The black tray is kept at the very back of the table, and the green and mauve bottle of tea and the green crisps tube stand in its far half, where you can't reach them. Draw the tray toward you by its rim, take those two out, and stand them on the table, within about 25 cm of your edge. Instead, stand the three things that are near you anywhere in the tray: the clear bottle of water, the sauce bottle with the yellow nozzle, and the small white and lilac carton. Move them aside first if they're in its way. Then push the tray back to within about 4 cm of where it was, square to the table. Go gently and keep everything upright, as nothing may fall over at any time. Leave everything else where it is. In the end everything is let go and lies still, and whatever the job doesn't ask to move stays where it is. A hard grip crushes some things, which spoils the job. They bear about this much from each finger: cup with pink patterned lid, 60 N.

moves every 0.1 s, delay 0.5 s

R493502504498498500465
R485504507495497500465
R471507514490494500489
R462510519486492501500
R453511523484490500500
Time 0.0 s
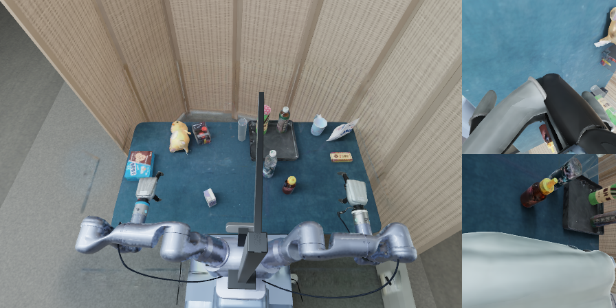C560 R622765362452576544492446584105e627697288 L418779367545583532506461592102e396698296

R450513524483489499500
R448513526483489499500
R448512527483490498500
R454512523485491499500
R461512519487493499500
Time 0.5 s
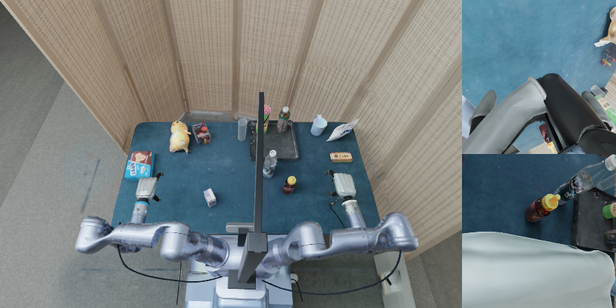C560 R606769370447582523482463591070e625690296 L418779367545583532506461592102e396698296

R478514511491496499500
R488512506496498500500
R497509501
R498503500
hold
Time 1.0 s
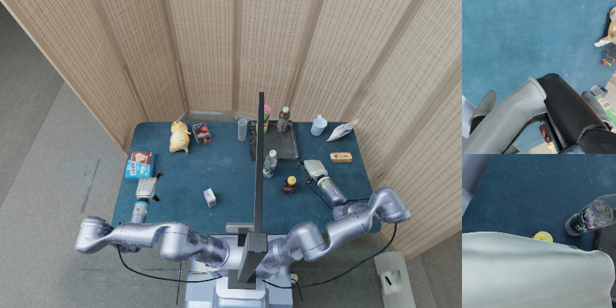C560 R582776382448585490466490594070e619681311 L418779367545583532506461592102e396698296

hold
R501510500
R500519500
R499526498
R500527499
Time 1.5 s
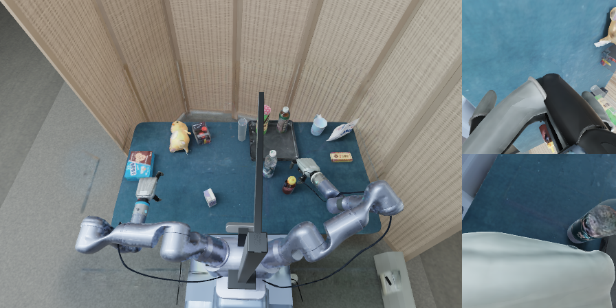C560 R578779383448584487464493593070e618684316 L418779367545583532506461592102e396698296

R500518499
R499513500
R500515501
R500511499
R500504499500500500460
R500500500500500500460
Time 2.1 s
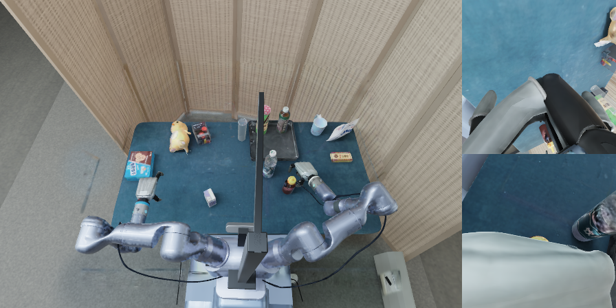C560 R578790383448584486464494593070e619692318 L418779367545583532506461592102e396698296

R500500500500500500460
R500500500500500500467
R500500500500500500467
R500500500500500500467
R500493500
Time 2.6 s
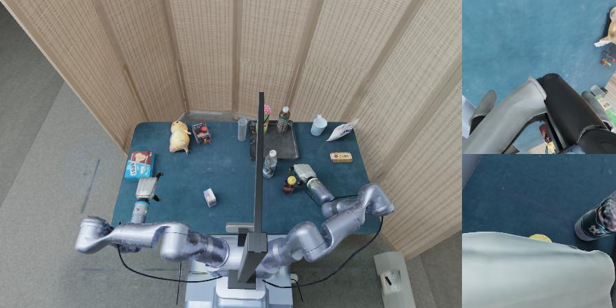C560 R578793383448585486464493593037e620696319 L418779367545583532506461592102e396698296

R500486500
R501481501
R500480502
R500488503
R500495503
R499498501
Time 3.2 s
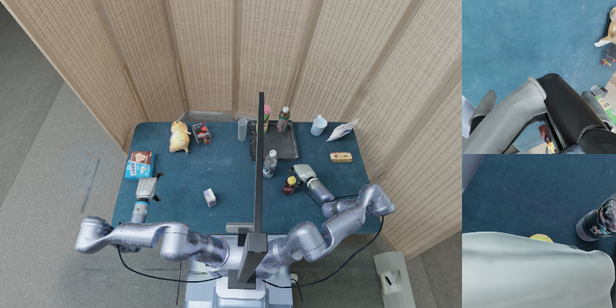C560 R578792383449585486464494593037e620694319 L418779367545583532506461592102e396698296

R499498502
R500498502
R500498502
R500498502
R500498502
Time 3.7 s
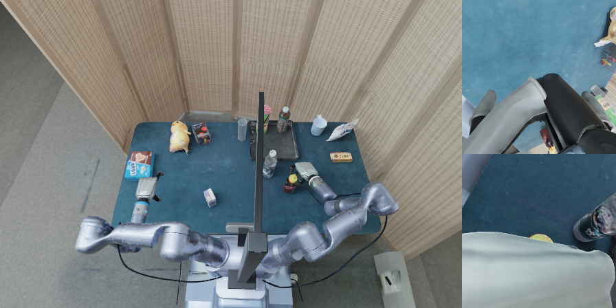C560 R578787383448584486465494593037e619690318 L418779367545583532506461592102e396698296

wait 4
R504500495
R509500490500498500490
R518501480500497499490
R524503473500496499490
R530503465499496499490
R534502461500494498490
R534503462500494499490
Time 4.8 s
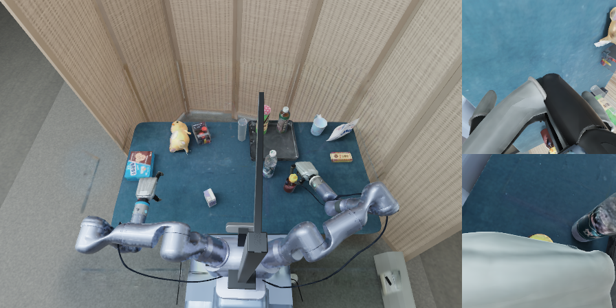C560 R579786382448584486464493593037e620689315 L418779367545583532506461592102e396698296

R530503464500494499490
R521504472500496499490
R515507479499497500490
R508512488
R503516494
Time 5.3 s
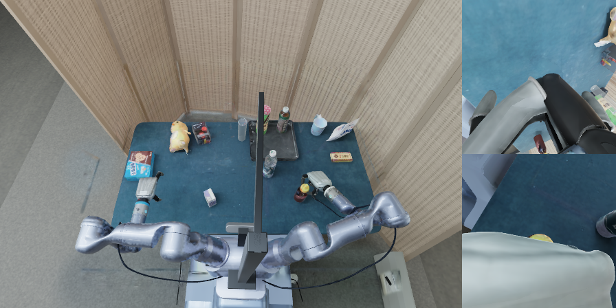C560 R595786366449584482456493590037e623687307 L418779367545583532506461592102e396698296

R499514497
R499511498
R500507498500501500536
R501504498500501500536
R500502499500500500526
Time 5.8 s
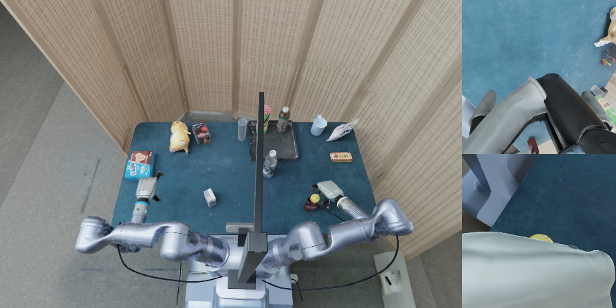C560 R602790357451585480452493587037e625690303 L418779367545583532506461592102e396698296

R500502499499500500507
R500502498
R500502498
R500502498
R500502499
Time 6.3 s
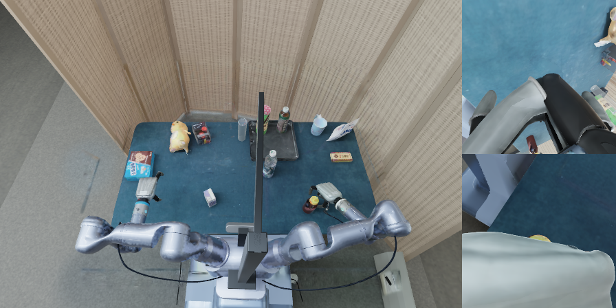C560 R602793357451585480452492587061e625694303 L418779367545583532506461592102e396698296

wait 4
R500490499
R500480500
R500465503501499499496
R498456503
R489462512503496500500
R480472519505492500500
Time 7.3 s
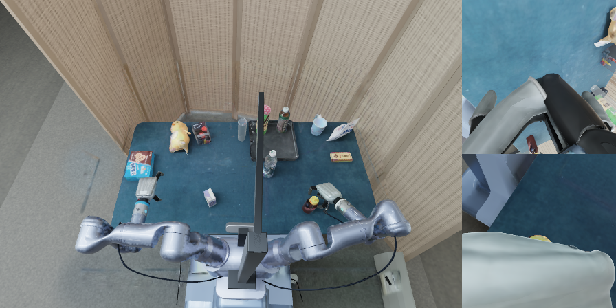C560 R602792356450584479452494588061e625691303 L418779367545583532506461592102e396698296

R466479530506488501500
R458482539508485501500
R453484545507486500500
R453485547505488499500
R455484549503489498500
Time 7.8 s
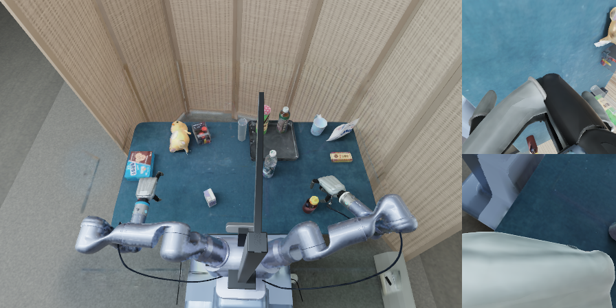C560 R597775361451585479448490585061e620679305 L418779367545583532506461592102e396698296

R457484550502490496500
R457484551503491495500
R456484550502491496500
R462489542502492496500
R468493535502493496500
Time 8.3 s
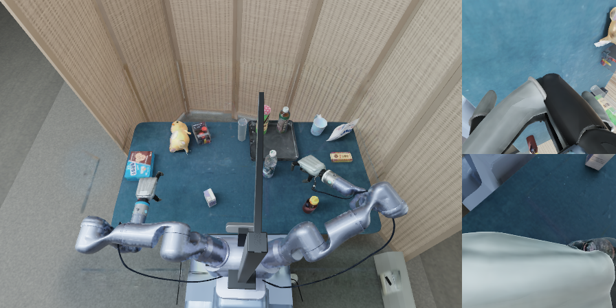C560 R575767383457587477430484570061e615678316 L418779367545583532506461592102e396698296

R481502520501496498500
R491508510
R497507503
hold
hold
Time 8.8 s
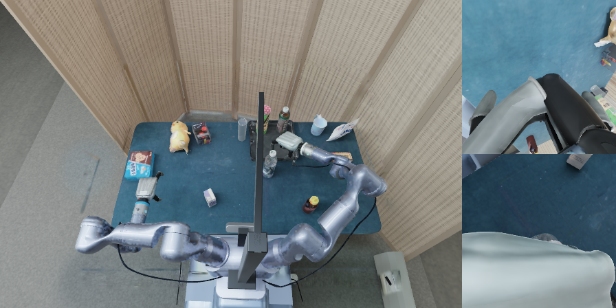C560 R556761406466590474420487559061e606679329 L418779367545583532506461592102e396698296

hold
R500507501
R499515500
R499519499
R499516500
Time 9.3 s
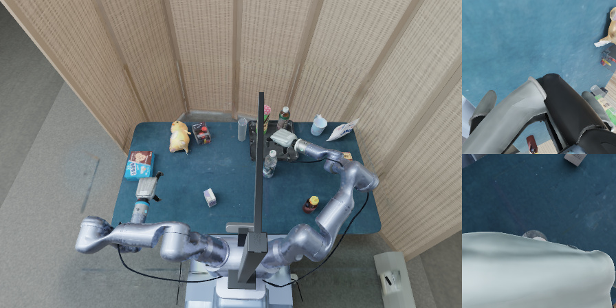C560 R553763409467591474419488558061e604682334 L418779367545583532506461592102e396698296

R500509500499500500460
R500502500499500500460
R500500500500500500469
R500500500500500500475
R500500500500500500475
R500500500500500500475
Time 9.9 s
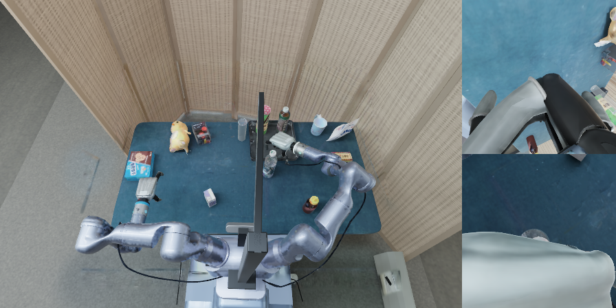C560 R553770409467591474419488557035e604686335 L418779367545583532506461592102e396698296

R500493500
R500486500
R500481501
R499479502
R499487501
R498494501
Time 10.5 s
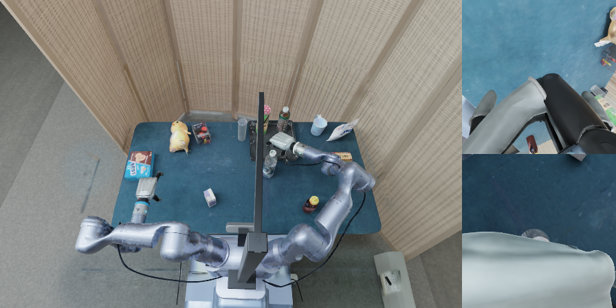C560 R553770409468591473419488558029e604686335 L418779367545583532506461592102e396698296

R498497500
R499497501
R499496502
R499496502
R499497501
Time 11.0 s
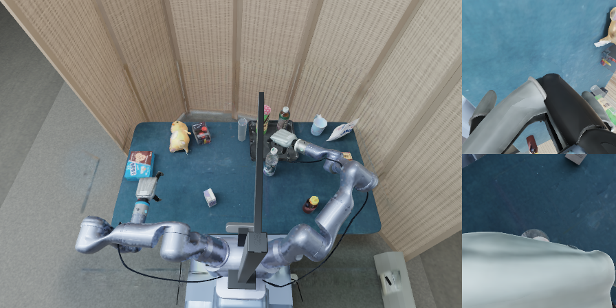C560 R554764409468591473419489558029e603682334 L418779367545583532506461592102e396698296

hold
hold
hold
hold
R493500499
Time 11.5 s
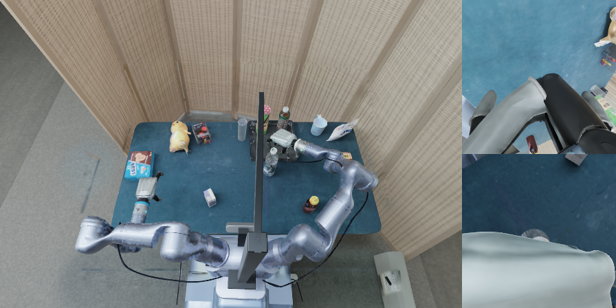C560 R553764409468591473419488558029e603681334 L418779367545583532506461592102e396698296

R485500497500499500490
R471500494500497500490
R462500493500496500490
R451500490500496501490
R445501488500496501490
R443501487498496501490
R444502488498496500490
R446502488499496500490
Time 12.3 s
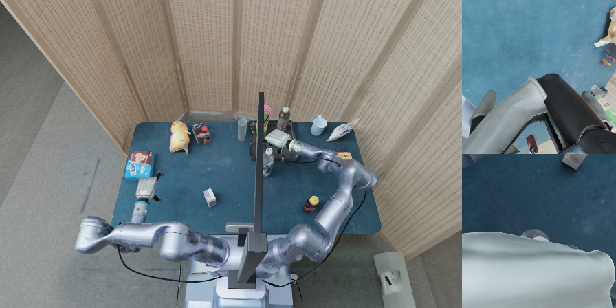C560 R543763407469591473417488555029e601681335 L418779367545583532506461592102e396698296

R447502487498496501490
R457503488498497502490
R466505490498498501490
R481511494
R491516497
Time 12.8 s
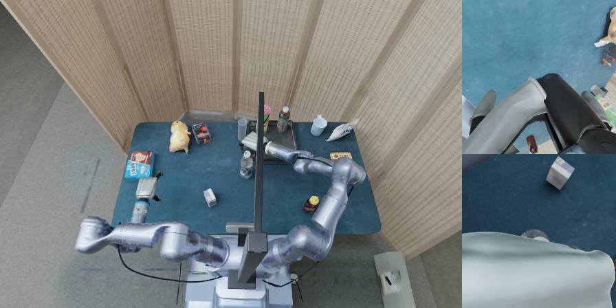C560 R516763402472592472413488548029e595684340 L418779367545583532506461592102e396698296

R499515500
R500513499
R500507499501499500534
R500504499500499500534
R500502500500499500525
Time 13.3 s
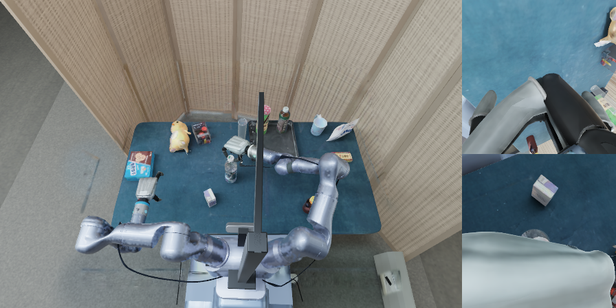C560 R501767399472591469412488546029e588687346 L418779367545583532506461592102e396698296

R501504498500499499507
R502505496
R502505497
R501504498
R501503499
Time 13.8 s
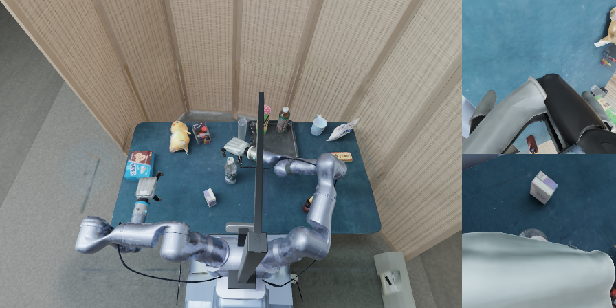C560 R500768399471591470412486545052e587689347 L418779367545583532506461592102e396698296

hold
hold
hold
hold
R500491500
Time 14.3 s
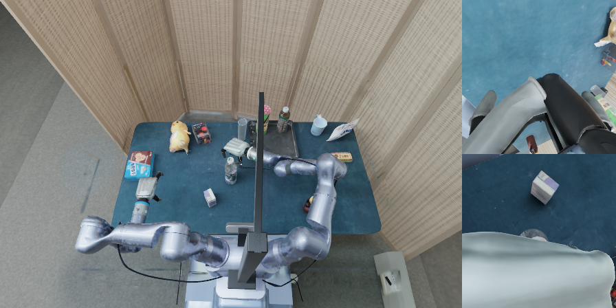C560 R501770399472591470411487545052e587689347 L418779367545583532506461592102e396698296

R500482500
R504477504501503500485
R509479505501505500485
R520496509500509499494
R529510514500513498500
R539524516499518498500
R544528520500521498500
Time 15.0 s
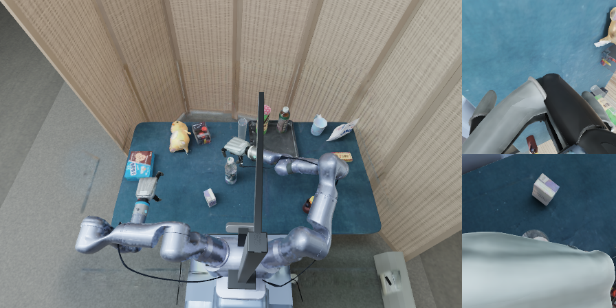C560 R502765399472591470412488546051e587686346 L418779367545583532506461592102e396698296

R547533521499523498500
R546533520499522498500
R547533520499522498500
R547533521499522497500
R548534521499522497500
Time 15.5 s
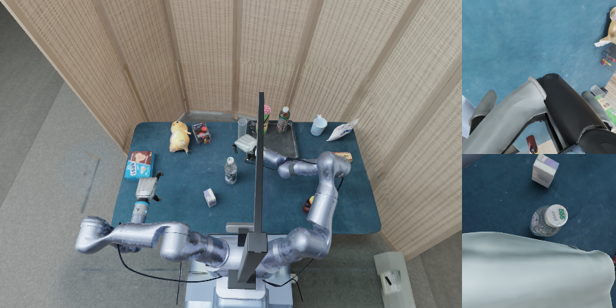C560 R518771406469592478426491567042e585682345 L418779367545583532506461592102e396698296

R548534520499522498500
R549535520498522497500
R549535520498522497500
R543533517498520498500
R539532514497518499500
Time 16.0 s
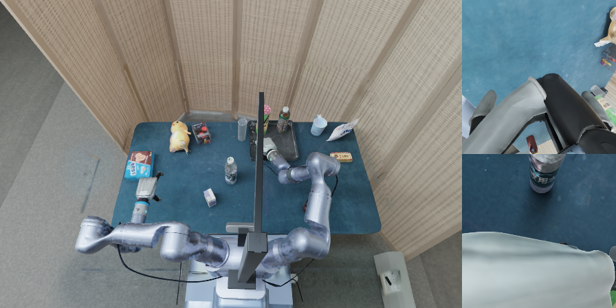C560 R542789417467594489457495590042e580692349 L418779367545583532506461592102e396698296

R523526508498511500500
R511521503499506500500
R504512500
R502503500
hold
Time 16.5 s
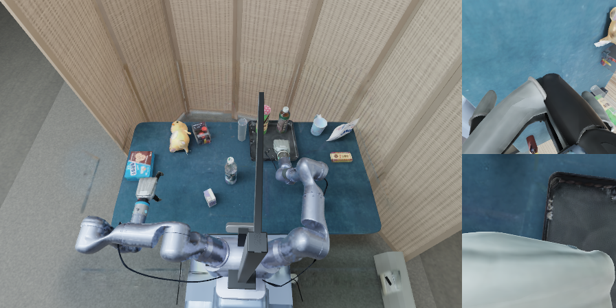C560 R566806427468595499493499600042e576705352 L418779367545583532506461592102e396698296

hold
hold
hold
R501509500
R501518500
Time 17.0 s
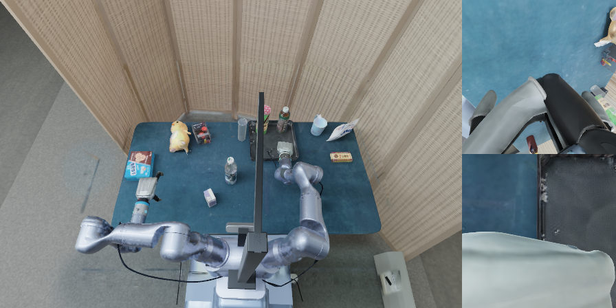C560 R568811428468595499498500600042e574714352 L418779367545583532506461592102e396698296

R500523497
R499521498
R500512499500499500460
R500504498500499500460
R500500500500500500495
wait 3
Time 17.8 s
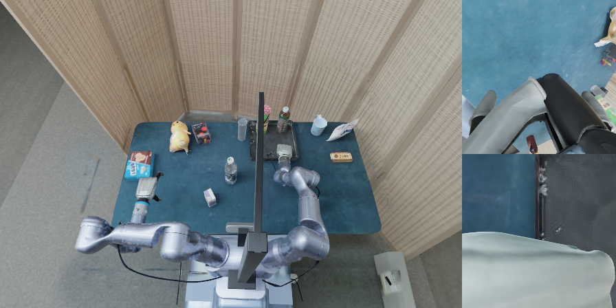C560 R569819428468595499498500600009e573720351 L418779367545583532506461592102e396698296

R500497500
R500495500
R501495497
R501496494
R501497489
R501497485
R502497480
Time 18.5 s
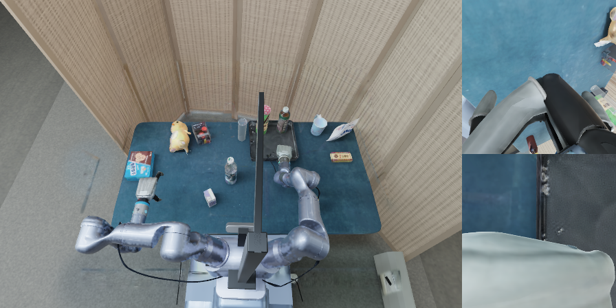C560 R569819427469595499497501600003e574720351 L418779367545583532506461592102e396698296

R502497476
R502497474
R503497473
R503497473
R503497473
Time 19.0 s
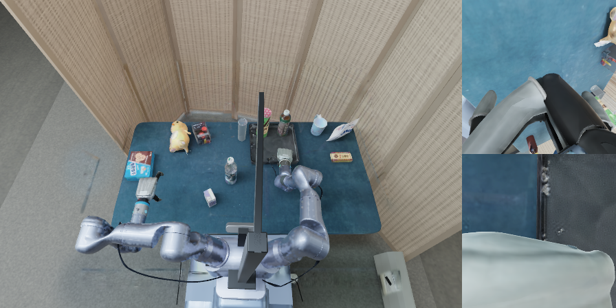C560 R569819419468595498497501600003e576718351 L418779367545583532506461592102e396698296

R503497473
R503497473501501500500
R503498473
R502498472
R501499472
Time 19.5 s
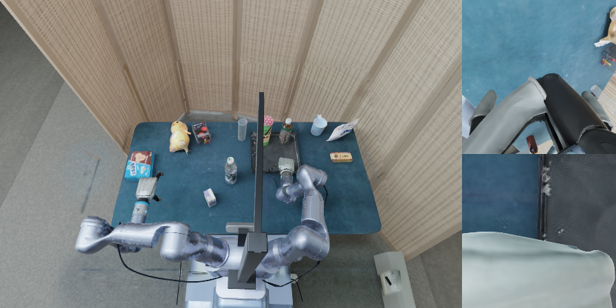C560 R569819404468595498498501600003e580717350 L418779367545583532506461592102e396698296

R501499472
R501499476
R501499480
R500499486
R500499490
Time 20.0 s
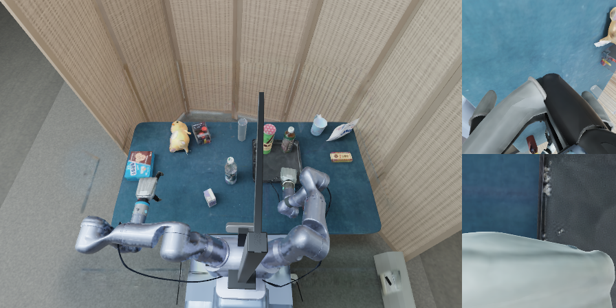C560 R571818389468595499499500600003e583720349 L418779367545583532506461592102e396698296

R500501495
R500504498
R499503500500501500534
R499500500500501500534
R499499500500500500520
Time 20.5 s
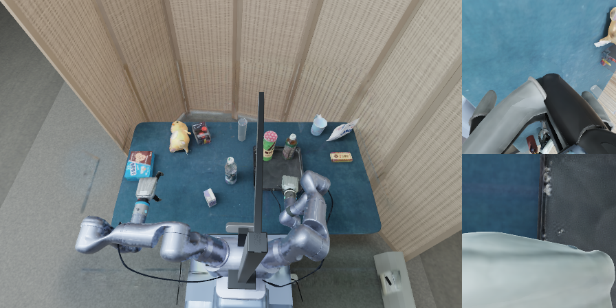C560 R571818379468595499499500600003e584724347 L418779367545583532506461592102e396698296

R498500500500499500506
hold
hold
hold
hold
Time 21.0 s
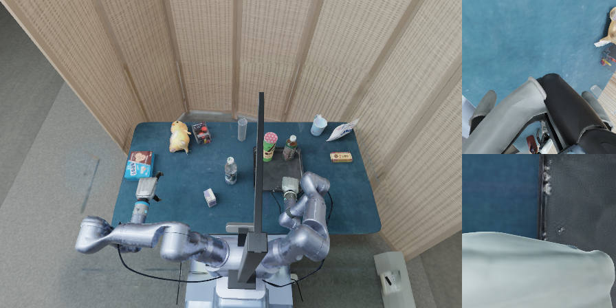C560 R572819379468595500500500600027e585725347 L418779367545583532506461592102e396698296

R500491500
R500482500
R505465507502499500530
R508453510504497500529
R516447521507492501515
R523448527509488501505
R527448529510487501500
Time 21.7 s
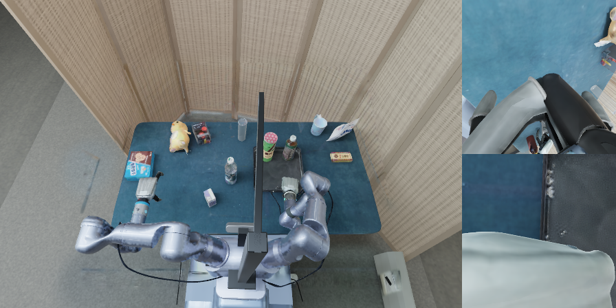C560 R571816378468595499499501600028e586720347 L418779367545583532506461592102e396698296

R525450527509487502500
R526450528509486502500
R526451529508486502500
R523454532506486501500
R520456536506486501500
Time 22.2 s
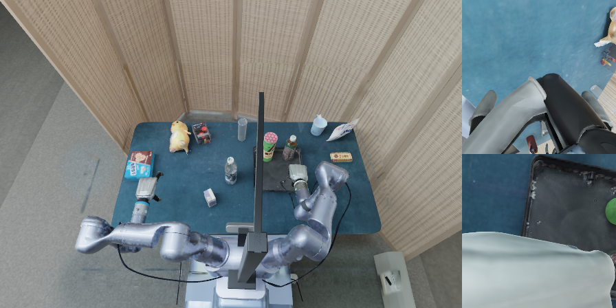C560 R578790389465593505483488598053e595698344 L418779367545583532506461592102e396698296

R512468539503489500500
R505479539500492498500
R490493540496495498500
R482504541494497497500
R478513539492498497500
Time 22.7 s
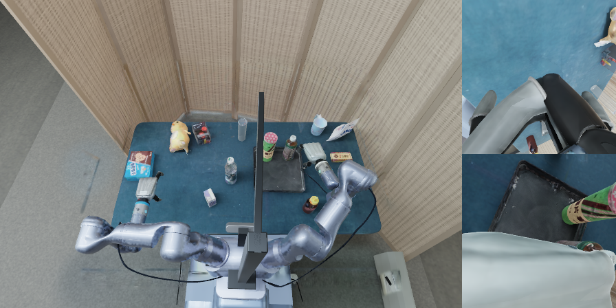C560 R589764407456589509462472588053e601680335 L418779367545583532506461592102e396698296

R480515538493500497500
R486516524495500497500
R492516511497499498500
R499510503
R501504500
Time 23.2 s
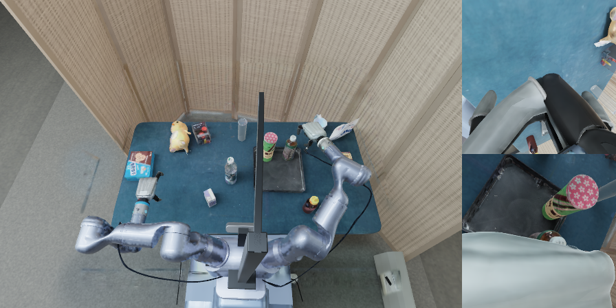C560 R586761428459591499454480587053e596681338 L418779367545583532506461592102e396698296

hold
hold
hold
hold
R501508500
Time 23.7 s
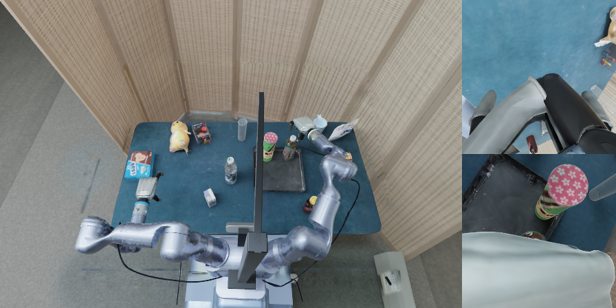C560 R581767435461592494453485587053e591687344 L418779367545583532506461592102e396698296

R501517500
R500519499
R498516500
R499508501501500501460
R499502500501500501460
R499498501501500500469
R498497501500500500477
R499498501500500501477
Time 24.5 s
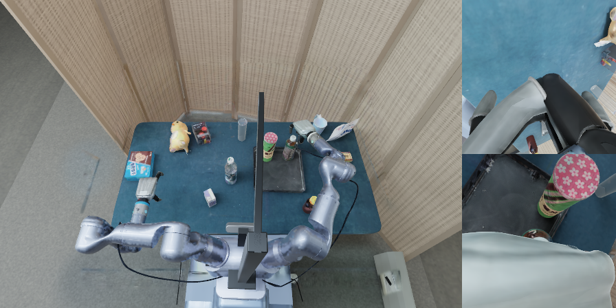C560 R582774434462592494453486587053e592691345 L418779367545583532506461592102e396698296

R499498501501500501477
R499492501
R498486501
R499476502
R500469503
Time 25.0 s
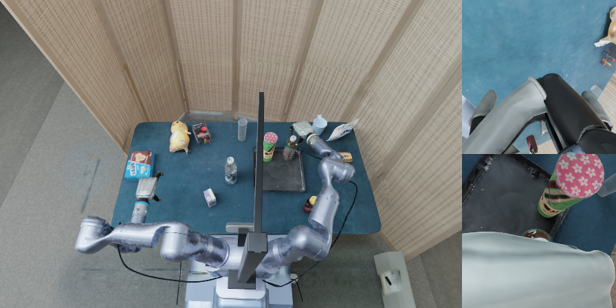C560 R582775434461592494453486587028e592692345 L418779367545583532506461592102e396698296

R501472503
R501479503
R500489502
R500494502
R500497501
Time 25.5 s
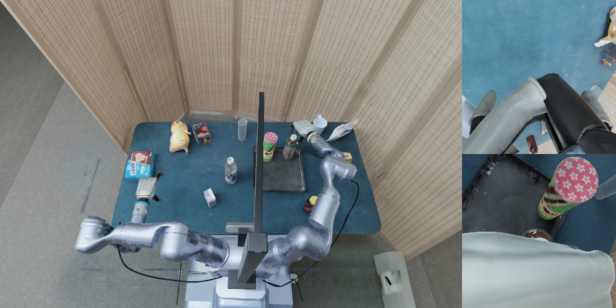C560 R582768434460592494454486587028e592688344 L418779367545583532506461592102e396698296

R500496501
R500496502
R500495502
R500497502
R500498501
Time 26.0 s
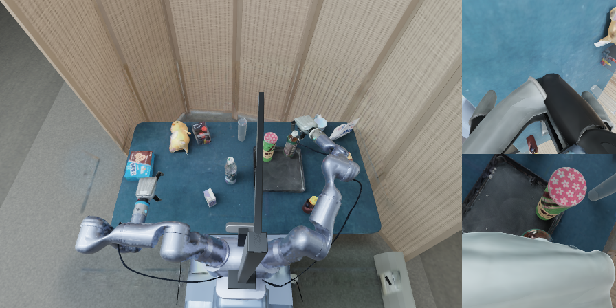C560 R582764434461592494453486587028e592684343 L418779367545583532506461592102e396698296

hold
hold
hold
hold
R505500494500499500490
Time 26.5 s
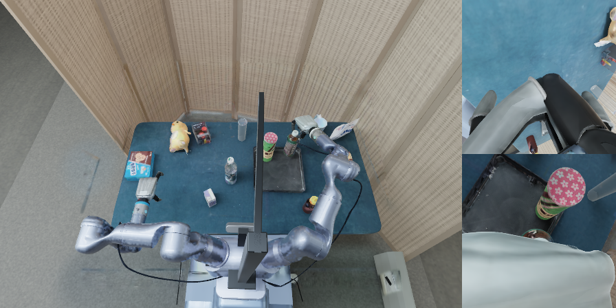C560 R582763434461592495453485587028e592683342 L418779367545583532506461592102e396698296

R511500489500498500490
R522500478499496499490
R530500469499494499490
R537500462500493499490
R540501458500493499490
R541501457500494500490
R541502457500494500490
R540503457500496500490
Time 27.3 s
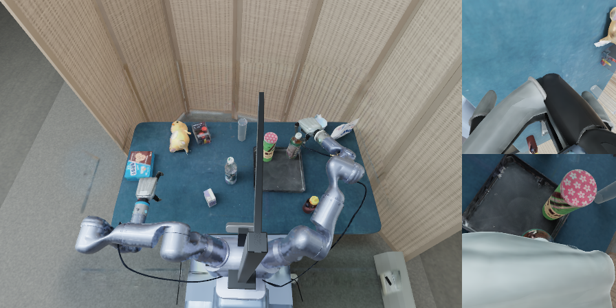C560 R589762426461592492448485584028e597684339 L418779367545583532506461592102e396698296

R540505456499497499490
R540507456499500500490
R540509457500503500490
R539513458499509500490
R538513460500513500490
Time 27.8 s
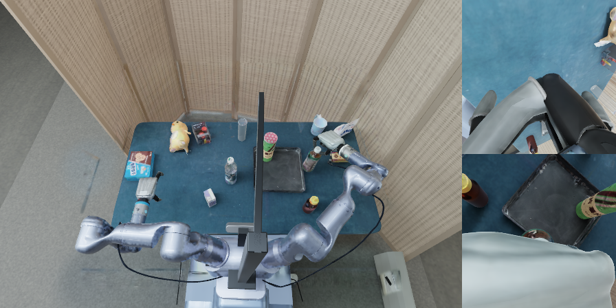C560 R610762405462592489440485578028e609687330 L418779367545583532506461592102e396698296

R532511468500513501490
R527511475500511501490
R515514486501507500490
R506518494501503500490
R500516499
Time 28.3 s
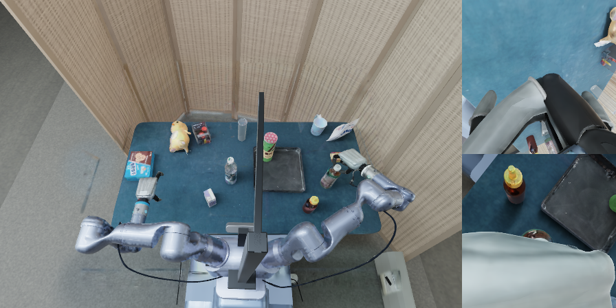C560 R630767383462592491447486584028e618692320 L418779367545583532506461592102e396698296

R500513500
R501507500500501501535
R500503500500501501535
R500501501500501500525
R500504498499500500507
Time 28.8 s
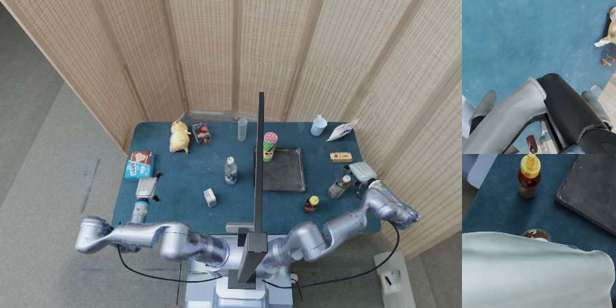C560 R638774376461592496456486589028e622695315 L418779367545583532506461592102e396698296

R501504497
R500505497
R500504498
R500503499
R500502499
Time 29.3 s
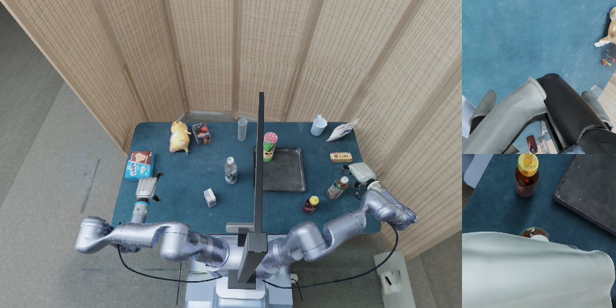C560 R638774377461592497456484589051e622697315 L418779367545583532506461592102e396698296

hold
hold
hold
hold
R500491500
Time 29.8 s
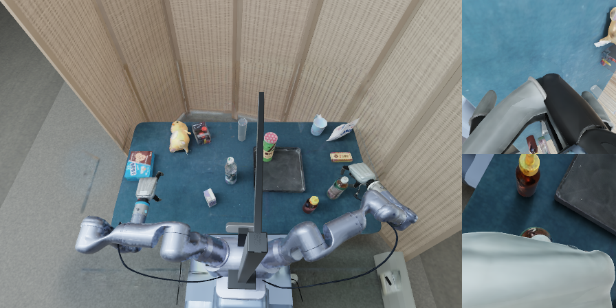C560 R638776376460592497457485589051e622697315 L418779367545583532506461592102e396698296

R499482500
R494474505500499498540
R488472509500497498540
R476480518501494497525
R467491523501492497511
R455496529500490497506
R451496534501488495500
R446496537502487495500
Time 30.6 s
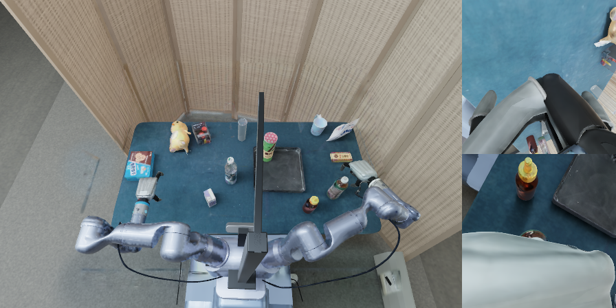C560 R635767378461592496455485588087e620690317 L418779367545583532506461592102e396698296

R447498536502488495500
R447498536502488496500
R446498536502488496500
R446499535502487496500
R447498536503487496500
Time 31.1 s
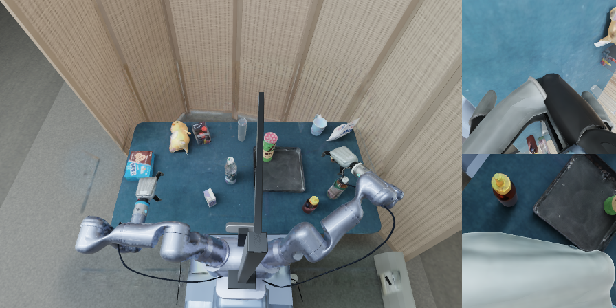C560 R613765393469595491438488578094e612682325 L418779367545583532506461592102e396698296

R447499535503488496500
R446499535503488496500
R446499535503487496500
R446499535503487496500
R454502529503489497500
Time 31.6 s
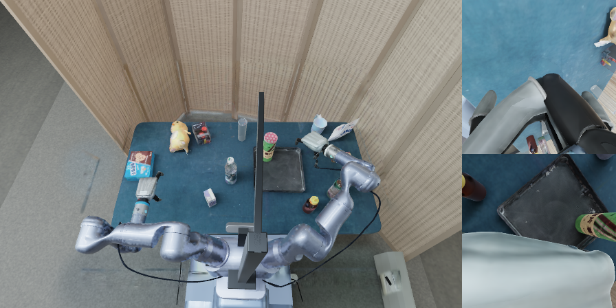C560 R585764412479597489422490562094e601682335 L418779367545583532506461592102e396698296

R461504524503490497500
R478509514501494498500
R488512505501497499500
R498510500
R500503500
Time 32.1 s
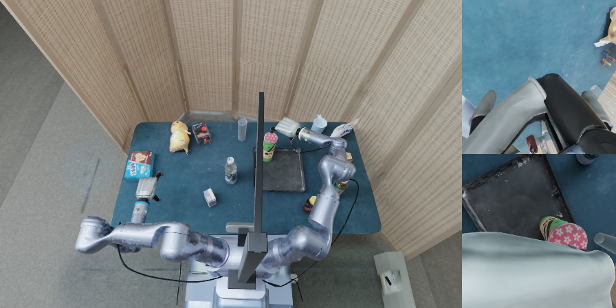C560 R559763430487599491410492544094e590691346 L418779367545583532506461592102e396698296

hold
hold
R500505501
R500510501
R500517499
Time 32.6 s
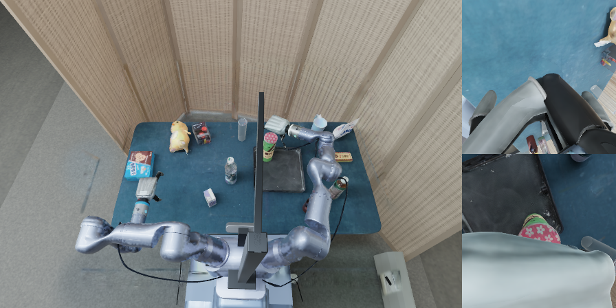C560 R553767434489599491408494539094e585700349 L418779367545583532506461592102e396698296

R500520499
R499517499
R499512500
R500505501500500500460
R500502500500500500460
R500500500500499500460
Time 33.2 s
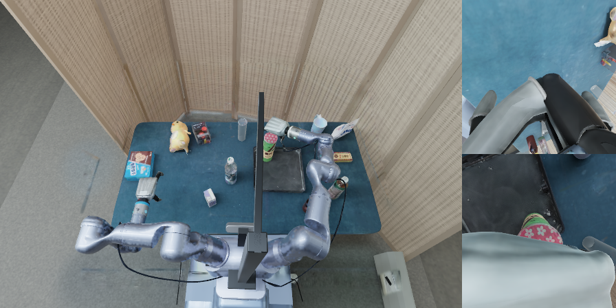C560 R553772434490599492408493539094e585703350 L418779367545583532506461592102e396698296

R500500499500499500460
R499501499500500500460
R499500499500500500460
R500494500
R500489499
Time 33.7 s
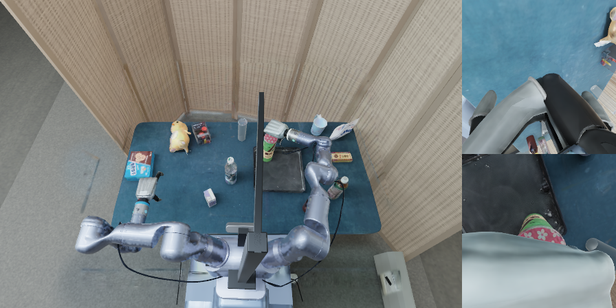C560 R553775434489599492408493539065e585707350 L418779367545583532506461592102e396698296

R500478501
R500471502
R500474502
R499480501
R499490500
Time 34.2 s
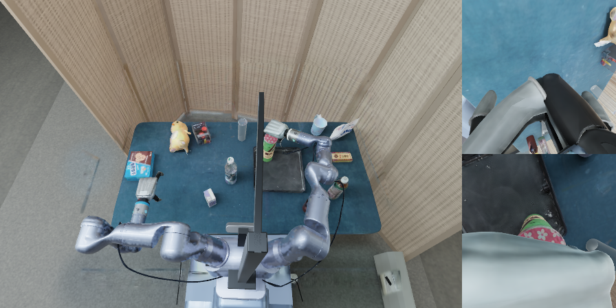C560 R553774433490599491408494539065e585705350 L418779367545583532506461592102e396698296

R500495501
hold
R500498501
hold
hold
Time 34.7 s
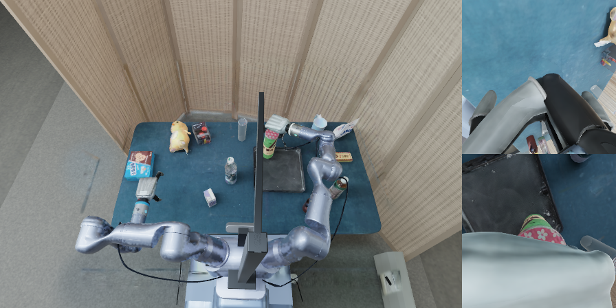C560 R553764434490599492408494538065e585697349 L418779367545583532506461592102e396698296

hold
R497499494500499500490
R494499487500497500490
R488498476500494500490
R484497468500492501490
R479497459500490501490
R478497454500489501490
R476497451499488501490
R477497452500488501490
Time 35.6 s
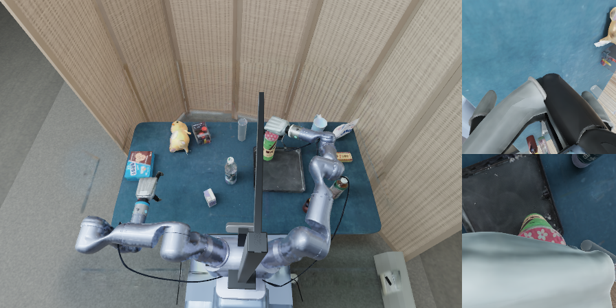C560 R551765428491599491406495534065e586692348 L418779367545583532506461592102e396698296

R477497451500488501490
R477498450500488500490
R476498451500488500490
R476498451500489501490
R478499451500489500490
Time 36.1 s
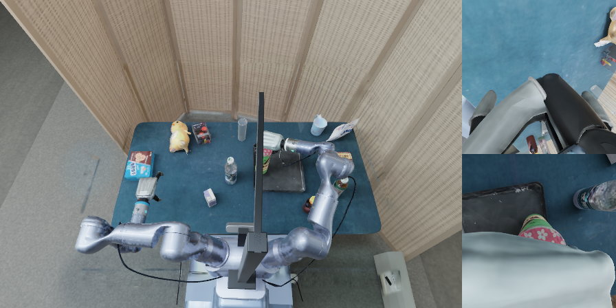C560 R540765404492599489401494515065e587681343 L418779367545583532506461592102e396698296

R478500451500488500490
R477501452500488500490
R477502451500488500490
R480505456500489500490
R483508462500491500490
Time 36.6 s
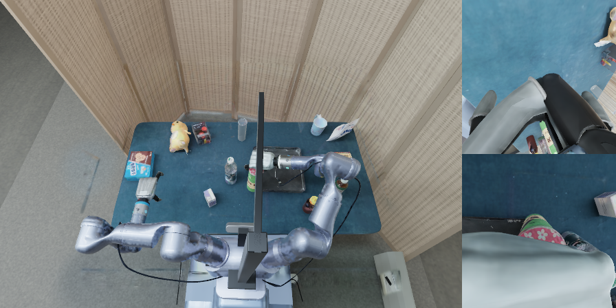C560 R529765378495599488400494494065e588673339 L418779367545583532506461592102e396698296

R486514469500493500490
R487517473499494500490
R493519484499496500490
R496519492
R499515498
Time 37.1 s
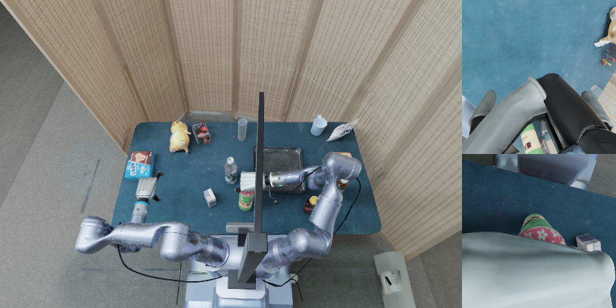C560 R519767355497599488403494474065e587672338 L418779367545583532506461592102e396698296

R499511498
R498505499500500501535
R499502499499500500535
R500502498499500499524
R500501499500499500506
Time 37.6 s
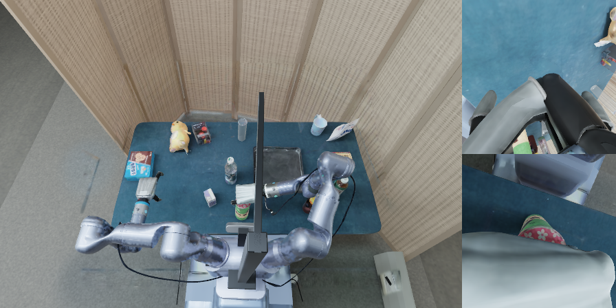C560 R515776347498599487405494469065e586678342 L418779367545583532506461592102e396698296

hold
hold
hold
hold
R500492499
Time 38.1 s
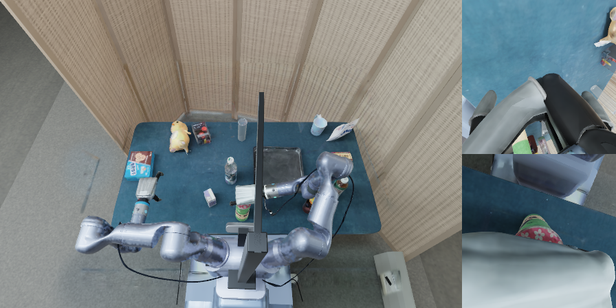C560 R515777348498599487405494469088e586680343 L418779367545583532506461592102e396698296

R500484500
R499474506501501500469
R498469509501502500469
R495475520500503501488
R492483530500504502500
R489489543500507503500
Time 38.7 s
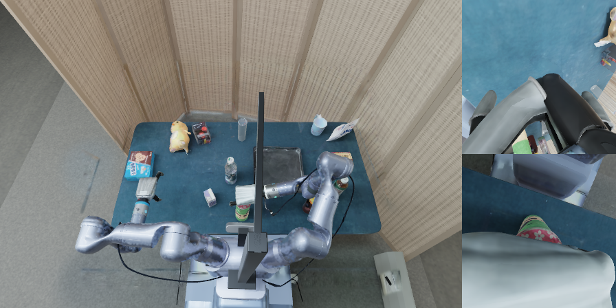C560 R515774347497599486405493469088e586678342 L418779367545583532506461592102e396698296

R485491550498509505500
R484493555498510505500
R483493556499510505500
R483493556499509505500
R484494555499509505500
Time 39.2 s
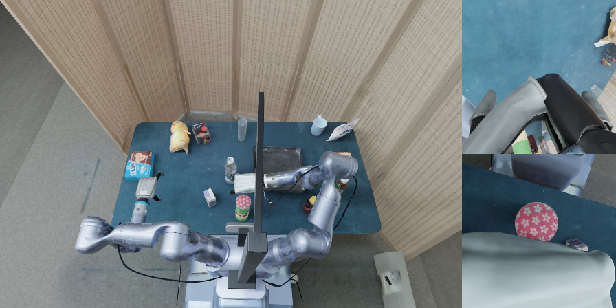C560 R512763359494599485403491477060e584672340 L418779367545583532506461592102e396698296

R486497544499508504500
R488501535499506503500
R493505521500503502500
R496508510
R498506503
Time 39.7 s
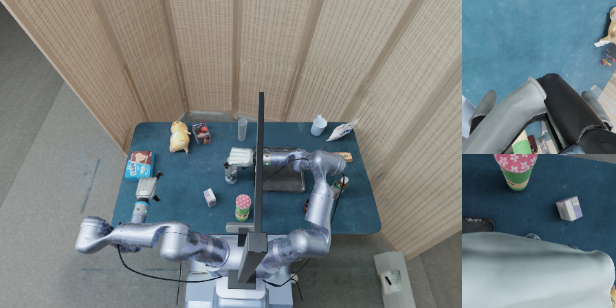C560 R505760389482597483402481495060e579679345 L418779367545583532506461592102e396698296

hold
hold
hold
R500507500
R500516499
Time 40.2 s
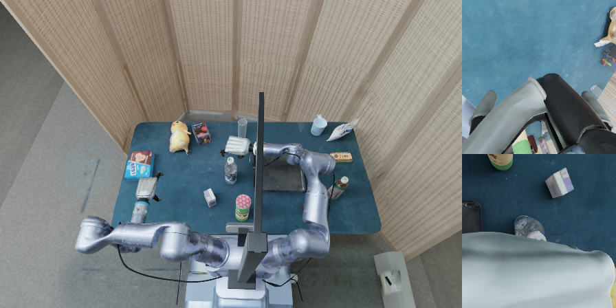C560 R501763399479596484402479501060e576687349 L418779367545583532506461592102e396698296

R500519498
R500516499
R500509501500501500460
R500503500499501500460
R499499501500500500469
R500499500500500500475
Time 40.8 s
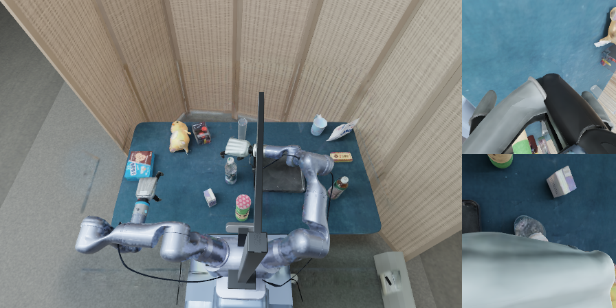C560 R501768399479596484402479501060e576690350 L418779367545583532506461592102e396698296

R500500500500500500475
R500500500500500500475
R500493500
R500486500
R499475501
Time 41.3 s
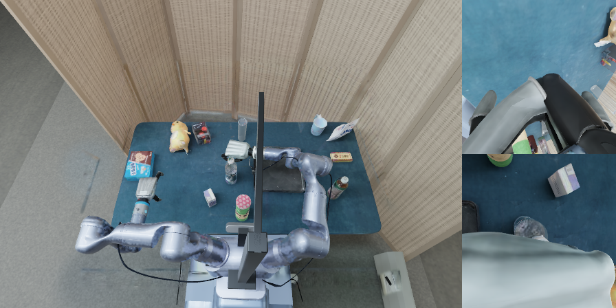C560 R501770399479596483402479502030e576691351 L418779367545583532506461592102e396698296

R499468502
R499472502
R500478502
R500489501
R499495501
R499497500
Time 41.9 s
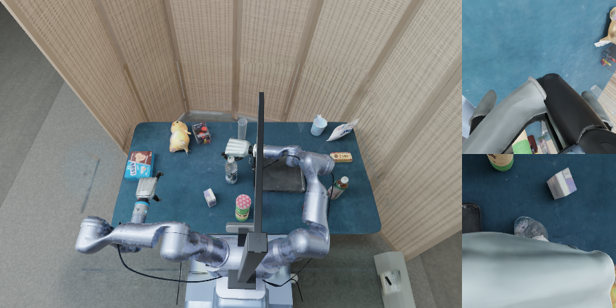C560 R501762398479596482402479502030e576687349 L418779367545583532506461592102e396698296

R499497500
R499497501
R500498501
R499498500
hold
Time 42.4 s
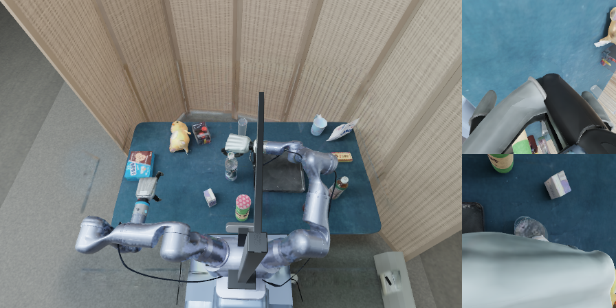C560 R501758399479596483402479502030e576682348 L418779367545583532506461592102e396698296

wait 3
R505498505500502500490
R510497510500504500490
R520495519500508500490
R528495525500511500490
R538495530500514500490
R543496531500516499490
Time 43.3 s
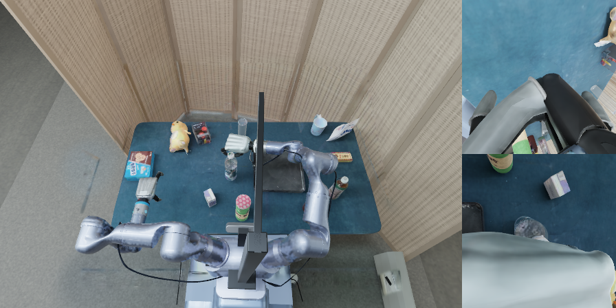C560 R501757399479596483402479502030e577682347 L418779367545583532506461592102e396698296

R548499529500516499490
R549502525499515500490
R551506520499514500490
R552508518500513499490
R545509514500511499490
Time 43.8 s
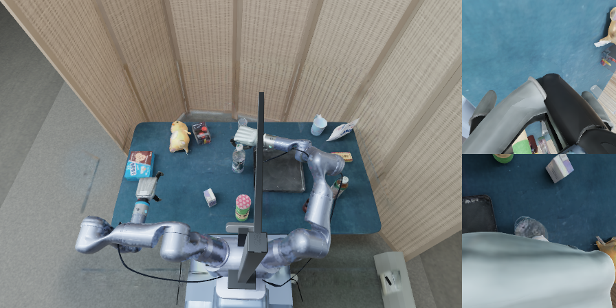C560 R516754412476596488405479522030e582681345 L418779367545583532506461592102e396698296

R539509512500510500490
R526513508500506500490
R517519505500504500490
R505525500
R501526499
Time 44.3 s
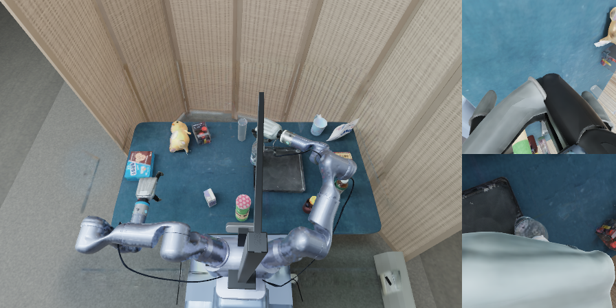C560 R541756422474596494412479543030e590682343 L418779367545583532506461592102e396698296

R499519499
R499512499
R499504501500500501534
R498502500500500501534
R499501500500500500524
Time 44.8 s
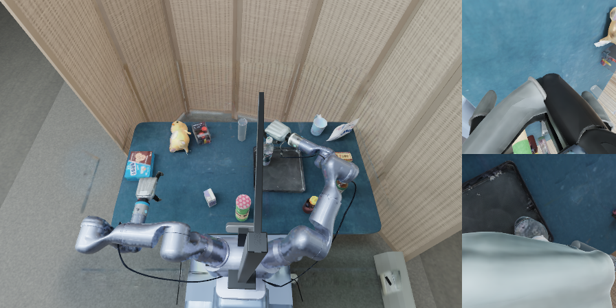C560 R549766424474597496415479549030e593688343 L418779367545583532506461592102e396698296

R501504498499500499507
R501505498
R501505498
R501503498
R500502499
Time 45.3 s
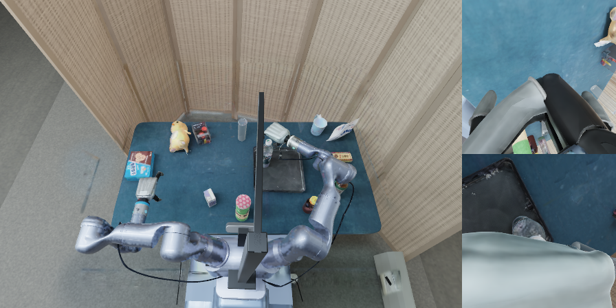C560 R548767425473596497416477549052e593691344 L418779367545583532506461592102e396698296

hold
hold
hold
R500492499
R501483499
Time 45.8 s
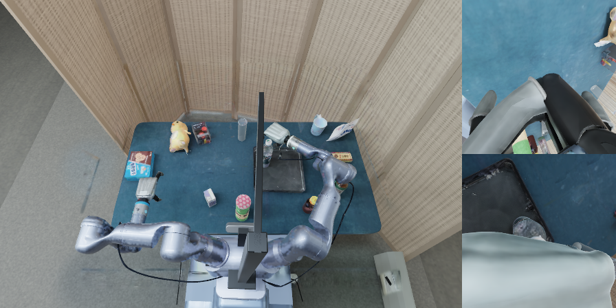C560 R548768424473596496416478549053e593690344 L418779367545583532506461592102e396698296

R505476496500500500515
R509476491499501500515
R518487481497503501509
R524497473495504501500
R534507462493506501500
R538509456493506502500
R540511453492507503500
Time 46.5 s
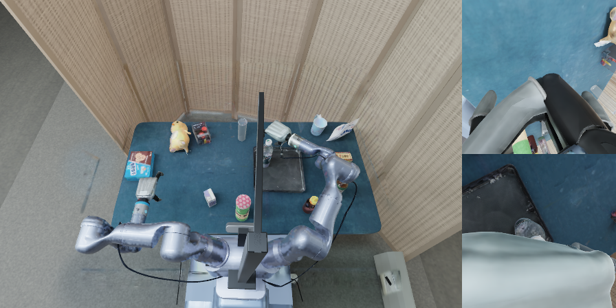C560 R550761422473596495416479550063e595685341 L418779367545583532506461592102e396698296

R540511453492507503500
R539511453492507503500
R539512453492507504500
R539512453492507504500
R540512452492507504500
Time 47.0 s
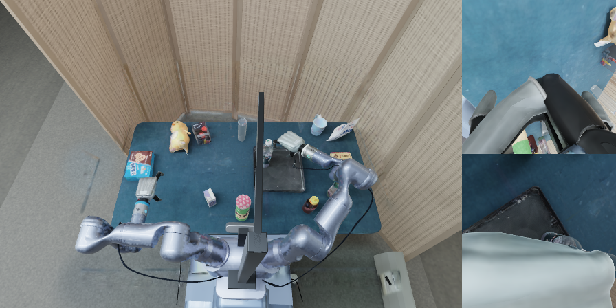C560 R566763402468594485422483560063e602678332 L418779367545583532506461592102e396698296

R539511452493507504500
R539511453493507504500
R534511459494506504500
R529513464495505504500
R516513477497503503500
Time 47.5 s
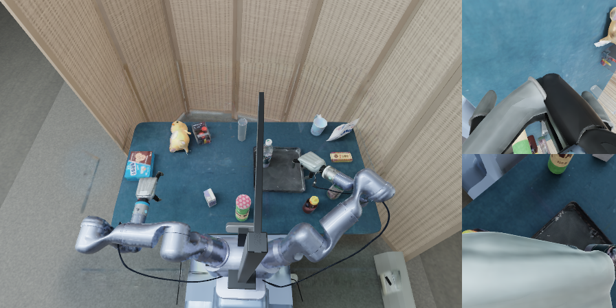C560 R586770377459588476431488571063e611678322 L418779367545583532506461592102e396698296

R508514489498502501500
R501507497
hold
hold
hold
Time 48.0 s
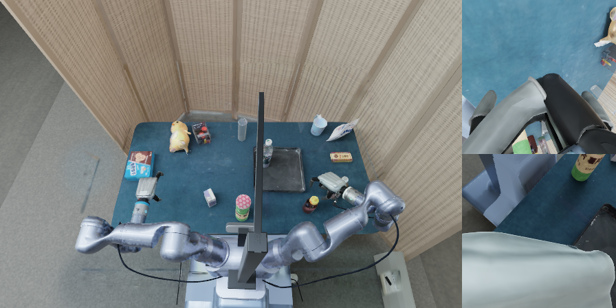C560 R602777358452583471439492579063e618683315 L418779367545583532506461592102e396698296

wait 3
R500508501
R500518500
R500526499
R500529500
R500526500
R500521499
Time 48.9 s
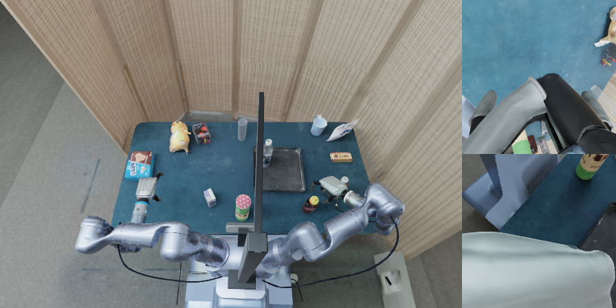C560 R602779357451583472440491579063e620687315 L418779367545583532506461592102e396698296

R500511500500500500460
R500503500500500500460
R500500501500500500460
R500500500500500500467
R500500500500500500467
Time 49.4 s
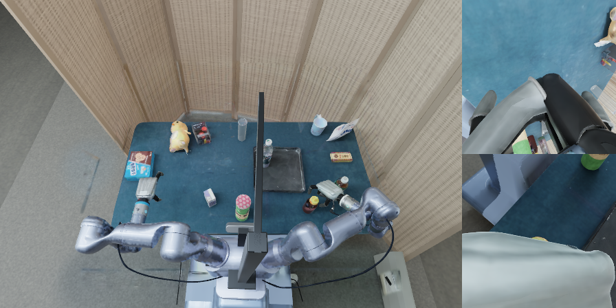C560 R602792357451582471440492579063e622696316 L418779367545583532506461592102e396698296

R500500500500500500467
R500494500
R500487500
R501477501
R500470500
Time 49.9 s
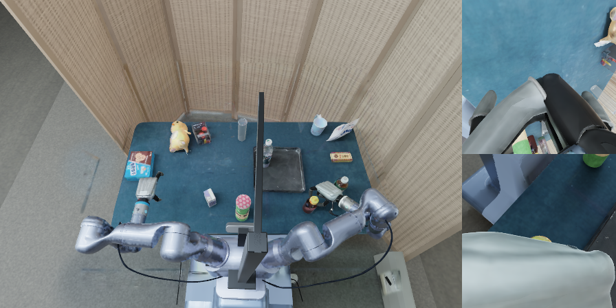C560 R602793357451582471440492579038e622697316 L418779367545583532506461592102e396698296

R500474500
R500480500
R500490499
R500496500
hold
hold
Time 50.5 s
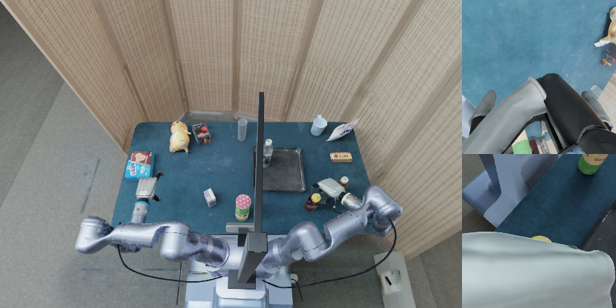C560 R602782357451582472440492579038e620690315 L418779367545583532506461592102e396698296

R498499507
R497499515500502500490
R495498530501504500490
R493498540500505500490
R490497550501505500490
R489498554501506500490
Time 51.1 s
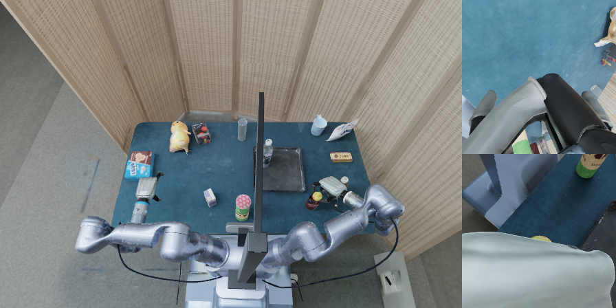C560 R602780358451582471440492579038e619686316 L418779367545583532506461592102e396698296

R488498557500506500490
R488498557500506500490
R486499557501507500490
R485500556501507500490
R484501555500507500490
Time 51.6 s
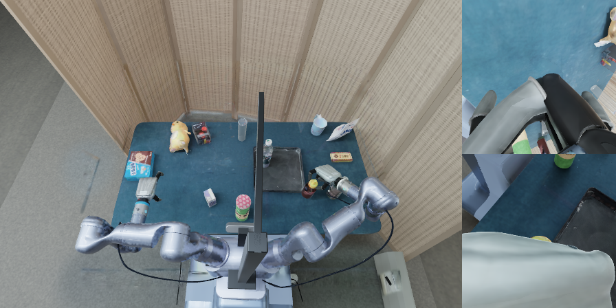C560 R598780378449582476447492585038e615686322 L418779367545583532506461592102e396698296

R483501555500507500490
R484502548500506501490
R485503542500505501490
R490510529500504500490
R492514519
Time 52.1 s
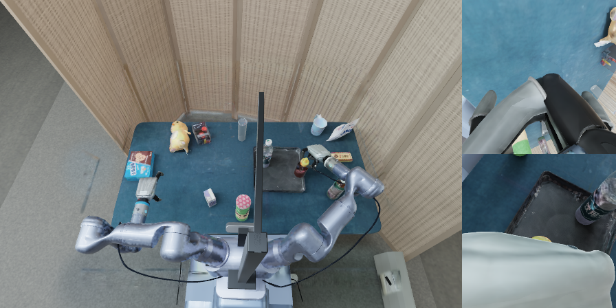C560 R592779407446583483458492591038e608688332 L418779367545583532506461592102e396698296

R496522508
R499526503
R500521499
R499512500
R499504502501501500535
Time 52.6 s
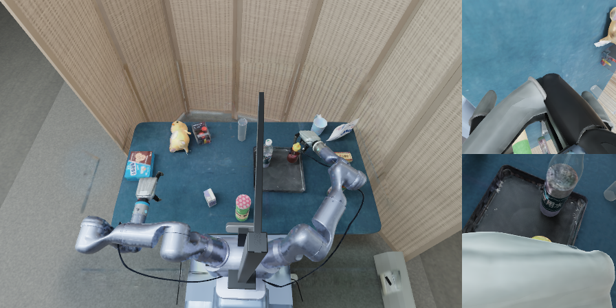C560 R586783426445582487466492594038e601696340 L418779367545583532506461592102e396698296

R499500502501501500535
R499500500500501501526
R501500500500500500508
hold
hold
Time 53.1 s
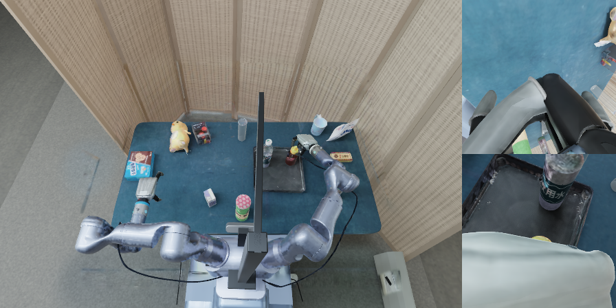C560 R586792427445583487466492594038e600704342 L418779367545583532506461592102e396698296

hold
hold
R500491499
R500481500
R500465501500499500512
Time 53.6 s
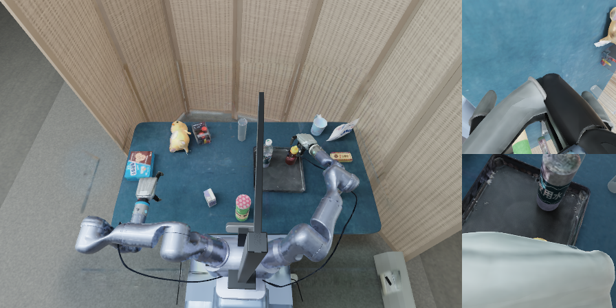C560 R586791427444582488467491594061e600702342 L418779367545583532506461592102e396698296

R498457499500499500512
R494467490502495498507
R489480482503492498500
R481495469504487498500
R476502462506483498500
R469507455507480500500
R468506452508479500500
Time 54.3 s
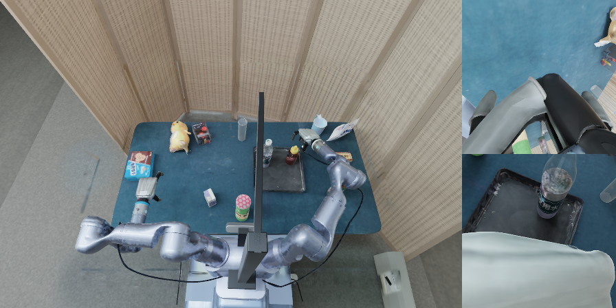C560 R584776425445583487463490593069e601692339 L418779367545583532506461592102e396698296

R464507454507478500500
R460507457506478500500
R454509461505478499500
R450510464504478498500
R445509469505478497500
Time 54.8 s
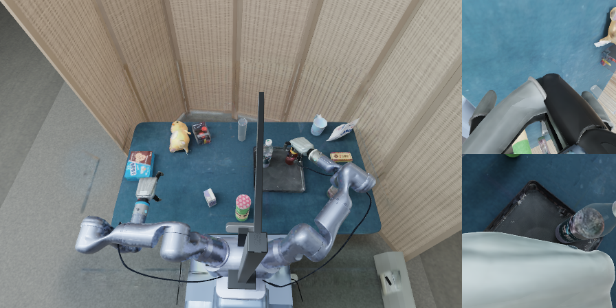C560 R572778404454587480436484575069e605689336 L418779367545583532506461592102e396698296

R442509473505478497500
R439510477505478496500
R437510480505478495500
R434510483505478495500
R434510485506478495500
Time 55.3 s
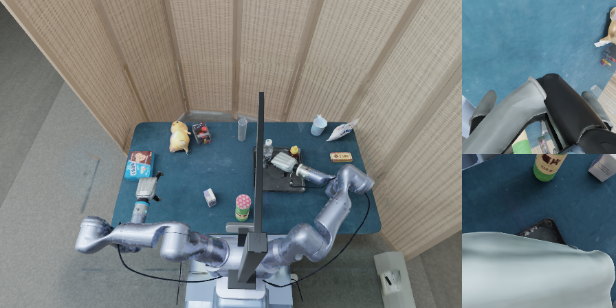C560 R548783385468591474412481542069e603692338 L418779367545583532506461592102e396698296

R435510486506478495500
R434510487507478495500
R434510487508478496500
R434510486508478497500
R442511486507480498500
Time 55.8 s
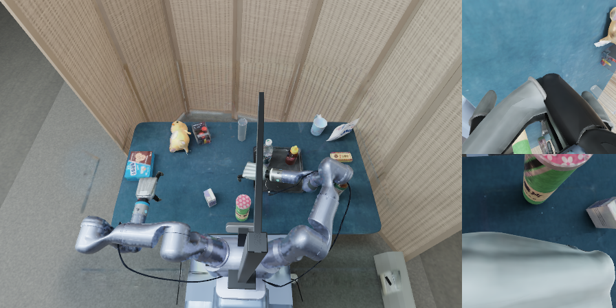C560 R516788376486596474401487503069e588696347 L418779367545583532506461592102e396698296

R448511487506482498500
R468513491504489499500
R484514494502494500500
R496510497
R499503498
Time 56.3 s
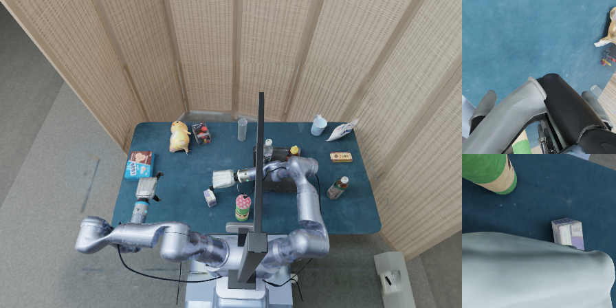C560 R483793370501599485406495465069e564702353 L418779367545583532506461592102e396698296

hold
hold
hold
R500506499
R500511499
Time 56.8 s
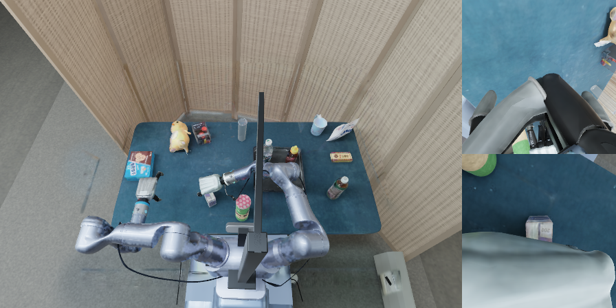C560 R474797368503599488411497455069e553709352 L418779367545583532506461592102e396698296

R501517499
R501520499
R501517498
R500512498
R500506499500499500460
R501502499500499500460
R500500500500500500460
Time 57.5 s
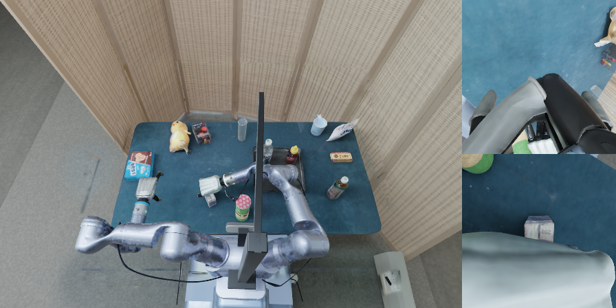C560 R474803368503599489411497455069e552713352 L418779367545583532506461592102e396698296

R500500500500500500469
R500500500500500500469
R500500500500500500469
R500493500
R500487500
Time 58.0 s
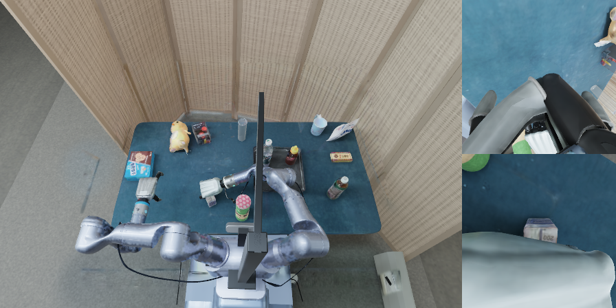C560 R474807368503599489411497454036e551717351 L418779367545583532506461592102e396698296

R499476502
R498468503
R497471503
R497478503
R498488501
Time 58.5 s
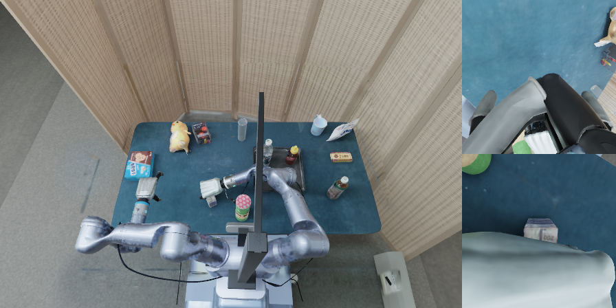C560 R475805367504599488411498454036e552715351 L418779367545583532506461592102e396698296

R498494501
R498498501
R498498501
R498498501
R498498500
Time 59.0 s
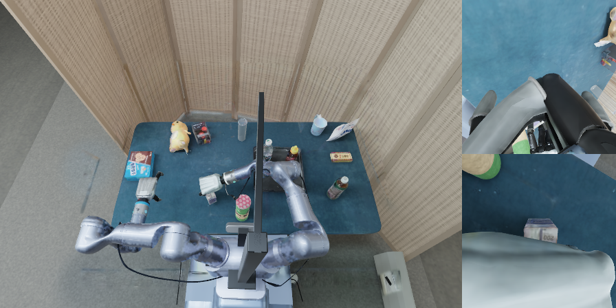C560 R475794367504599488411498454036e553705352 L418779367545583532506461592102e396698296

R498498500
R499498500
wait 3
R506499501500503500490
R513499503500505500490
R527501506500510499490
R537501509500514499490
R546501510499518500490
R551500511499520500490
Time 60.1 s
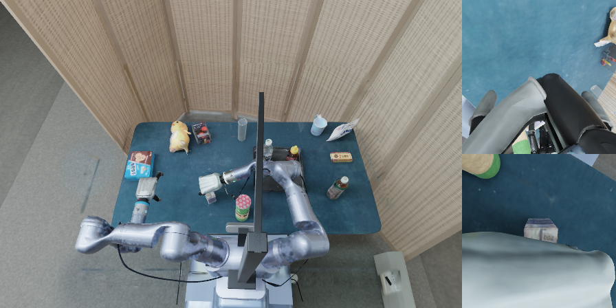C560 R475793367503599489411497455036e556704352 L418779367545583532506461592102e396698296

R553501510498520499490
R552500511499520500490
R552500512499520500490
R553501511499520500490
R551500513499520500490
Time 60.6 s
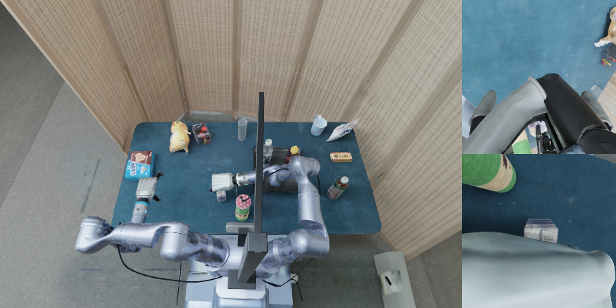C560 R494793371500599489402498478036e573700351 L418779367545583532506461592102e396698296

R550500513499520500490
R549499516500520500490
R549500516499520501490
R548501519500519501490
R548501520500519500490
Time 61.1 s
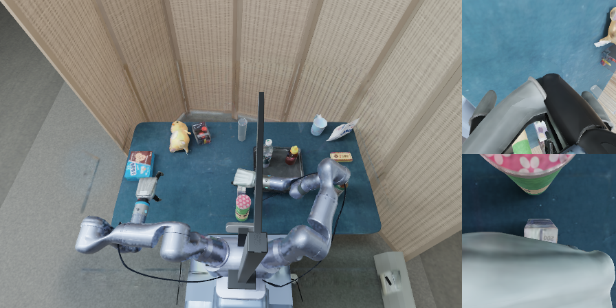C560 R521794376497599489401498513036e595698344 L418779367545583532506461592102e396698296

R547501522500519499490
R546501525500519500490
R544501528500519500490
R544501529500519500490
R537501525500517500490
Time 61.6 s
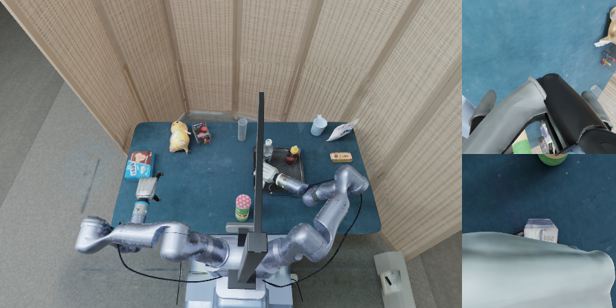C560 R545793386492599491412497547036e606697337 L418779367545583532506461592102e396698296

R532503520500514500490
R521510514500509500490
R513516508500506500490
R505523502
R502527500
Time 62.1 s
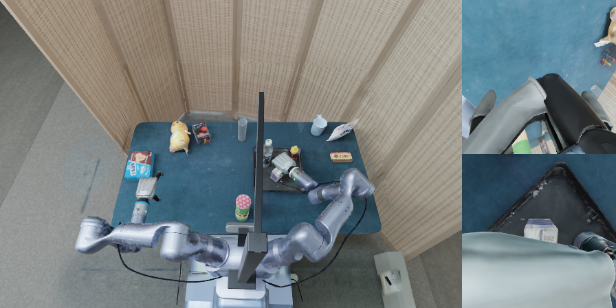C560 R568794400490599494432498574036e609698334 L418779367545583532506461592102e396698296

R500522498
R499514497
R500506499500499500538
R500503498499499500538
R500502498499500499528
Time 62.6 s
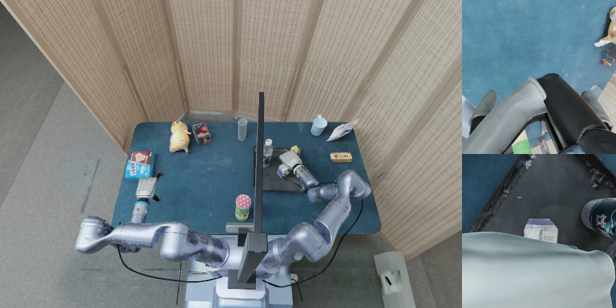C560 R574802405489599496440497580036e609704335 L418779367545583532506461592102e396698296

R500503498499500499508
R500503498500500500505
R501503497
R500502497
hold
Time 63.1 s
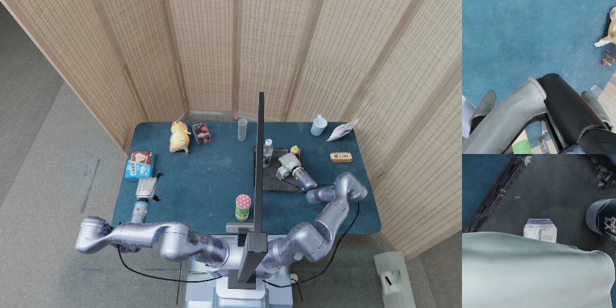C560 R574805405489599495440497580061e608708335 L418779367545583532506461592102e396698296

hold
hold
hold
R500490500
R500481500
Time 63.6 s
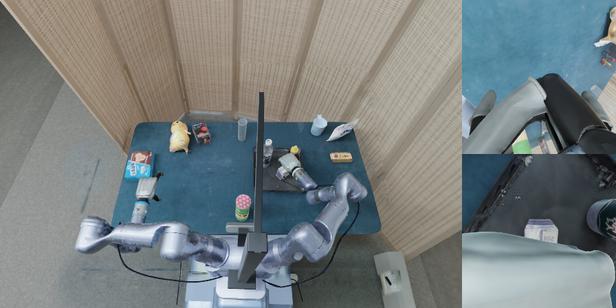C560 R574805405489599495440497580062e609707335 L418779367545583532506461592102e396698296

R500473498500502500475
R498470493500505500475
R495481484500511502489
R495493477499516503500
R493505468498520504500
R491508466499522504500
R489515468499523504500
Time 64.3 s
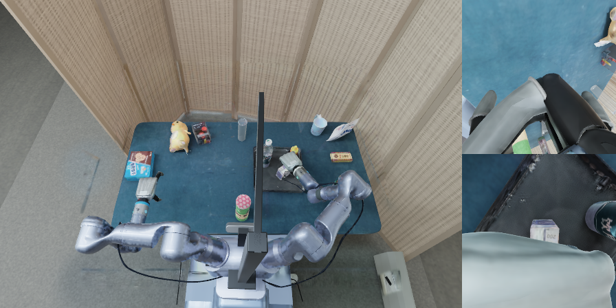C560 R574796402489599494442498582041e609703335 L418779367545583532506461592102e396698296

R488518473499524504500
R488523478498522503500
R488525483498520502500
R492523490499513502500
R494520494499507501500
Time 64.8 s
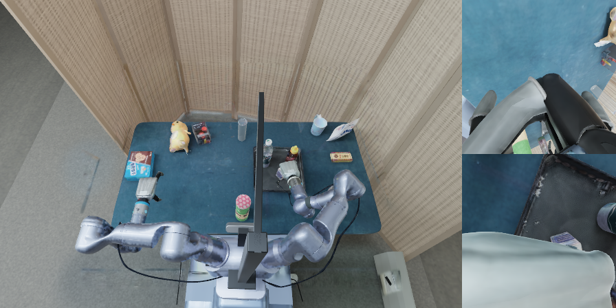C560 R570798387483599498473498596041e604711337 L418779367545583532506461592102e396698296

R499510498500504500500
R498503499
hold
hold
hold
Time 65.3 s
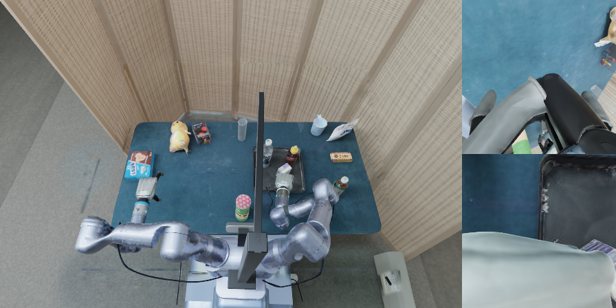C560 R565810379480598500502500600041e594732339 L418779367545583532506461592102e396698296

R499508501
R500518501
R499522499
R499520499
R499511499500499500461
R499504499500499500461
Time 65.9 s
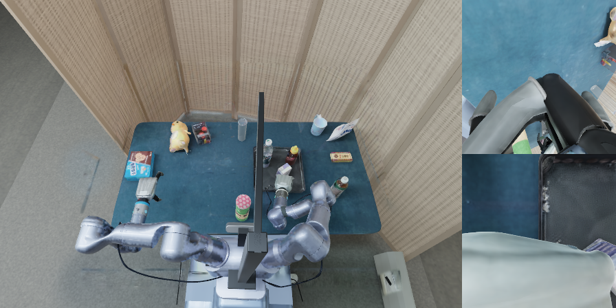C560 R565812379480598501504499600041e592735338 L418779367545583532506461592102e396698296

R500500500500499500495
hold
hold
hold
R500497500
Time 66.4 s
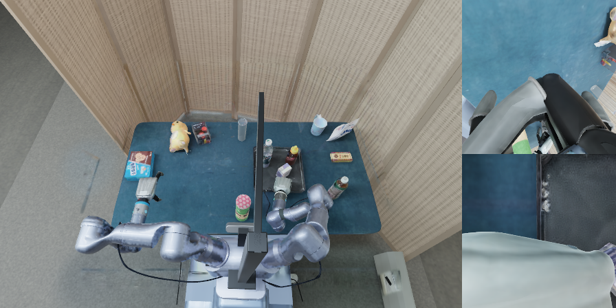C560 R565819379480598501503500600003e591739337 L418779367545583532506461592102e396698296

R500493500
R500493504
R501494509
R501495517
R501496522
R501496528
R500496531
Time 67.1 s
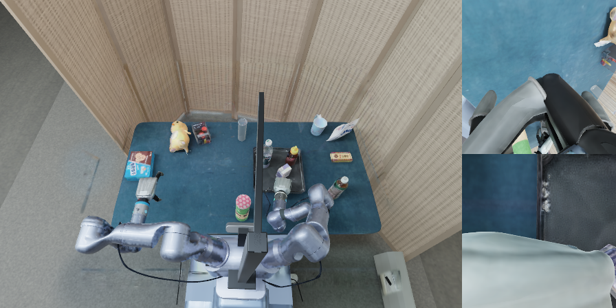C560 R564819378479598499502501600003e592738337 L418779367545583532506461592102e396698296

R500495533502499500500
R500495534
R500496534
R500496534
R500495534
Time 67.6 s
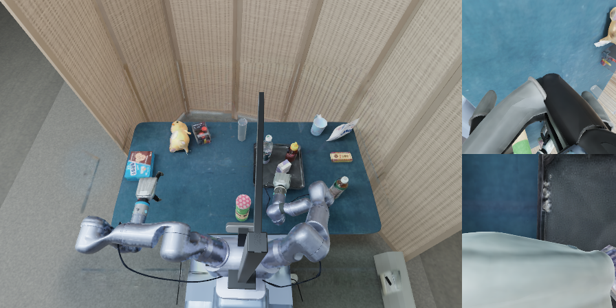C560 R564819388479598499502502600003e591735340 L418779367545583532506461592102e396698296

R500495534501499500500
R499495534
R499495533
R499496532
R498497531
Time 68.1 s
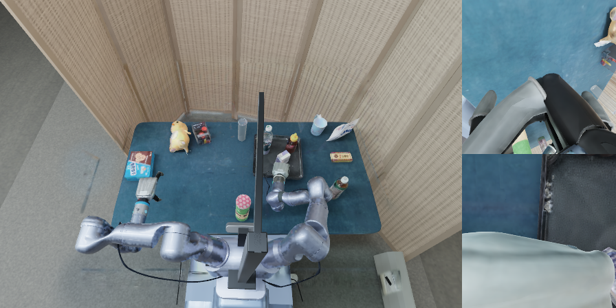C560 R564819403479598499501501600003e588731343 L418779367545583532506461592102e396698296

R498497527
R497497523501499500500
R498497516
R498497512
R499500508
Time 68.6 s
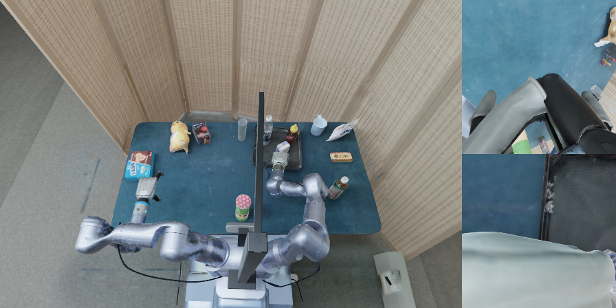C560 R565819418479598499500501600003e584730345 L418779367545583532506461592102e396698296

R499501505
R499500503501499500534
R499499502501499500534
R499499501500500500520
R500500500500500500506
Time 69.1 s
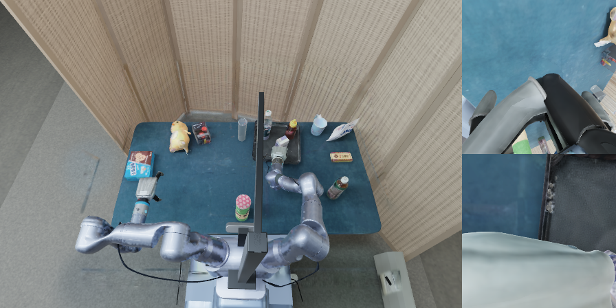C560 R564819425479598499500501600003e580730346 L418779367545583532506461592102e396698296

hold
hold
hold
hold
R500501500
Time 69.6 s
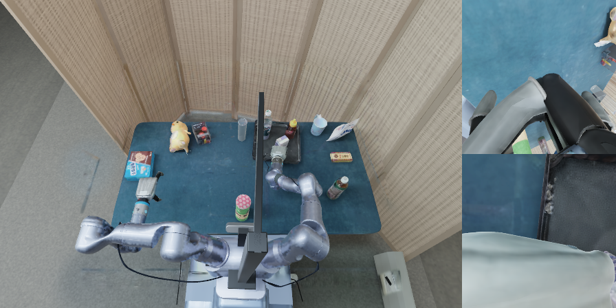C560 R564819426479598500499500600028e580731346 L418779367545583532506461592102e396698296

R500502500
R500502500500500500470
R499501499500500500469
R500500500500500500494
R500500500
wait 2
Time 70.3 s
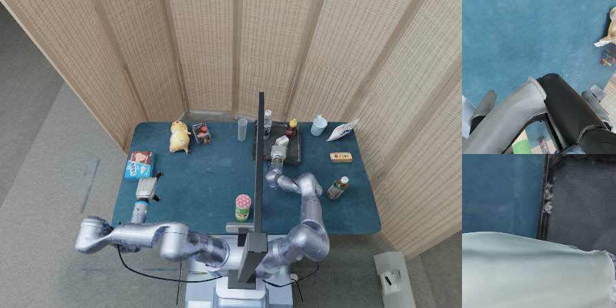C560 R564819426479598500499500600011e579731346 L418779367545583532506461592102e396698296

R500496500
R500493500
R501493502500499500500
R501494503500498500500
R501495504501496500500
R501496504501495499500
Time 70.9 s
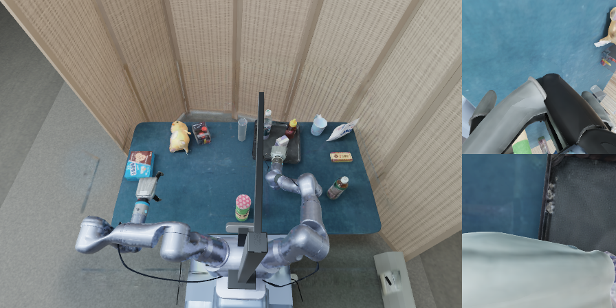C560 R564819426479598500499500600002e580731346 L418779367545583532506461592102e396698296

R501497504501494499500
R500497505501494500500
R500497504501495499500
R500497504501496499500
R500499504
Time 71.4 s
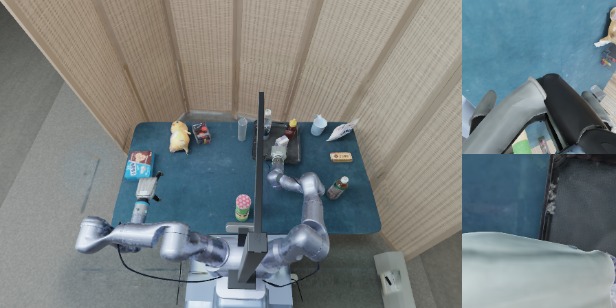C560 R564818426479598498495501600003e582730346 L418779367545583532506461592102e396698296

R500502503
R500501502501500500534
R500499502501500500534
R501499501500500500520
R500500500500500500506
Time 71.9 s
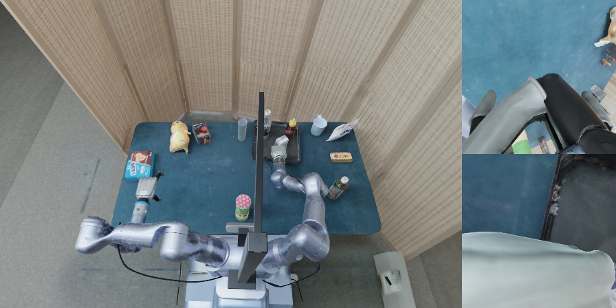C560 R564819426479598496487501599003e584729345 L418779367545583532506461592102e396698296

hold
hold
R500501500
R500502500
R500502500500500500470
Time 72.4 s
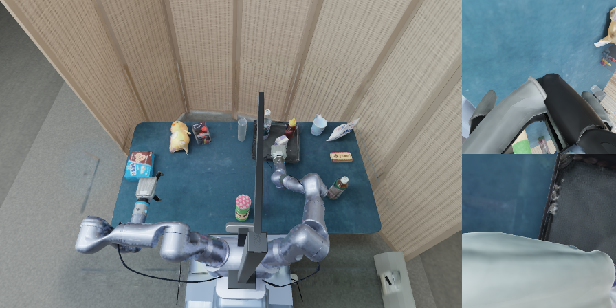C560 R564819427479598497487500599028e584730345 L418779367545583532506461592102e396698296

R499501500500500500469
R499500500500500500494
hold
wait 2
R500496500
R500493500
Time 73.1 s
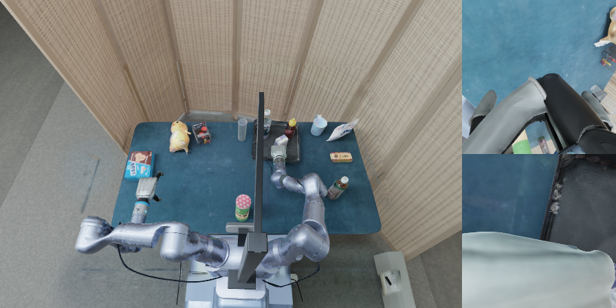C560 R564819427479598497487500599003e584730345 L418779367545583532506461592102e396698296

R501493501500499500500
R502493503501498500500
R502495503501496499500
R502497503501495499500
R501498503501495499500
R501498503501494499500
R501497503501495499500
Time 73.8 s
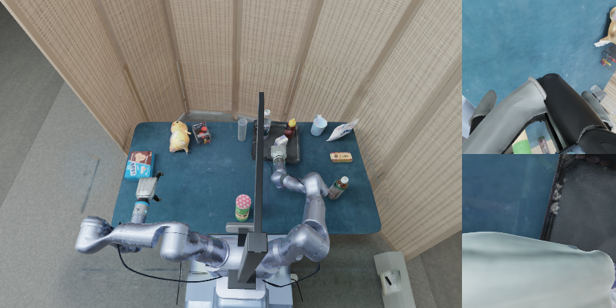C560 R563818426479598496486501599003e585729345 L418779367545583532506461592102e396698296

R501497502501496499500
R501500502
R501502503
R500501502500500499534
R500499501500500500534
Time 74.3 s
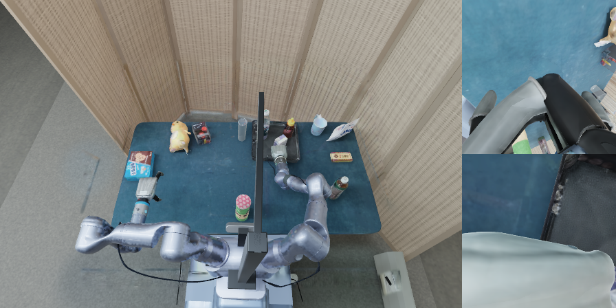C560 R564818426479598495479501598003e587728344 L418779367545583532506461592102e396698296

R500499501500500500519
R502500501500500500506
hold
hold
hold
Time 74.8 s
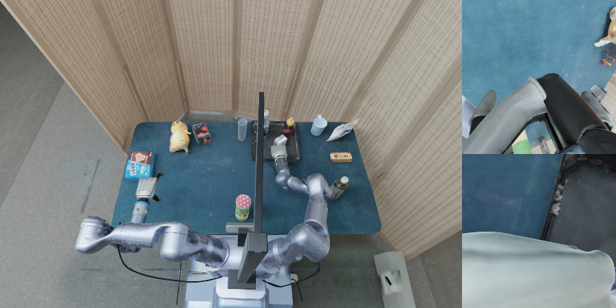C560 R564819427480598495477500597026e588729344 L418779367545583532506461592102e396698296

R501491500
R500482500
R502466497501500500540
R501455492502500500540
R503452480504501500540
R501455467505501501532
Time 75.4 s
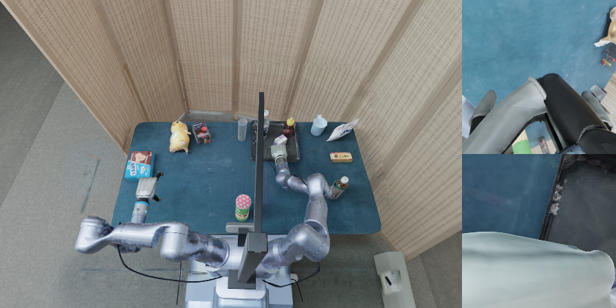C560 R564818427480598494476501597028e589726344 L418779367545583532506461592102e396698296

R503460462505501501519
R504461463506501501507
R503472473505501500500
R503481483504501500500
R503490493
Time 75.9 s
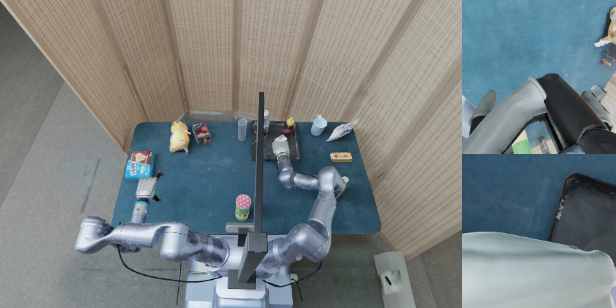C560 R562798417478598498476497597087e597712344 L418779367545583532506461592102e396698296

R502497499
hold
hold
hold
hold
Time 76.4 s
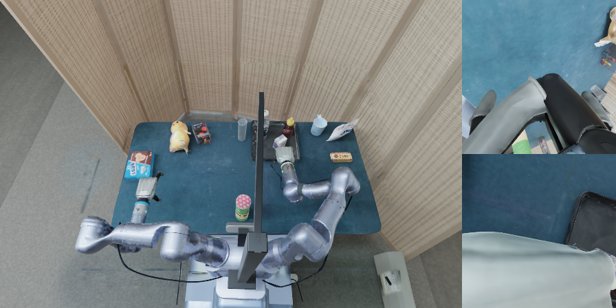C560 R563785404477597505476490597090e604706340 L418779367545583532506461592102e396698296

hold
hold
hold
hold
hold
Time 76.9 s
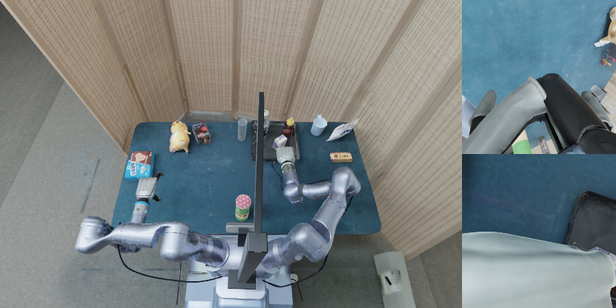C560 R563785405477597505477489597090e604705339 L418779367545583532506461592102e396698296

hold
hold
hold
hold
hold
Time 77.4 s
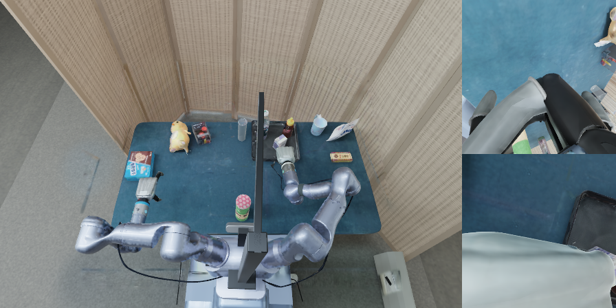C560 R563785405477597505477489597091e604705339 L418779367545583532506461592102e396698296

done
